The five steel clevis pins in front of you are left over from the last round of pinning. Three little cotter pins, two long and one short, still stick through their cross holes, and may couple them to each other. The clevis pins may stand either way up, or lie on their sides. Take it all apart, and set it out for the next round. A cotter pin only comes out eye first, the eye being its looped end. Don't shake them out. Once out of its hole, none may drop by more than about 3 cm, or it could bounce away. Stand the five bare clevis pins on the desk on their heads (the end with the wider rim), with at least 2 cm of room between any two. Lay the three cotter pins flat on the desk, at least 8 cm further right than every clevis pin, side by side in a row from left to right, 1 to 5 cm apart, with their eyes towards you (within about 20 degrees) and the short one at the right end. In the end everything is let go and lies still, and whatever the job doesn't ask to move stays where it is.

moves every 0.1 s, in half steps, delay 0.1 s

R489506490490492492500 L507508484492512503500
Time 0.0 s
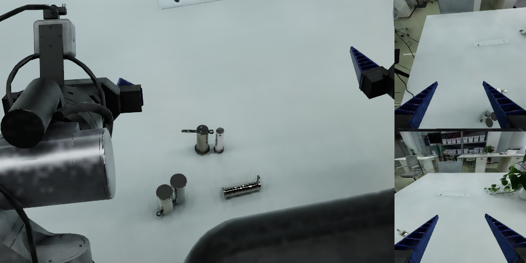C559 R567654383465529589593503536104e618644262 L461654363494558581600500508103e472650256

R477514479479486485500 L512516467483524503500
R471508476478482483500 L506516461482528504500e418478485
R469508477479482485500 L507514462483528506500e415472485
R472508478480484484500 L507522458479528508500
R472508478479482482500 L511522458480528506500
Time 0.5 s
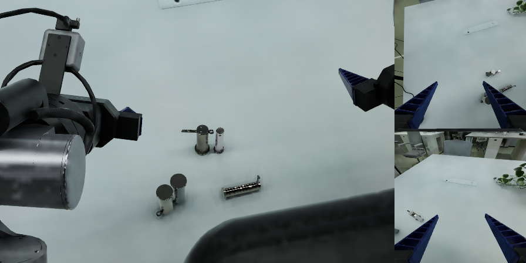C559 R562658377459550577588499548104e622643274 L465658355509569572599503485103e459645254

R471508476478482483500 L507518462483526506500
R473508479478484483500 L507518462483528506500e443468496
R472512478478482483500 L509516461482528504500e435460498
R473512479479482482500 L509518461480526506500
R485506491489490490500 L507512477489516505500
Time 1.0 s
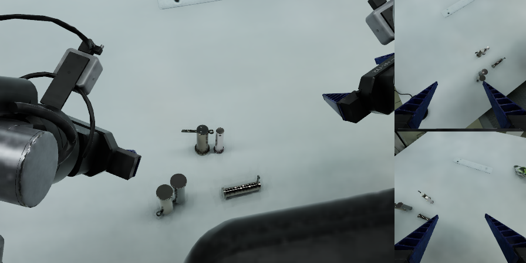C559 R555662371458569559580498560104e622642291 L467662345522580557592502461103e447639254

R486504492490492492500 L506510482490514504500e463470497
R486510485486490490500e500478549 L508512476488518503500e454462498
R484506489487490491500e505474553 L505512478488516503500
R493506493490494492500 L506508487494510501500
R493504493493496493500 L501504494e475476494
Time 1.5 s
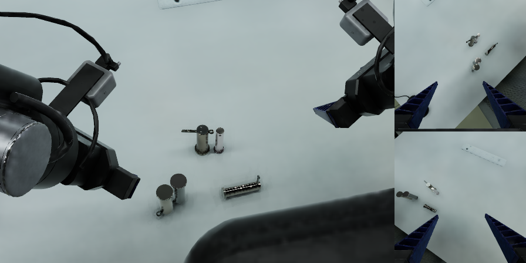C559 R551664367460579545573498568104e621637304 L469665339527586543585500447103e438632255

R492506491492494495500 Le471472492
R490506492492494495500e511474533 L499504498
R492504495494496494500e517468539 L502504499
R492504495494494494500 L502502499
R491506494492494495500 Le483482496
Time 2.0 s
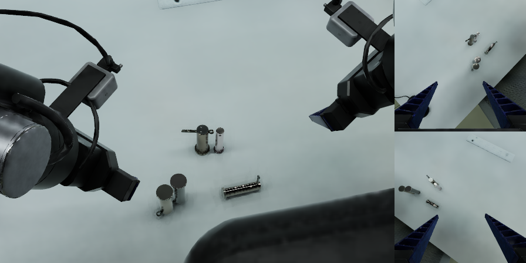C559 R549665365462585538570499572104e622632311 L469666338527586542584500446103e435629254

R495504496495496496500e507476526 Le482480497
Re512478519
hold
hold
hold
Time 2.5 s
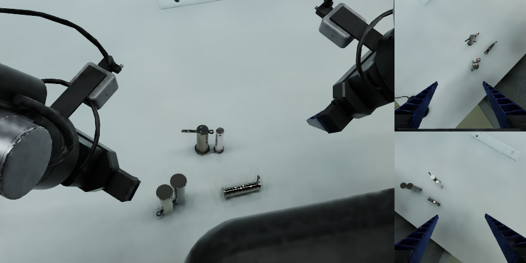C559 R548666364463586534568500573104e623629315 L470666338527586542584500446103e433627254

hold
hold
hold
hold
hold
R490514492484502505460
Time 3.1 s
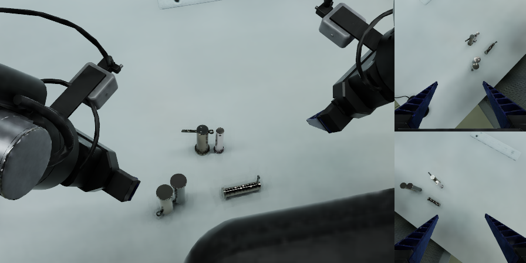C559 R548666364463586534568500573104e622630315 L470666338527586542584500446103e433626254

R479528485470504512460
R487518494462546522460
R498504501457586525460e492512491
R500502500455594526465e498510489
R501502502457594525481
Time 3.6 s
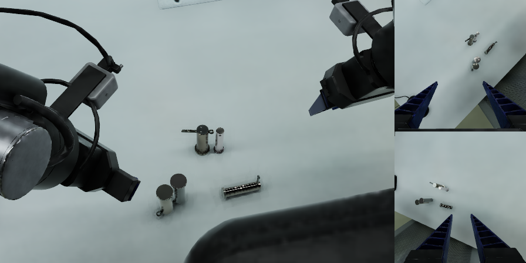C559 R545669362459588523588532534034e619632314 L470666338527586542584500446103e433626254

R500502500455596526494
R502500499455596526500e491520478
R502500499455596526500e498514478
R503500501457592525500
R485520488460554518500
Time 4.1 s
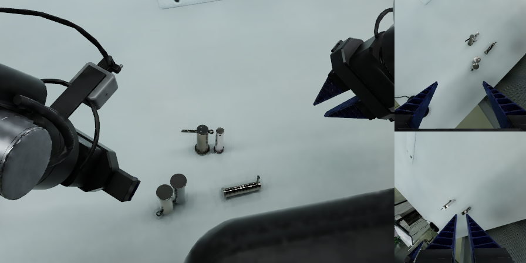C559 R545669362459588523570547446022e616637309 L470666338527586542584500446103e433626254

R470540479465516515500
R466550476464504513500e501490516
R467550478462504512500e503486524
R473554479462504507500
R467550478462504507500
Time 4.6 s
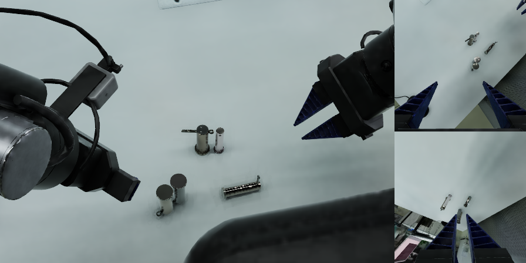C559 R538680357450587500547527416022e612638310 L470666338527586542584500446103e433626254

R480530487477502505500
R484524489480502503500e493490519
R480528487478502502500e490488522
R483530487479502501500
R486518490485500502500
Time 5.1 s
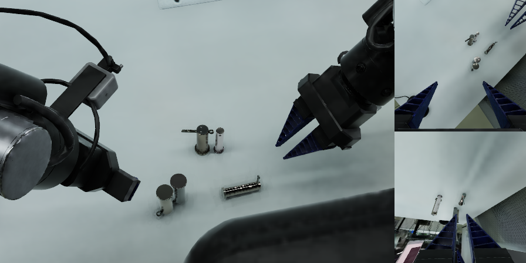C559 R532688353447583481545508411022e607637314 L470666338527586542584500446103e433626254

R489514493489500502500
R490514495491500501500
R489514493491500501500
R490512495494500501500e499492510
R491510494494500501500e503492508
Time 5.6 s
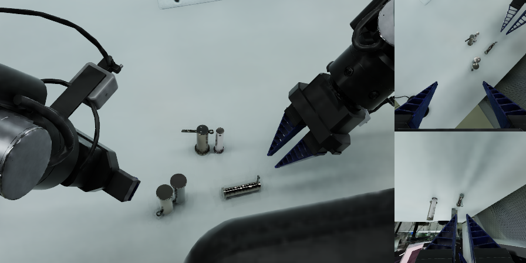C559 R529692351445580474544500410022e603636316 L470666338527586542584500446103e433626254

R496514493494500499500
R492512495494500501500
R493506497
hold
hold
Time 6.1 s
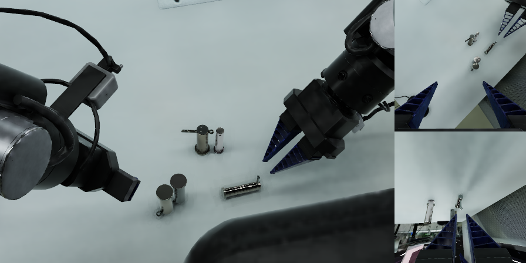C559 R528695350445578470544497410022e602635318 L470666338527586542584500446103e433626254

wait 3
R493508497
R489516493
R490520492
R496514493
R497512495
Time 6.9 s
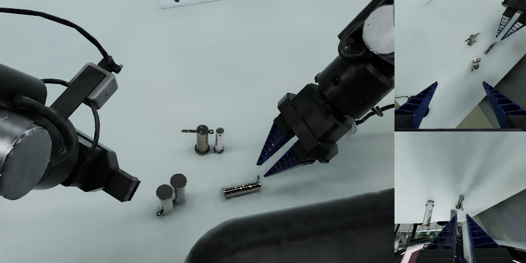C559 R526697349444578470544497410022e600635317 L470666338527586542584500446103e433626254

R495512496
R494514494
R494514494
R494514494
R498508497e505496504
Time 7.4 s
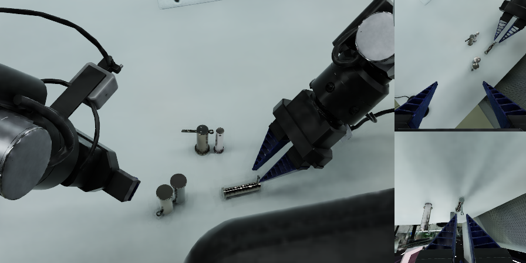C559 R524700348444578470544497410022e599636317 L470666338527586542584500446103e433626254

R499504498e508496505
R503504501
hold
hold
hold
R502500499500500500478
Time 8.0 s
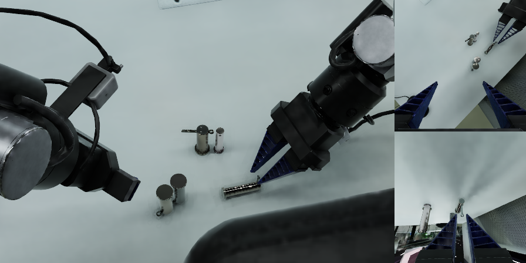C559 R523700348445578470544497410022e599635317 L470666338527586542584500446103e433626254

R503500501500500500478
R502500499500500500491
hold
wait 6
R500492500500500500509
R498482501
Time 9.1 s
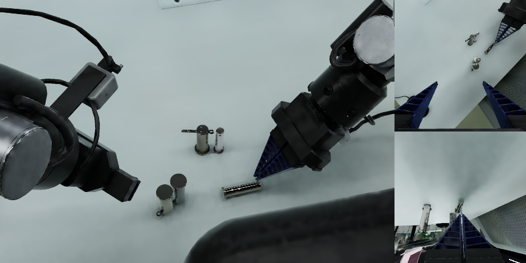C559 R524700348445578470544497410005e600635317 L470666338527586542584500446103e433626254

R499470503
R499460503
R498474504
R497492502
hold
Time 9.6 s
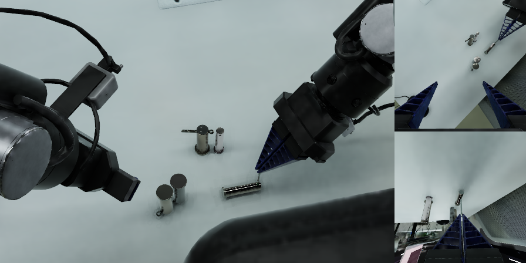C559 R524694348445578470544497410005e601635318 L470666338527586542584500446103e433626254

hold
R504498507512496500490 L511528495494506506460
R510496513522492501495 L522556493489514512460
R510496508519492500496 L525552494487514510460
R510502508519492500496 L524550497489510509460
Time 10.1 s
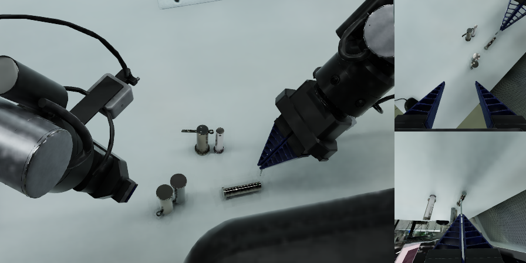C559 R525693350446580476547505412005e604635317 L472673337525590536581502441064e434627256

R511506510522490501496 L526560496489512509464
R514506510521488499496 L531568493487514510481e512508530
R506502506512494500496 L518538496492508505494e502498522
R507504507513494499496 L518538496492508505500
R511508510521490499496 L521554499489510509500
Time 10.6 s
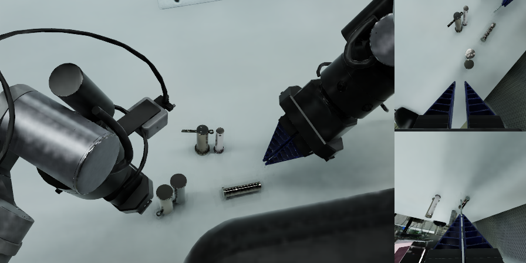C559 R527694352447584485554518418005e607636315 L478686336521594526575502434022e437630263

R512506511522488498496 L531566493487514510500
R508504505513494499496 L517538497494508506500
R509504506516492499496 L513540499493506504500
R515508512526488496496 L517558504492508505500
R513506509518490496496 L516546499492508505500
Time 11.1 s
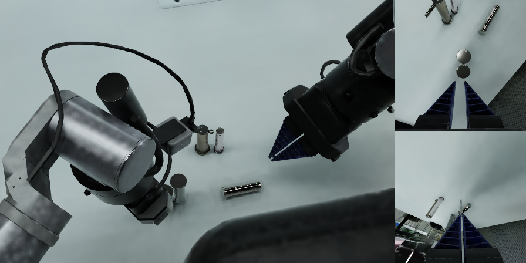C559 R530695355449586494560530426005e610636313 L482697335517597518570501428022e441633268

R510506508521488496496 L504518500
R515510517529484494496
R518510514531482493496
R518508514531482490496
R518510514530482488496
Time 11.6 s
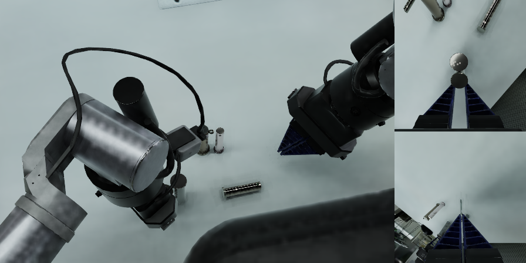C559 R534698360455589511571543445005e615636311 L484703335515598514567500426022e444634271

R516508514530482488496
R518508514530482488496
R516508514528482487496 Le492492503
R516510514528482485496 Le492492503
R516510514528482485496
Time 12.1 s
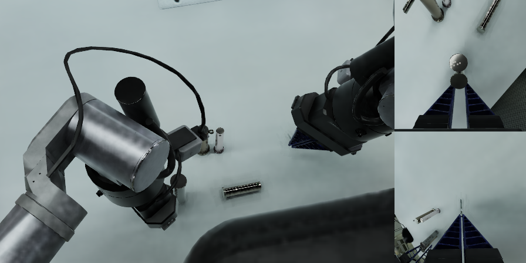C559 R539700365462588529584546470005e619636309 L484703335515598514567500426022e443634271

R517510513527482483496
R518510514526482481496
R516510511526482481496
R517510513526484481496e499508484
R516510511525484480496e496510486
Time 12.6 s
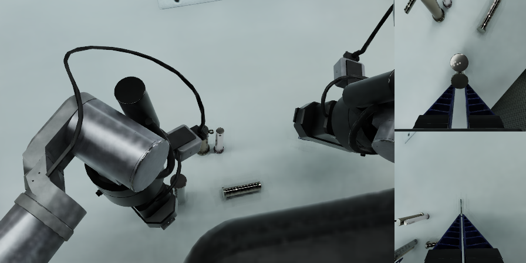C559 R544702370471584547594535495005e621636307 L484703335515598514567500426022e443633271

R513510509524484478496
R510510508523484476496
R509512506523486476496
R509512506522486475496
R507512503521486473496
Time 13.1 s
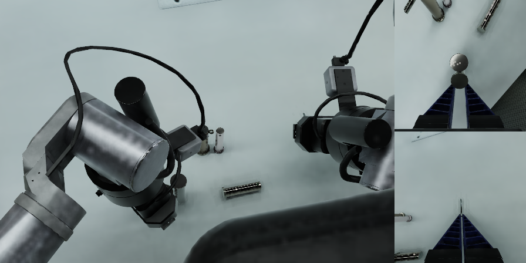C559 R548703373480577561598516513005e620638305 L484703335515598514567500426022e443633271

R504512502513492483496
R499514498504496495496
R501512502502498496496
R502514499
R500514500501498497496
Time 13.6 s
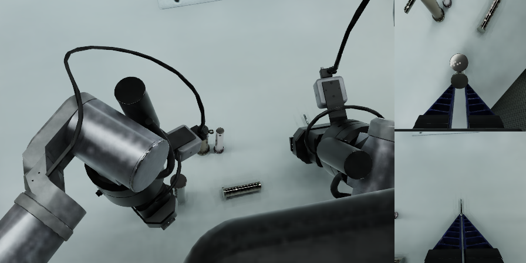C559 R549707374486572567598501520005e617639304 L484703335515598514567500426022e443633271

R500508500
hold
hold
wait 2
R500500500500500500518 L502510503
R500500500500500500518 L505520504
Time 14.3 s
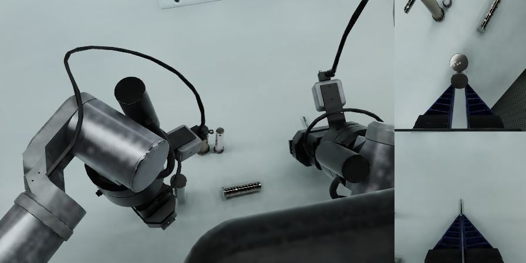C559 R549708374486572568598500521007e617639304 L484704335515598514567500426022e443633271

R511474503500500500512 L507524503
R522446505 L504522502
R520444509 L503516501
R524448508 L503508501
R537444510 L502504499
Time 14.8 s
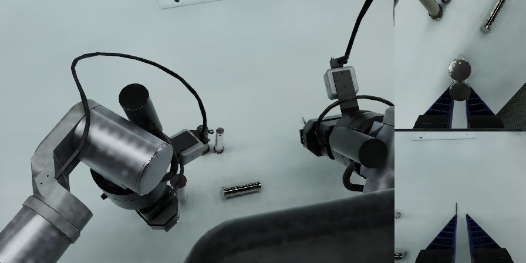C559 R553699375486573567598500521021e622636305 L485708336515598514567500426022e445634272

R541446512
R525464506
R521472503
R521472503
R521472508e517490494
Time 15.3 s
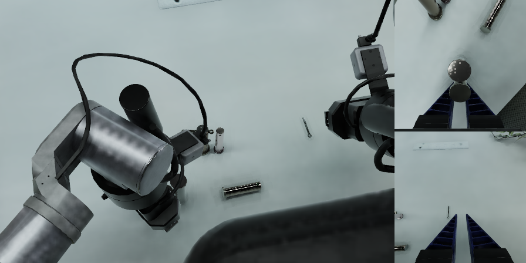C559 R561689376486572567598500521021e629631306 L485708336515598514567500426022e445635272

R518478506e515494493
R515482502
R511484503
R508488502
R510490501
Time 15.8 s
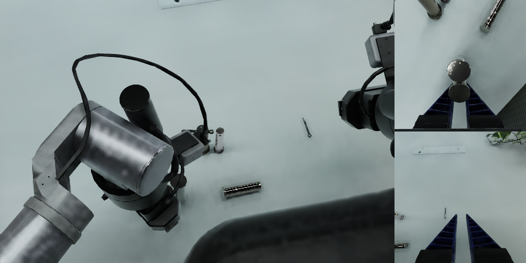C559 R564685377486572568598500521021e633629306 L485709336515598514567500426022e445635272

R510490501
R508490502
R508490502
R506494501
R503498501
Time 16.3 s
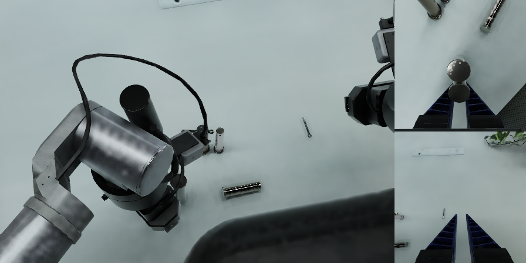C559 R566682377486572568598500521021e634627306 L485709336515598514567500426022e445635272

hold
hold
L500500500502500499478
L500500500502500499478
L498498501500500500491
L498498501500500500493
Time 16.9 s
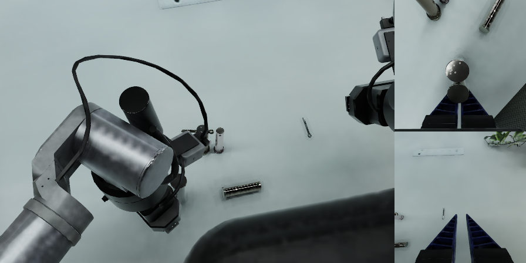C559 R566682378486572568598500521021e635627306 L485709336516598514567500426007e445635271

L498498501500500500493
L498500501500500500493
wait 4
L492500495500500500509
L486500490
L478500480
L478500476
L475500475
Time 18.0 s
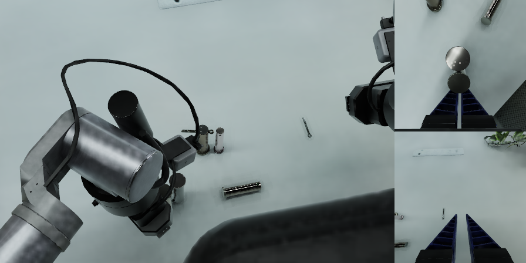C559 R566682378486572568598500521021e635627306 L482708334515598514567500426008e443634269

L477500474
L478502476
L483502480
L485500483
L492500491
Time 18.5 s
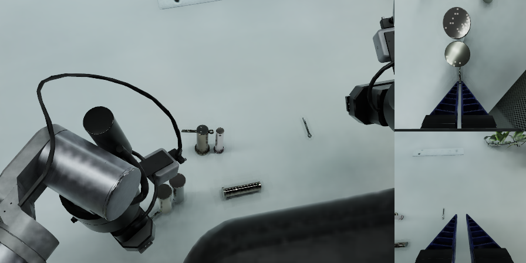C559 R566682378486572568598500521021e635627306 L476709329515598514567500426008e439632263

L495502492
L495502492
L493500488
L494500490
L494502490
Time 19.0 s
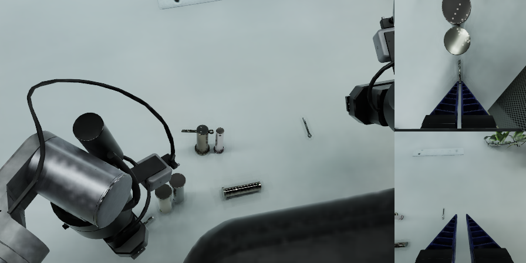C559 R566682378486572568598500521021e635627306 L474709326515598514567500426008e437631260

L494502490
L497500495
hold
hold
hold
L502456499500488496490
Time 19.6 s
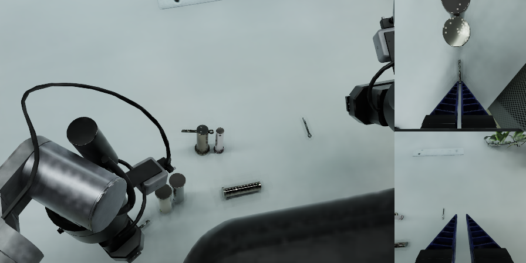C559 R566682378486572568598500521021e635627306 L472709325515598514567500426008e436630259

L502412499500476493492
L505394508500472493493
L514394510499472491493
L530424529500476493493
L545456538501480494493
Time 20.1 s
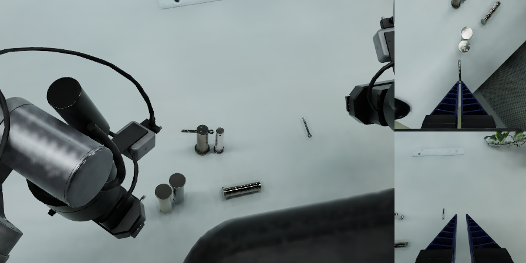C559 R566682378486572568598500521021e635627306 L475687326519597516582494443007e433626261

L554468537501482494493
L555482539499482494493e513494558
L559494541499482494493e514492560
L556502541497482495493
L538502523498490497493
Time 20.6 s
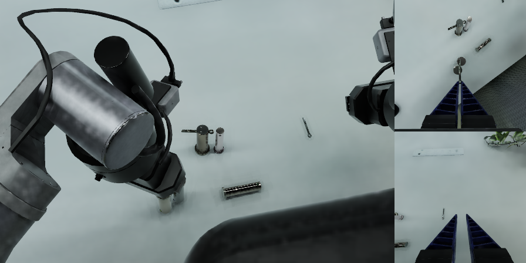C559 R566682378486572568598500521021e635627306 L489681337521596520591488459007e438627274

L536502524498490497493
L549504533499484494493e522496543
L560502540499482494493e526492550
L534502524499490498493
L536508524498490497493
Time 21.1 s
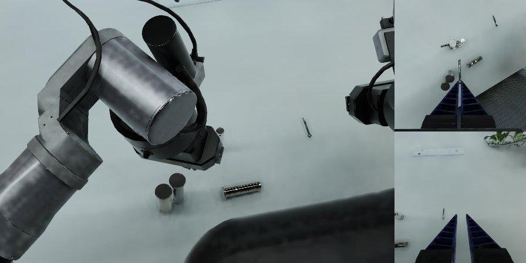C559 R566682378486572568598500521021e635627306 L500681345523595521595484472007e445628284

L547516534497482495493
L560518540497482492493
L535512523498490497493e519496523
L532520520498488497493e519496519
L541530531499484494493
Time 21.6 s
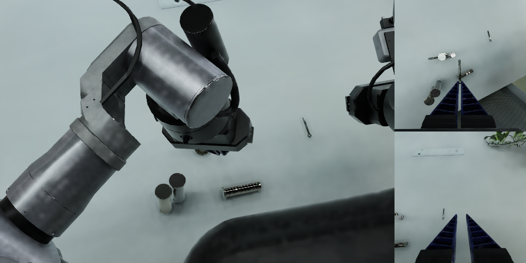C559 R566682378486572568598500521021e635627306 L511684353524594523597479485007e454630291

L553538533496482493493
L531524519498488497493
L531526519498488497493
L539538528497484495493
L550544530496482493493
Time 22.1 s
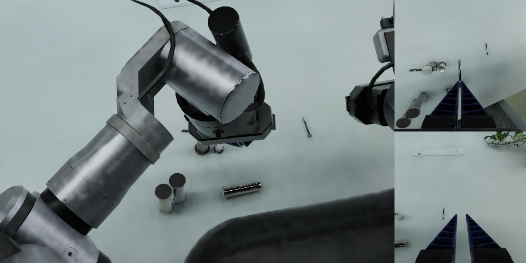C559 R566682378486572568598500521021e635627306 L520691359526593525597474497007e462632294

L528528518498488497493
L523526514498490497493
L526528519497488495493
L528528518497488495493
L520522516498488497493
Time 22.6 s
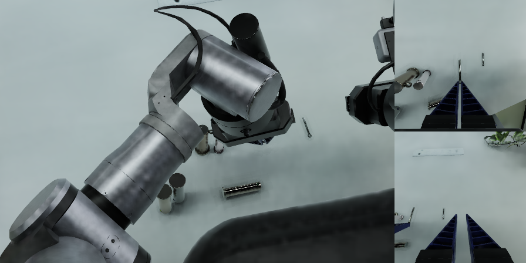C559 R566682378486572568598500521021e635627306 L530699366528592526594469511007e472633297

L516518511498492497493e507490515
L511512510499494498493e498486515
L500514504
L503514501500498500493
L504514500
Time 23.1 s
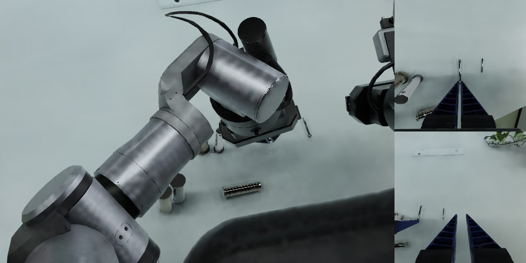C559 R566682378486572568598500521021e635627306 L532703369528592527593467517007e474632299

L503516498499498498493
L503516498e494492506
L503516498499498498493e494490509
L498512501
L499508498
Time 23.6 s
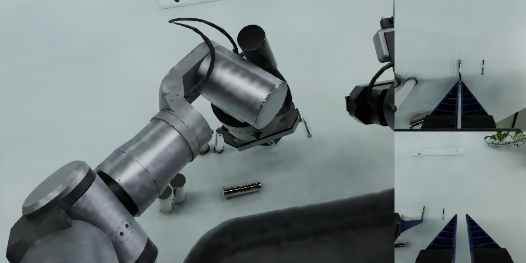C559 R566682378486572568598500521021e635627306 L533706369529592528592465519007e474631300

hold
hold
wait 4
R500500500500500500510 L500496500500498500531
R500500500500500500510 L500494500500498500531
R500500500500500500506 L485470491498492497522
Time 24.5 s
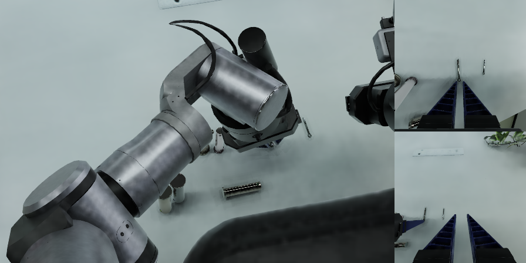C559 R566682378486572568598500521028e635627306 L534706369529592528592465520024e473631300

L467450481497486492505
L474460485500490493500
R483502496498490497500 L470470479499488491500
R464504492494482494500 L458466470498482489500e439506463
R455502493491478494500 L446464466497478488500
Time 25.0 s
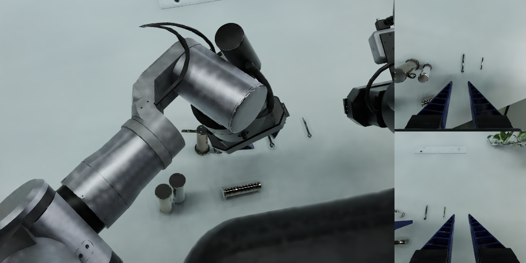C559 R564683377484574566597499525031e634627307 L526697364532590530586460530037e464632295

R472502496495488496500 L472476478499488491500
R470502497498488497500 L467482478499488491500
R455508488492480495500 L452476469497482488500
R444506490492478495500 L440474464497480488500
R466502498498488497500 L466484476497488492500
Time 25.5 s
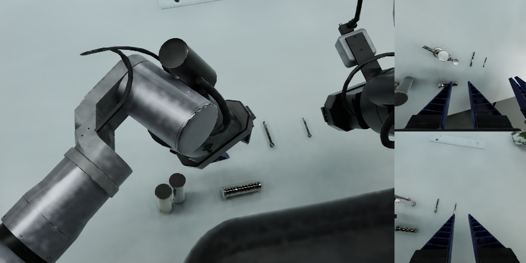C559 R554684374477578558591496541031e629626313 L515691357536587533576452544037e451633284

R465504493496486498500 L464490476499488491500
R453508489494480494500 L450490465497484488500
R444506490494478494500 L437492459496480486500
R468504494496486498500 L463492478499488491500e484504451
R461504494496484498500 L486498492483460485500e515522472
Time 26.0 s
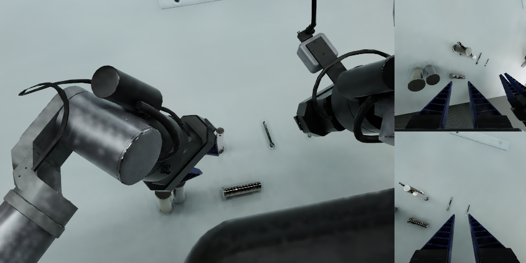C559 R543685372471582550583495555031e622626319 L504688349540584536565446554037e442633270

R440508488493474497500 L500498500468430471500
R445504492494478499500 L499500498474446476500
R451506493496478498500e464506513 L496500500474444476500
R437508485495472496500e455506514 L496500500467426469500
R447504491494480499500 L496500498475444475500
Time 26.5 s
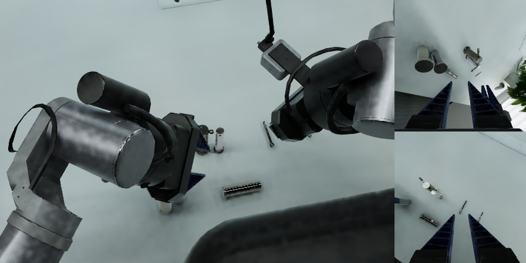C559 R530687368464585539569496572031e615626323 L503688349539585536512456589037e448639265

R448506492497478499500 L496500498475444475500
R438510487497472499500 L497500499467428469500e557534481
R448506488496478500500 L499500498474446476500e553528486
R466512498497486499500 L472498482488470484500
R468520501497488499500 L446500466494478487500
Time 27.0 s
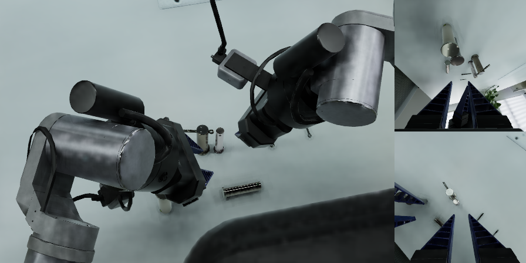C559 R516689365458586528553499585031e605625327 L503688348540584536458482589037e458645260

R464522499497486499500 L432502460494478487500
R480512503500492500500 L459500476497488492500
R494504501 L457506477497488492500
L453508470497486488500
L444514467495484489500
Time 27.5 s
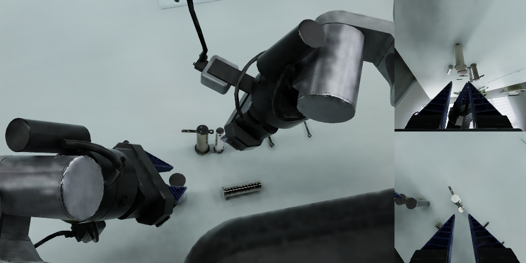C559 R511692365456587523547500588031e600625328 L492688341544581539444490582037e456644248

L455510474495486492500
L474506485496492498500
L491514496498494497500e515506493
L498522501500494496500
L497526499498494497500
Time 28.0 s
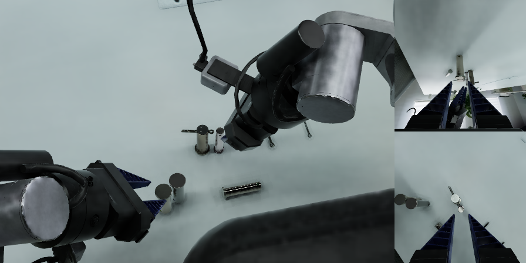C559 R511692365456587524547500588031e600625328 L485691337546579541437496578037e456644242

L497520499498496497500
L500516500498496497500
L502514499
L502514499499498498500
L501514497498496497500
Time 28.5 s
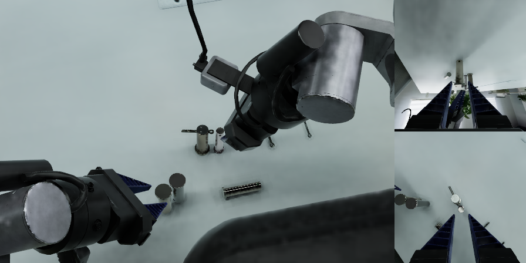C559 R511692365456587524547500588031e600625328 L485695337546578542434498575037e459645242

L501514497
L501510497
L499506498
hold
hold
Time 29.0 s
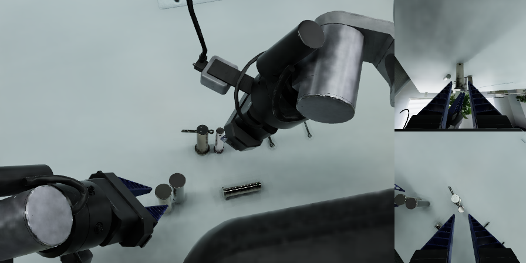C559 R511692365456587524547500588031e600625328 L485697337547578542433500574037e460645242

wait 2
R495510503 L505508504
R492516505 L509516506
R492518503 L511516507
R497510502 L506508506
R497508502 L506506506
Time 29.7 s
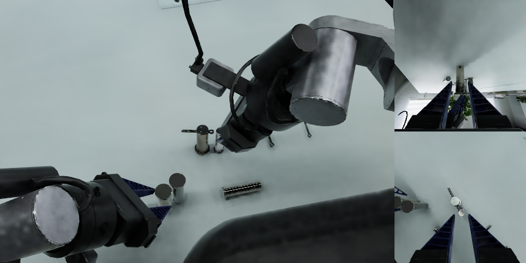C559 R510695366456587524547500588031e599626328 L487700338547578542433500574037e461646242

R495508503 L506508506
R494510501 L508510505
R495510503 L506508506
R497510502 L506508506e492498505
R497508502 L505508504e490496504
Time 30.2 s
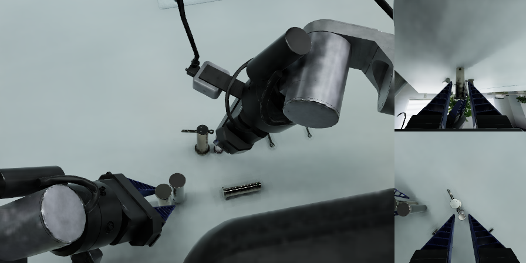C559 R508697367456587524547500588031e597626328 L488702340547578542433500574037e462646244

R498504501 L501504502
hold
hold
hold
hold
R500500500498500501468 L500500500500500500462
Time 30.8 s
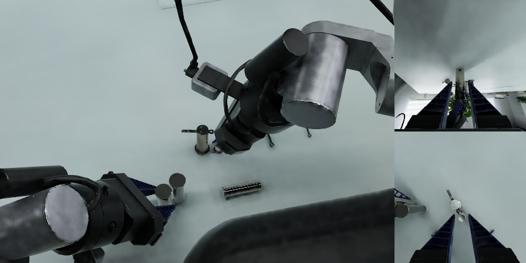C559 R508698367456587524547500588031e596626327 L488703340547578542433500574037e461646244

R500500500498500501468 L500500500500500500462
R501500502500500500483 L500500500500500500477
R501500502500500500487 L500500500500500500480
R501500502500500500487 L500500500500500500480
R500500500500500500487 L500500500500500500480
R500486500 L500486500
R500472500 L500472500
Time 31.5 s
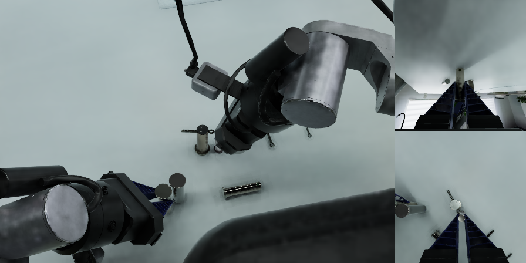C559 R508698367456587523547500588013e596626328 L489702340547578542433500574020e461646244

R497476499 L498478501
R497492499 L497490502
hold
hold
R500490526500502500490 L489496497503504512490
R502480553500506500490 L479492497507508526490
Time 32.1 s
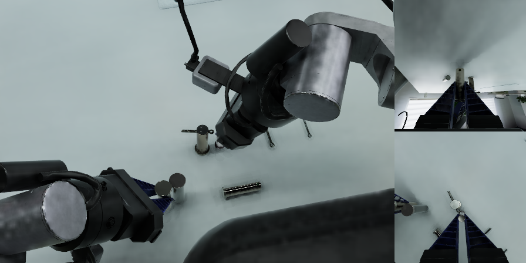C559 R508694368456587523547500588013e596625329 L488699340545579542434498575020e460645244

R479470560501512502490 L482496494507510531490
R456470546500514500490 L484500493506510529490
R457474529500510500490 L489502493504508521490
R466510528500512500490 L487502494504510521490
R469546529500518500490 L481504493504512528490
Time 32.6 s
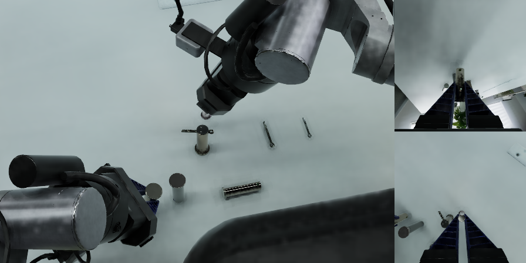C559 R501689379458586527555500584013e586620332 L482699339528585544442479579020e458644242

R479538515499512498490 L490502495503508520490
R494528506501506497490 L491502494502510522490
R496528505 L479506492501512532490
R496522498 L481504493501514535490
R502510499 L481502496501514535490
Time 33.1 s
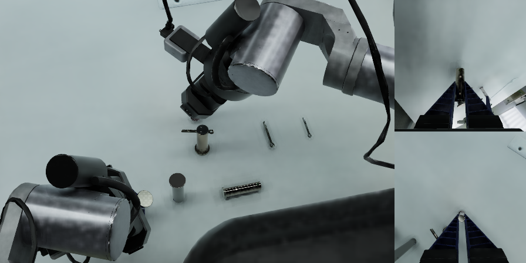C559 R497697383461587531561500579013e578621330 L476701337509590543457464583020e457644242

Re504488510 L481502496500516533490
Re505486511 L481502496497516533490e507506512
L479502497495514534490e511508517
L482502497495514534490
L481504496492514533490
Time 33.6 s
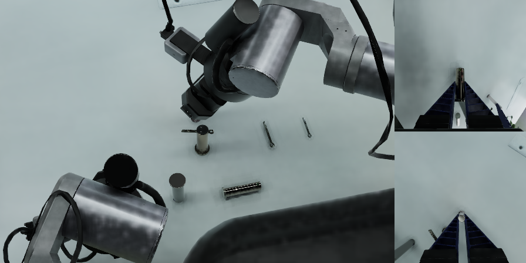C559 R498698383461587531561499579013e578619331 L470702336485590541481457588020e457644245

L479506492491514534490
L478504495491514534490
L478506495488514533490
Re504488510 L476504496488514533490
Re504486510 L478504495488514533490
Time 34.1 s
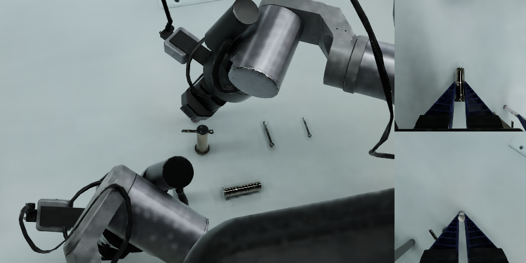C559 R497698383461587531561500579013e578619331 L463703334462585536505463593020e457645251

L480506494485512533490e519508523
L480506494482512532490e526510524
L482508494481510531490
L483506496482510532490
L487506499480510532490
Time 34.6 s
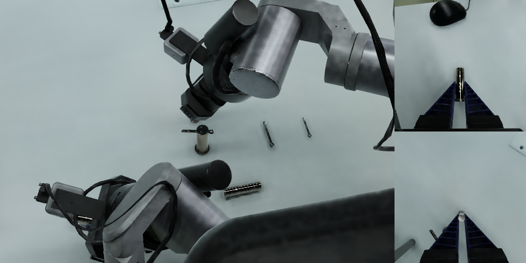C559 R497698383461587531561499579013e578618332 L457704332441575529524482595020e461646258

L490506499480510532490e540510527
L494508501488506519490e537510510
L500514496494500506490
Re501486509 L495512496496500505490
Re502486511 L498510501
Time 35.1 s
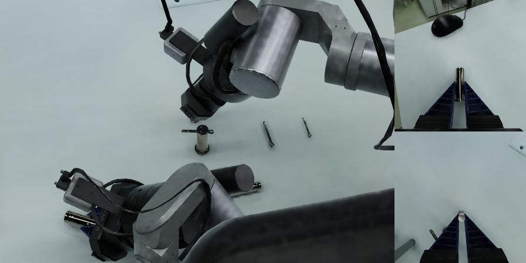C559 R497698383461587531561500579013e578618332 L455706331430567524531498595020e467648263

L499510503498502504490
L501506502e516504495
Le513504494
hold
hold
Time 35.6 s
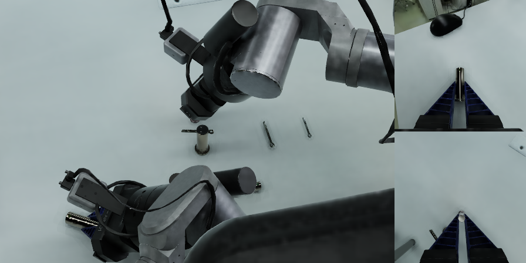C559 R497698383461587531561499579013e578616333 L455708332429566524532500595020e469648263

hold
R502500499500502500519 L497500499500498500518
R502500499500502500519 L497500499500498500518
R498500501498500501515 L500500500500500500514
R494496501
R495494503
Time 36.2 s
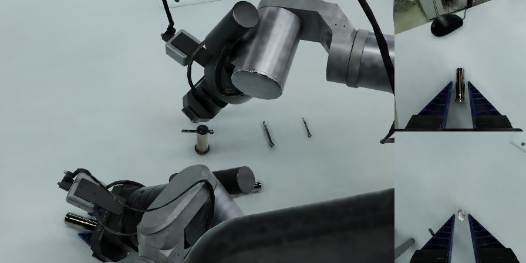C559 R498699382461587530561500579031e578616333 L455708332428566523531500595037e469648263

R496496500
hold
R498476501500492496500 L500486500497500492500
R500454500499484491500 L500472500495500484500
R502448496500474488500 L495476503494498475500
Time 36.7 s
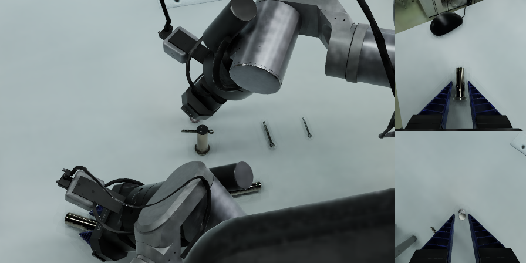C559 R498695382462588528558499581031e578614334 L455706332431569522532501595037e468648263

R507458489497468488500 L495488503492498468500
R515472479496466486500 L491490501490498466500e486496492
R522482472496466486500 L489488502490498466500e489496497
R526492462495466489500 L492492503490498466500
R526494462495466489500 L489490505492498468500
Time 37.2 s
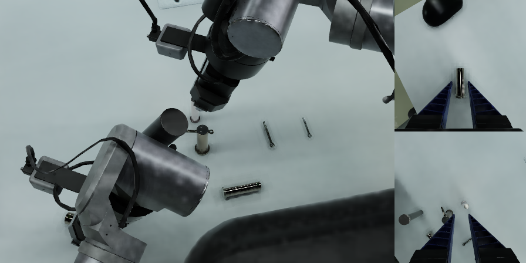C559 R501687376466593515531496595031e578608337 L455704331456588514532501595037e464647262

R526500462495466489500 L489488505492498468500
R523500465495466492500 L489490505490496469500
R517500478496480493500 L489494505494496483500
R508510486497486495500 L490494504494498483500e469484515
R504518483498484497500 L496496500492500476500e460478515
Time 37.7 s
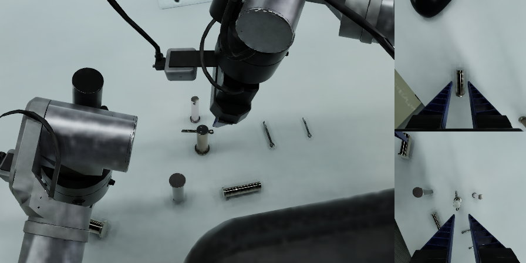C559 R506687369471596503505499600031e581607338 L454702332480598506531500595037e459644266

R506520487498488497500 L484492505496498482500
R505512492497494499500 L492494505493498478500
R502504496 L493494504491498470500
L490494504489498467500e455464526
L489494502489498467500e450458529
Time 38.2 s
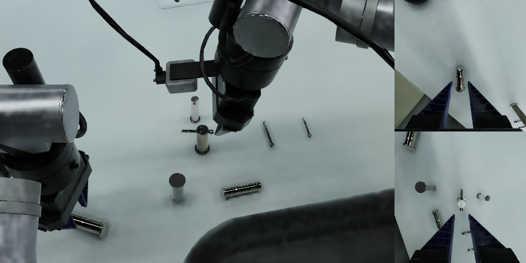C559 R507690367472596500498500600031e580607338 L454701332505600499532500595037e452639271

L485494502488498470500
L490496504489498467500
L495502503491498475500
L497508499493496485500e478472518
L501510502497498488500e477474512
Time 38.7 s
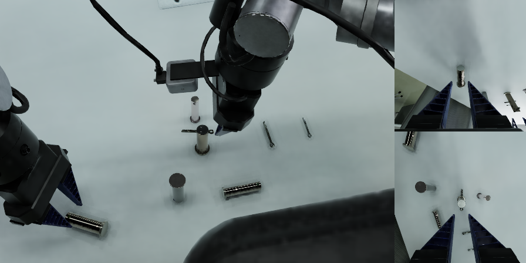C559 R507690366472596499498500600031e580607338 L453701332531595490531500595037e445632279

L494510499496500493500
L498504501
hold
hold
hold
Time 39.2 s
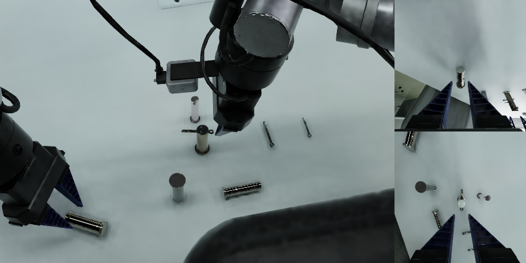C559 R507690366472596499498500600031e580608338 L453702332535593488531500595037e443628281

R497510499500502500500 L503510501
R496516500 L506518499
R497518499499504498500 L507520496
R498512501 L504514495
R497510499 L502510496e487490499
R498510501502502499500 L502512496500502500500e486488497
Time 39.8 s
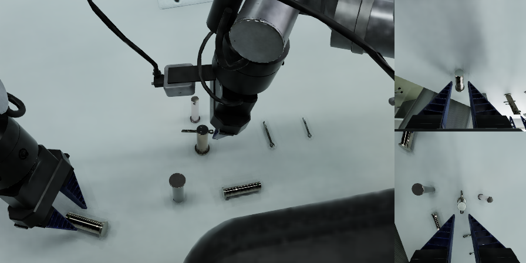C559 R506693366472596499500501600031e578609337 L454705333536593489531500595037e444629281

R500512500 L499514494
R499512498500504500500 L503512498
R497512499 L503512498
R499510498 L502510496
R500506500 L501504497
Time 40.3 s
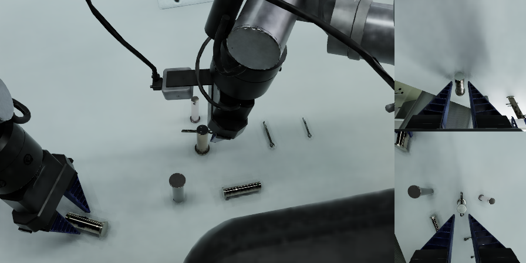C559 R505695366472596500502500600032e577610336 L455708332535593489532500595037e442628281

L501502497e494492501
Le494492501
hold
hold
hold
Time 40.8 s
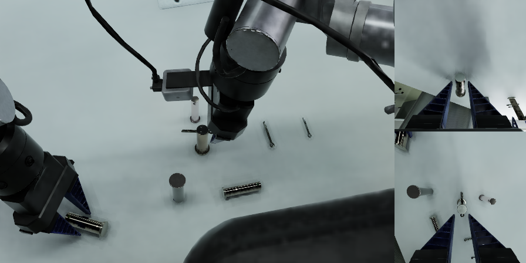C559 R505695366472596500502500600032e577610336 L455709332535593488532500595037e442628281

hold
hold
hold
hold
hold
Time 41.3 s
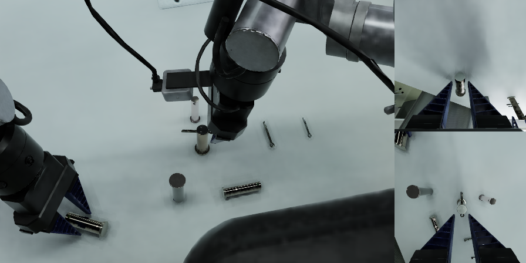C559 R505696366472596500502500600032e577610336 L455708332535593488532500595037e442628281

R500500500500500500468
R500500500500500500468
R500500500500500500483
R500500500500500500494
R500500500500500500494
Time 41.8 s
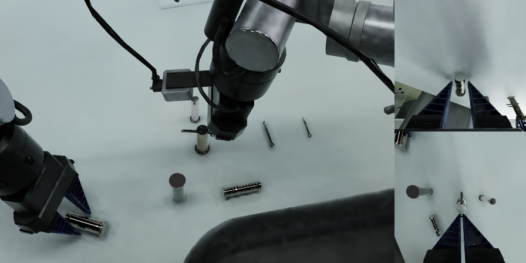C559 R505695366472596500502500600007e577610336 L455708332535593488532500595037e442627281

R500500500500500500494
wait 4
R509500499500500500509
R517500501
R528502499
R532502499
R534502498
R533502496
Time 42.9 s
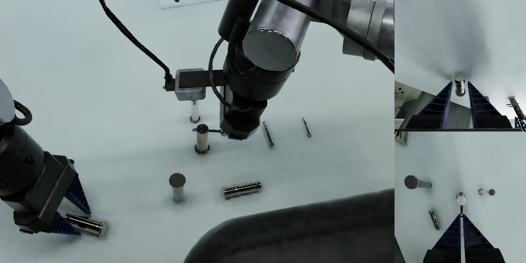C559 R511695367472596501502500600007e583610337 L455708332535593488532500595037e442627281

R531502497
R527502497
R521502496
R512502497
R511502498
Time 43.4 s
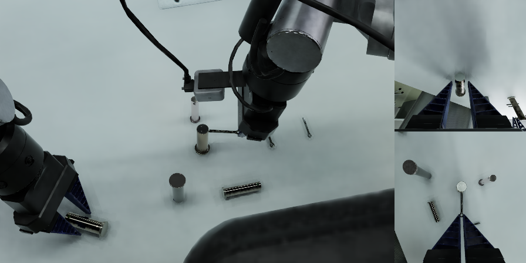C559 R516696366472596501502500600008e590611338 L455708332535593488532500595037e442627281

R513500499
R518502498
R518502498
R513500499
R506500499
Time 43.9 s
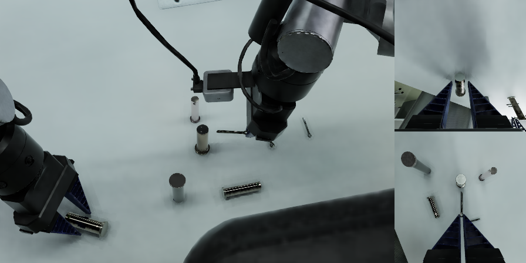C559 R520696366472596501502500600008e593611338 L455708332535593488532500595037e442627281

hold
hold
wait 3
L500500500500500500463
L500500500500500500463
L500500500500500500478
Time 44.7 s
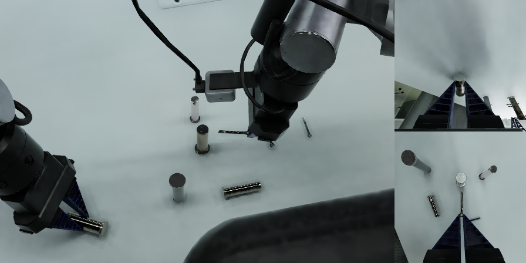C559 R520696366472596501502500600008e593611338 L455708332535593488532500595021e442627281

L500500500500500500480
L500500500500500500480
L500500500500500500480
L500486500
L500472500
L500480500
L500494500
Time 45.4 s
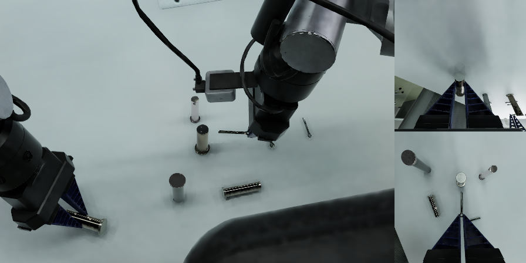C559 R521696366472596501502500600008e594611338 L455706332535593488532500595020e441627280

hold
hold
R508500502499516498490 L490492511507502512490
R518498503498530497493 L482484523513502525490
R522504505499534494494 L476486534517504532490
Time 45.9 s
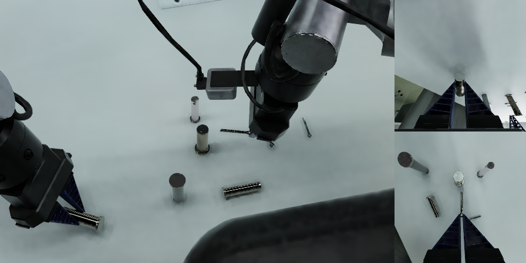C559 R521696366473596501507501600007e594611338 L454704333532594490532500595020e440627279

R522510505499536494494 L476492534518506533490
R523512502500536496494 L475494535518506533490e484492486
R524514501501536497494 L475494535518506533490e486490490
R525514503499536498494 L475494535518506536490
R524514501498538497494 L477492535518504533490
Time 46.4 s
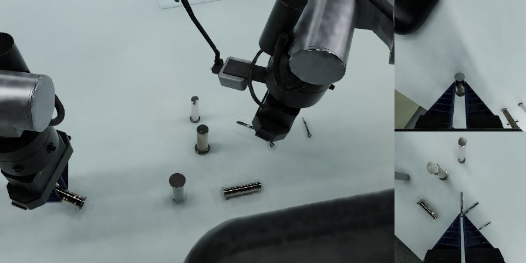C559 R528698368479597510544501590007e597612337 L445702343498600507535494593020e437626275

R524512504501538497494 L479494534517504534490
R521512503502536499494 L476494534517506534490
R524512504502536499494 L481494538516506533490
R524512504502538499494e510522486 L478494537517504534490
R521512503503538501494e511524484 L481494538515504535490
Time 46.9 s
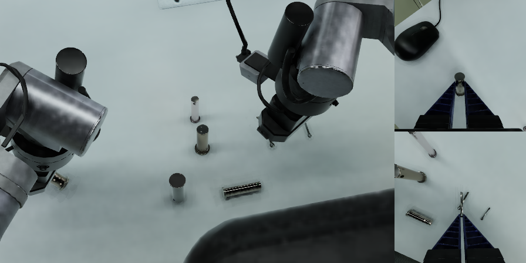C559 R535701369486598517573499568007e600615335 L437700352466592522540492591020e439627276

R516514499501538502494 L480494536514504534490
R514512500502536503494 L477494535515504535490
R513512501504536502494 L476496536513504536490
R513512501504538502494 L480496536512504535490
R509510499504536502494 L476494536513502536490
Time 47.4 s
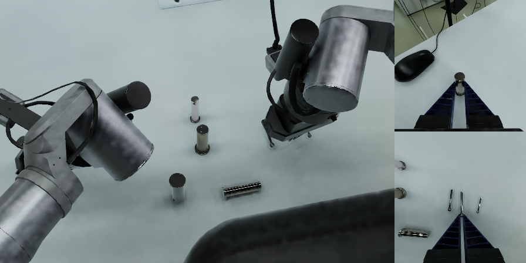C559 R540704370492597524593499537007e602620332 L431698361440572535545494589020e445631280

R506518499504524502494 L476496534513502536490
R501524497501512502494 L479498530511502533490
R501520497500506500494 L486498518507502522490
R500508500 L489500516507500522490
L488498519509500525490
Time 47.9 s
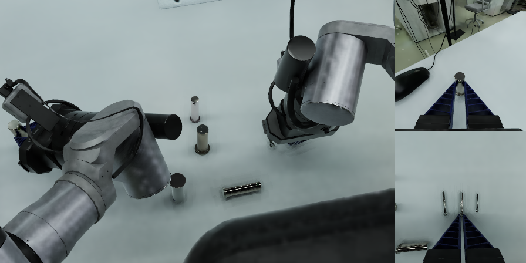C559 R541708370494596527598500521007e601623330 L425697368423549542546497589020e453633285

L492502514507502522490
L491504508504502514490
L496508505503500508490
L499508506
L499508506500502504490
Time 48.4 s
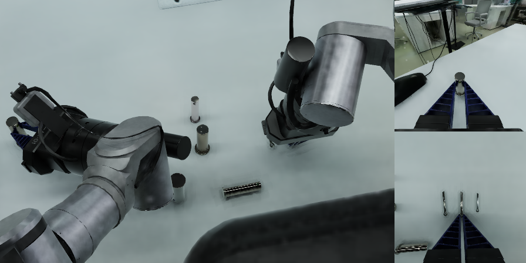C559 R541709370495596527598500521007e601623330 L423698370418536544547499588020e460635289

L497508507501502506490
L499506506
L500500504
hold
hold
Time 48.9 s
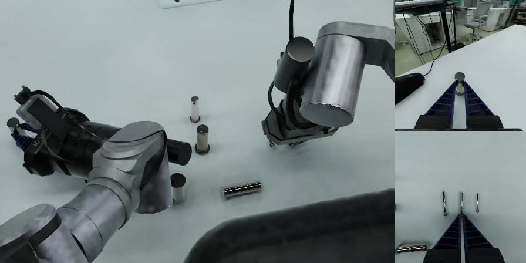C559 R541709370495596527598500521007e601623330 L423700371417534544547500588020e463636290

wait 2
R500500500500500500526 L501498502500500500518
R500500500500500500526 L501498502500500500518
R498484497499508506518 L512484497502502492515
R496470493495516510500 L522468491503502482500
R493474488491524515500 L533478484504502469500
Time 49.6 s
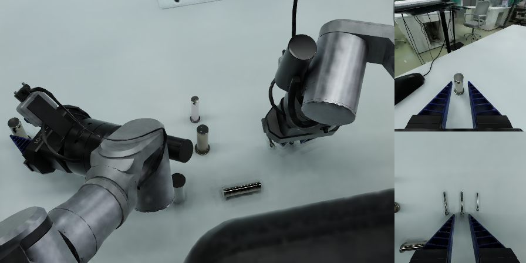C559 R540706369493596526599502517031e602623329 L425697371419537545548498588037e460635288

R488486484489530516500 L543492482506504461500
R488494481486532516500 L543498478506504461500
R488494481487530517500 L541498479506502461500
R487494480487530517500 L545500481503500460500
R487496480486532516500 L543498482503500460500
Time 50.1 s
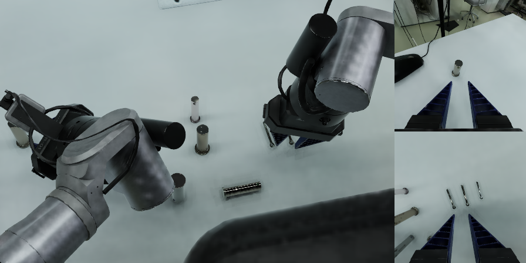C559 R537703366485597519598517489031e605625328 L435696366436560549545478586037e447634278

R487496482485532514500 L542498481502500461500
R486496481483530515500 L541498479502498461500
R486496481483530515500 L542496481500496462500e489504467
R487496480485532514500 L539496480499496461500e493504469
R485496479484530512500e501522476 L540498482498496459500
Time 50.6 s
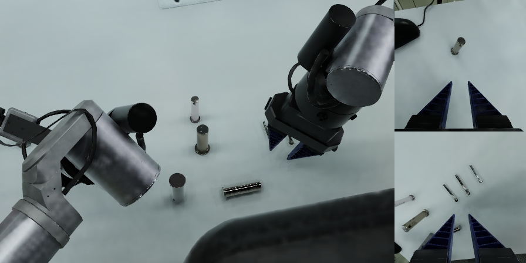C559 R534702361477597511587526458031e607628324 L447696361461578548533463587037e442633270

R485496479482530513500e500522477 L538496481497496462500
R486496481481532512500 L538496481496494463500
R488496481481530512500 L538498481494494464500
R486494481481530512500 L538496481494494464500
R488496481480530510500 L538496481491494463500
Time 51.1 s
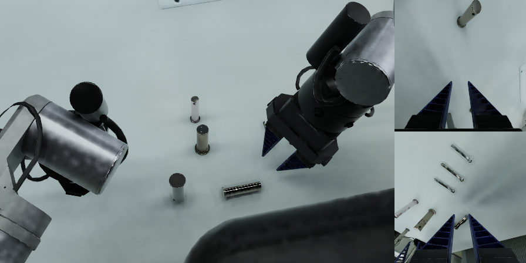C559 R530701356469595504568525431031e608632319 L459696356490590543515458590037e440632265

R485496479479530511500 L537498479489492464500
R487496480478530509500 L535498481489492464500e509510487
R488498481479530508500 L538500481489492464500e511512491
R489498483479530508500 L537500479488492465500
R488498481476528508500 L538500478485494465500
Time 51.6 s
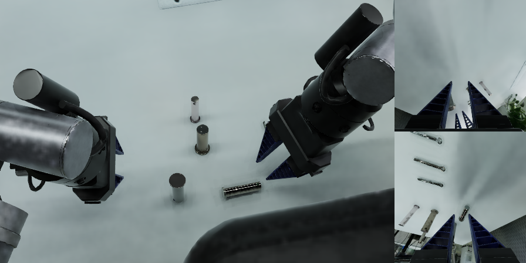C559 R527700352461592497546516413031e607635315 L470695351516592536498464593037e440633263

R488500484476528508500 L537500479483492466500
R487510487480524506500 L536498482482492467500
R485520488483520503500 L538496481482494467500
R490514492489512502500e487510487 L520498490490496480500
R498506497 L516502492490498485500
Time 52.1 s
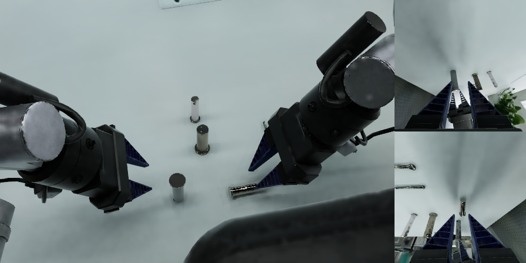C559 R523702348454588489524501403031e605638312 L481695346545586523484483597037e443635265

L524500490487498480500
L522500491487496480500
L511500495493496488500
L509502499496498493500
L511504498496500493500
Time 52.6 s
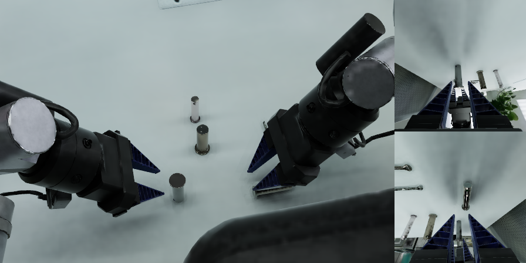C559 R522702348454588489523500403031e604639311 L486695344556581517480494598037e444636267

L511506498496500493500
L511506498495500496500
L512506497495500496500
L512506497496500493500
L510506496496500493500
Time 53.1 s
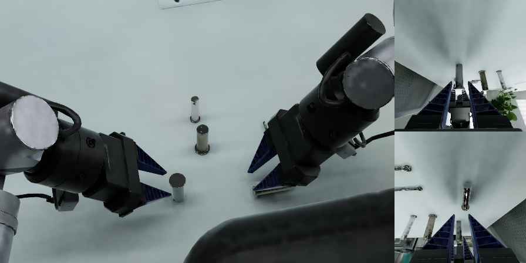C559 R522702348454588489523500403031e604639311 L489697343560579514479498598037e446636269

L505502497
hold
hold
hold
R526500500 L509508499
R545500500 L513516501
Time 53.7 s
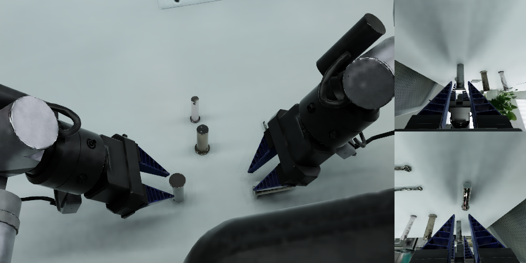C559 R523702347454588489523500403031e605639311 L490698343561578513479500598037e447637269

R544502503 L514518503
R531506500 L512516504
R526510500 L512516504
R522510501501502502500 L511514503
R514508500 L508510502
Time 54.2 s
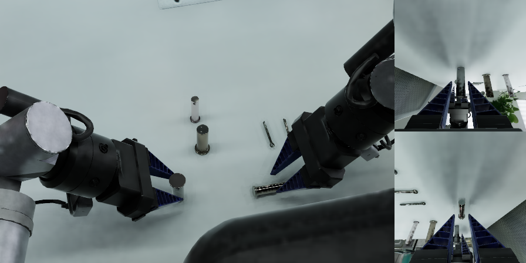C559 R532704348454588489523500403031e611639308 L493702344562578513479500598037e449638270

R504508500 L503506501
R496508500
R493510500
R492510498
R493510500
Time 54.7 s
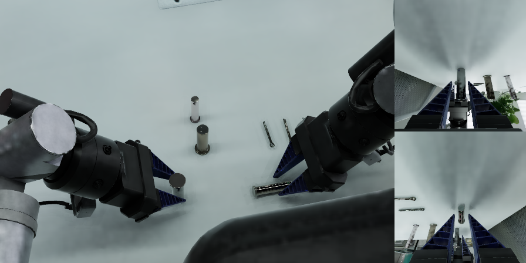C559 R533707347454588490522500402031e612640307 L494703344562578513479500598037e450638270

R493508500
R496504500
hold
hold
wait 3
R500500500500500500468 L500500500500500500462
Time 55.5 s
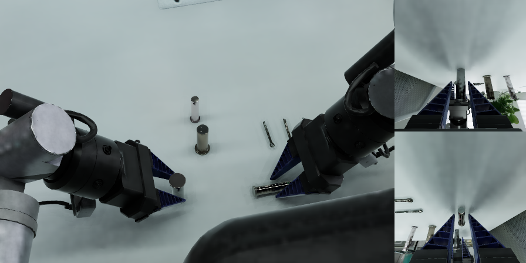C559 R532708347454588490522500402031e611640307 L494703344562578513479500598037e450638270

R500500500500500500468 L500500500500500500462
R500500500500500500483 L500500500500500500477
R500500500500500500487 L500500500500500500481
R500500500500500500487 L500500500500500500481
R500500500500500500487 L500500500500500500481
R500486500 L500486500
R500472500 L500472500
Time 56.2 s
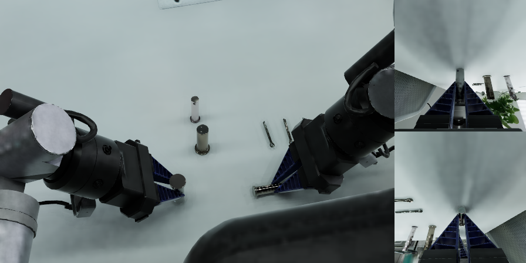C559 R532708347454588490522500402014e611640307 L494703344562578513479500598020e450638270

R499478503 L500478500
R499490503 L498490501
hold
hold
hold
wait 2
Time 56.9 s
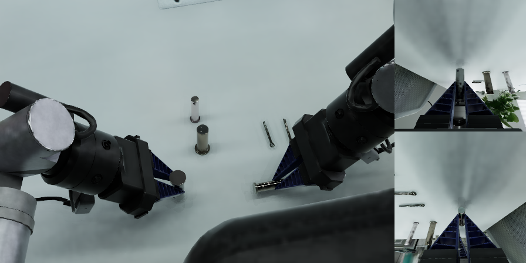C559 R532705347454588490522500402014e611639307 L494699344561578513479500598020e448638270

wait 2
L488498496504502514490
L474494493510504527490
L472498489514508534490
L471504487513508536490
L473504486511508536490
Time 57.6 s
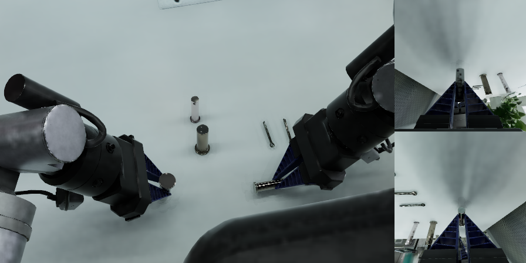C559 R532705347454588490522500402014e612639307 L489699343548586516482491598020e446637266

L472504489511510536490
L471506487509510537490
L470508486506510536490
L472506485504510537490
L471506487504510537490
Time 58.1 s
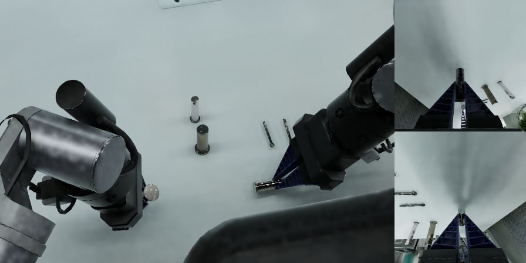C559 R532705347454588490522500402014e612639307 L478701339514597522495479598020e443635263

L473504491504512537490
L470504490504510537490e509506506
L472504489502510537490e511506510
L474506488500510538490
L472504489500510538490
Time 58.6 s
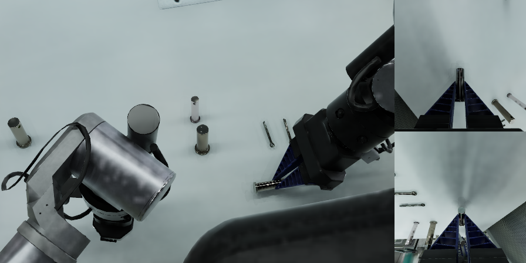C559 R532705347454588490522500402014e612639307 L469702336481595525511477597020e444636265

L474504488499510536490
L472506489497508537490
L470508490496508538490
L471508492496508538490
L474506493494506536490
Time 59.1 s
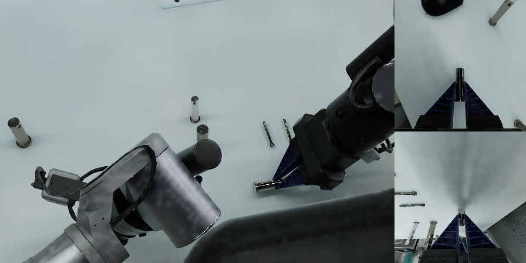C559 R532705347454588490522500402014e612639307 L460703333451584525524485596020e448637270

L487504494495504522490
L489506497496504524490
L485506498496504531490
L491506496495504522490
L495508496496502512490
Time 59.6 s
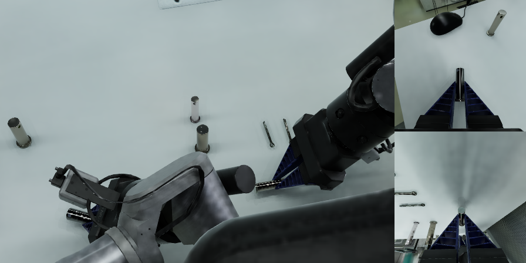C559 R532705347454588490522500402014e612639307 L456704332434571524530495595020e454640274

L495512496499500506490
L497512499499500506490e517512489
L497512499e520514487
L498514497498500504490
L497506499
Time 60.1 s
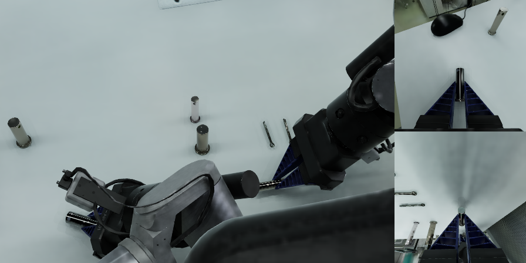C559 R532705347454588490522500402014e612639307 L455707332429567523530499595020e460643271

hold
hold
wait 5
R489494502509490504490 L500500500500500500518
R479486504520480506490 L500500500500500500518
R471488506527476509490 L500488500497500492515
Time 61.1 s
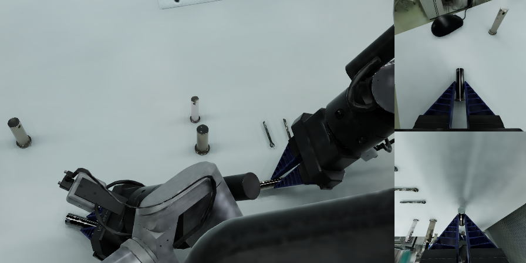C559 R531704348453588492527505404014e612639307 L455707332429566523531500595028e460643271

R468494506527474509490 L499474498495500484500
R470498505526474507490 L494476501493498474500e476496477
R465496505529474508490 L496490500490498466500e479496473
R464494506529474508490 L493494497492496465500
R466494502528474506490 L493492500492498468500
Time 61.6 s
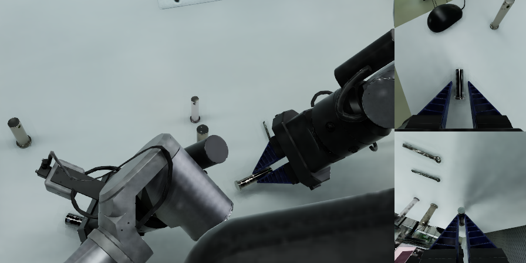C559 R523702350447585502547531417014e611640307 L455704332444581518532500595037e455642268

R467494507529474505490 L492492503490498466500
R464494506529474505490 L490490504490498466500
R465494505530476503490 L489490502490498466500
R465494505530476503490 L488492500489498467500
R463494504531474504490 L487494501489496467500e460470508
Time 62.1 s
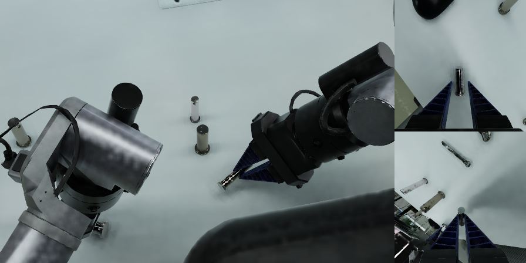C559 R515701351442581511562552441014e610640307 L455702332473596509532500595037e448638267

R464494506531476504490 L489494505492496468500e458464512
R465496505532478501490 L486492504490498469500
R465496505531478500490 L489494502489498467500
R463494502531476500490 L487494506490496469500
R465494505532476499490e483506496 L488494503489496467500e476468522
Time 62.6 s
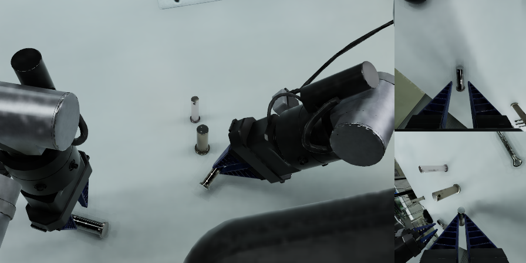C559 R507700353438575521570566473014e608640308 L454701332504600498532500595037e441631271

R465496505532478499490e482506494 L490494504489496467500e476464529
R465496505532480499490 L487496501488498470500
R467496504533480496490 L494508499490498473500
R465494505531480497490 L497516499491496478500
R465496505533480496490 L502512499494496487500
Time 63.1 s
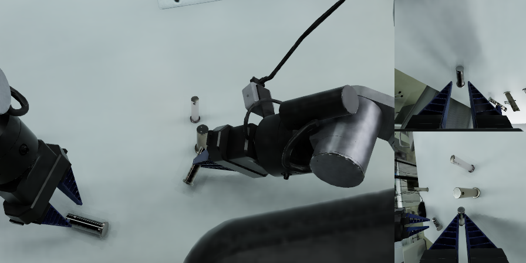C559 R499699355435570530574567504014e604641308 L452701332530595490532500595037e438626278

R467496504535480495490 Le490486504
R465496501533480496490 Le485486498
R465496505533482493490 L496500498
R465496505533482493490
R464494503533482493490
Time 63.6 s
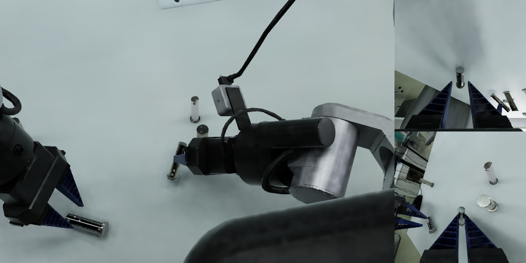C559 R490697357432561539573556540014e599642307 L453702332535593488531500595037e438623280

R468496506534484490490
R466496502534484490490
R466496502534484490490 Le489488497
R467498504534484490490e474498504 Le487486499
R470498505534486490490e474498504
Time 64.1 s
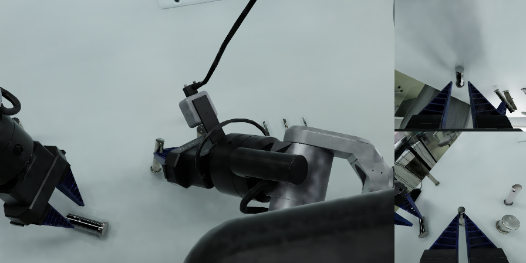C559 R482696358430553548569533564014e593643306 L453702332536593488530500595037e437623280

R473500503535486488490
R482502497519492493490
R486502500519492493490
R486502504529490489490
R489504497519492493490
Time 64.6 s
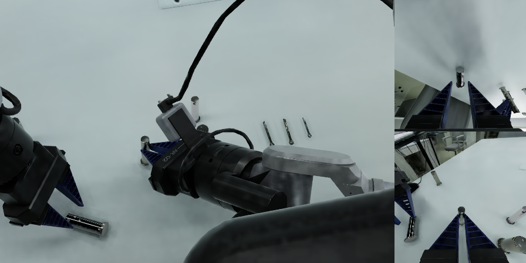C559 R477696360430546554564509576014e588643306 L453702332536593488530500595037e436622280

R495510496508496497490e495496508
R494512499e495494510 Le490488499
R496512500505496497490 Le490488499
R496510500506498499490 L496502498
R494510499506498499490
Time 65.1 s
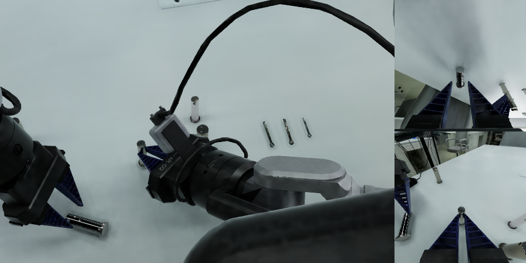C559 R476698360429544555562501578014e586643306 L453702332535593488530500595037e435620280

R496508498e494496506
Re499494510
hold
hold
hold
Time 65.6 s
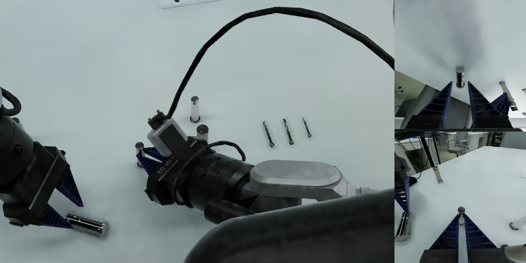C559 R475699360429543556562500579014e585642306 L453702332536593488530500595037e435620280

hold
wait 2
R500500500500500500519 L503512498
R500500500500500500519 L508526497
R522484491497500495515 L512530493
R547466480495500492500 L511528491500502500500
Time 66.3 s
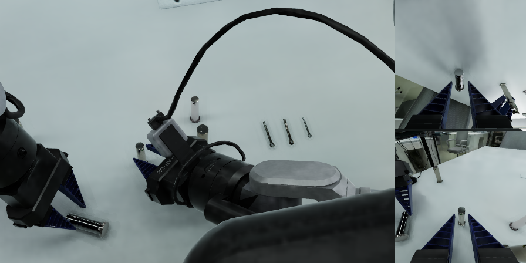C559 R476699359430544556562500579031e586642307 L454705333535593489530500595037e436621281

R535464481495498496500 L507522493
R538472488491498494500e542476540 L504512495
R558478499488500484500e545464552 L501504497
R564476505488500481500
R560474502488498484500
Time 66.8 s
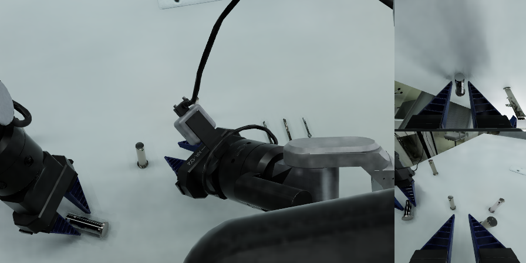C559 R490693357436557551562499578032e598636316 L455708332535593489531500595037e437623281

R564476505486498485500
R564476507488500484500
R564476507488500484500
R564476507488500484500
R565476509488500484500
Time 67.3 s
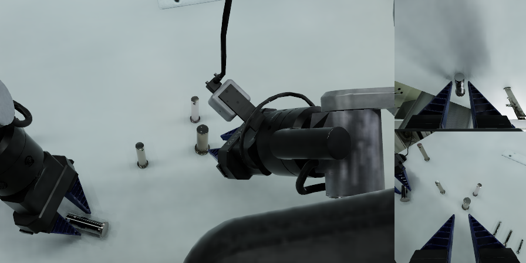C559 R508689358446573543562500579032e609625326 L455708332535593489531500595037e437623281

R564478507487500482500
R565478509487500482500e527466514
R557478509489500486500e526472507
R536486506493502493500
R528488504496500493500
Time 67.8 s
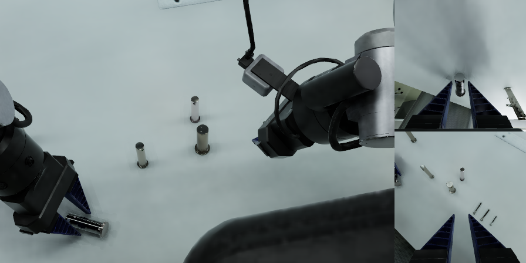C559 R524684360458584534562500579032e616616331 L455708332535593489531500595037e437623281

R531490500492498491500
R529490505493500493500
R525492506496502493500
R521496503497502495500
R515494502498500497500
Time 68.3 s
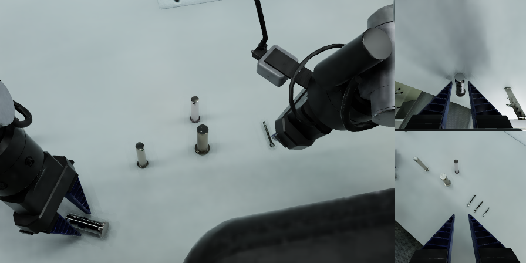C559 R531682361463588529562500579032e618612332 L455708332535593489531500595037e437623281

R513496501498500497500
R510496501496500498500
R513496501
R514496503498500497500
R510496501
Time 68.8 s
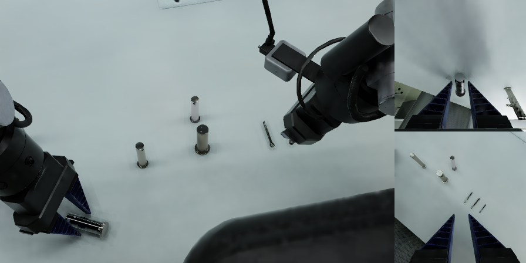C559 R535681361466590527561500579032e619610333 L455708332535593489531500595037e437623281

R504498502
hold
hold
hold
L500500500500500500463
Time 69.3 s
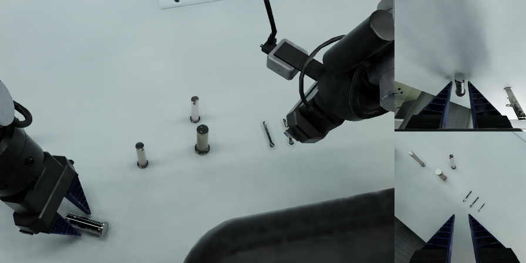C559 R536681361467591526561500579032e620609333 L455708332535593489531500595037e437623281

L500500500500500500463
L500500500500500500477
L500500500500500500481
L500500500500500500481
L500500500500500500481
L500486500
L500472500
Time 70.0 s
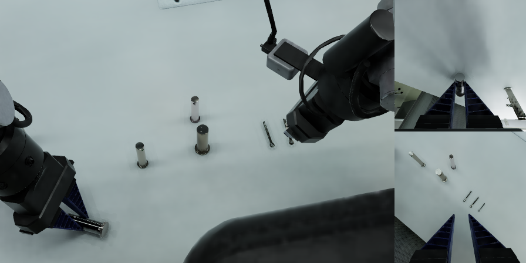C559 R536681361466590526561500579032e620609333 L455708331535593488531500595020e437623280

L500478504
L500490504
L499496503
L500496504
L500496504
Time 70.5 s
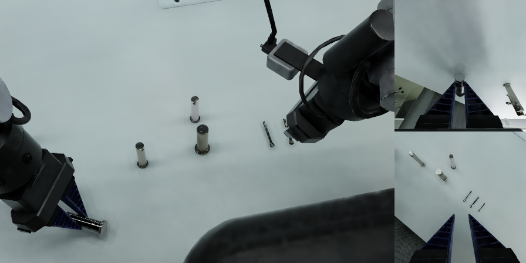C559 R536681361466591526561500579032e620609333 L455705331535593488531500595020e436622279

L500496504
L499496503
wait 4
L493488507503500512490
L487478513508500524490
L485482517512504530490
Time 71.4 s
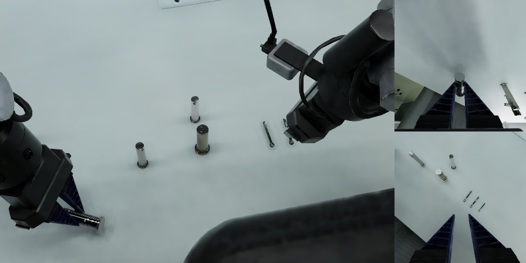C559 R536681361466591526561500579032e620609333 L453703333530595490530500595020e435621279

L483492515511504536490
L485496517512502538490
L486496518513502536490
L486498518512504535490
L485498517511504536490
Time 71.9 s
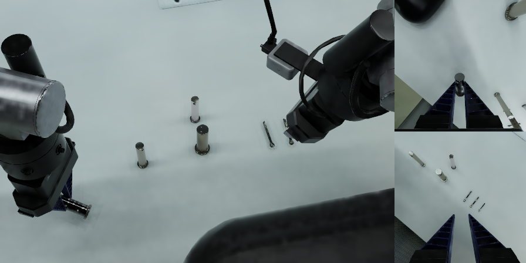C559 R536681361466591526561500579032e620609333 L448701338496600501530500595020e432619276

L486496518512502538490
L488496519512504535490
L488496519512504535490
L486496518512502538490
L486496518511502536490
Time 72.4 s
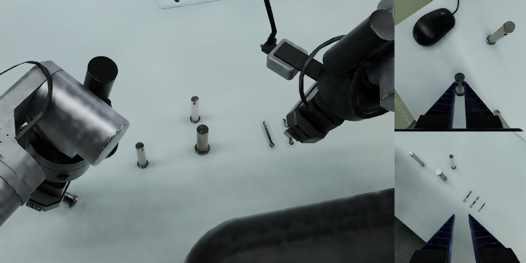C559 R536681361466591526561500579032e620609333 L442699343463592512530500595020e436622279

L486496518511502536490
L484496520512502538490
L483496518511502536490
L482496516509502537490
L482496516510500539490
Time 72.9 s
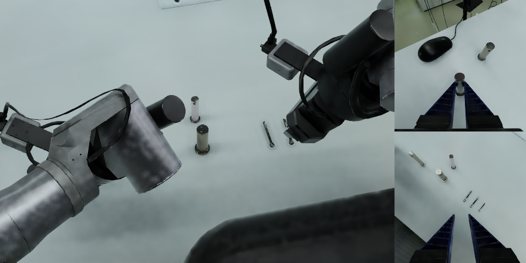C559 R536681361466591526561500579032e620609333 L437697348435573521531499595020e443626285

L486500516512500538490
L485500514512502538490
L486500511510502539490
L486500508510500539490
L492500505505500523490
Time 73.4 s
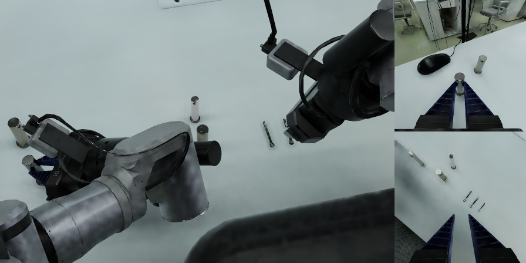C559 R536681361466591526561500579032e620609333 L434697352416547528531499595020e454632289

L494504501501500509490
L496506505501500506490
L500510504501502506490
L498510504501502506490
L498510504
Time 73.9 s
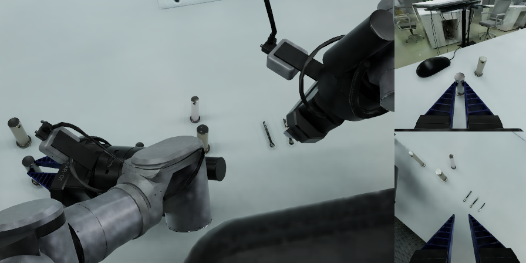C559 R536681361466591526561500579032e620609333 L432699352411535528530500595020e461634291

L499504503
hold
hold
hold
L501500502501502502519
L501500502501502502519
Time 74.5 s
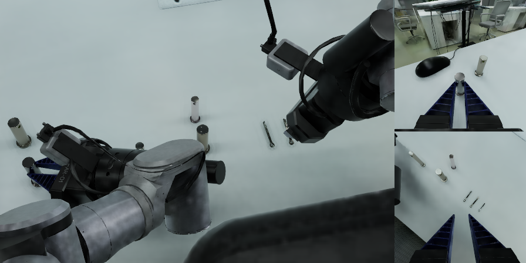C559 R536681361466591526561500579032e620609333 L432699352411534529531500595021e463635291

L500500500501500502515
hold
hold
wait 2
L508476497499502498500
L515452493498502497500
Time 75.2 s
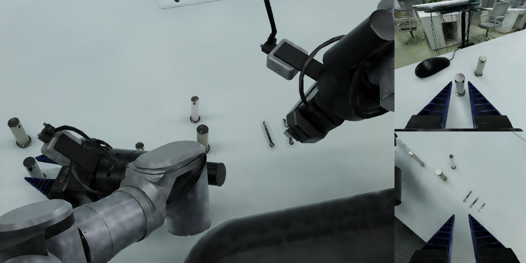C559 R536681361466591526561500579032e620609333 L432698352410533529531500595037e462635290

L517438482496506486500
L518432477494510480500
L517432471493510478500
L507440451493502474500e515560380
L500464469499500484500
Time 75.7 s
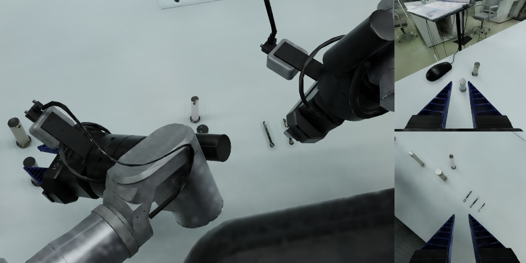C559 R536681361466591526561500579032e620609333 L437682348418546534540502592037e454639276

L501492490503498493500
hold
hold
hold
hold
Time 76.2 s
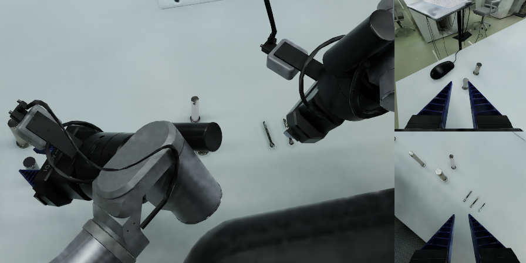C559 R536681361466591526561500579032e620609333 L437679346420550534539499592037e455642270

hold
hold
hold
hold
hold
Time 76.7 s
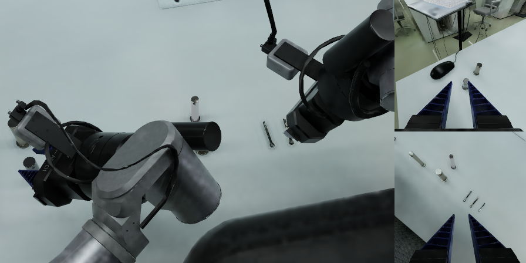C559 R536681361466591526561500579032e620609333 L437679345420550534539499592037e455642270

hold
hold
hold
hold
hold
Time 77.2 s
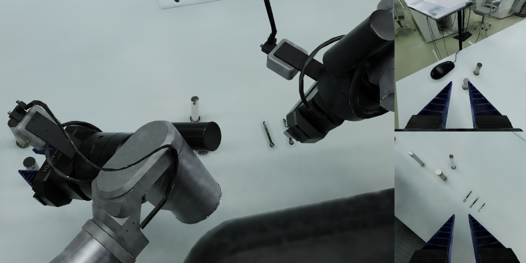C559 R536681361466591526561500579032e620609333 L437679345420550534539499592037e455642270

done
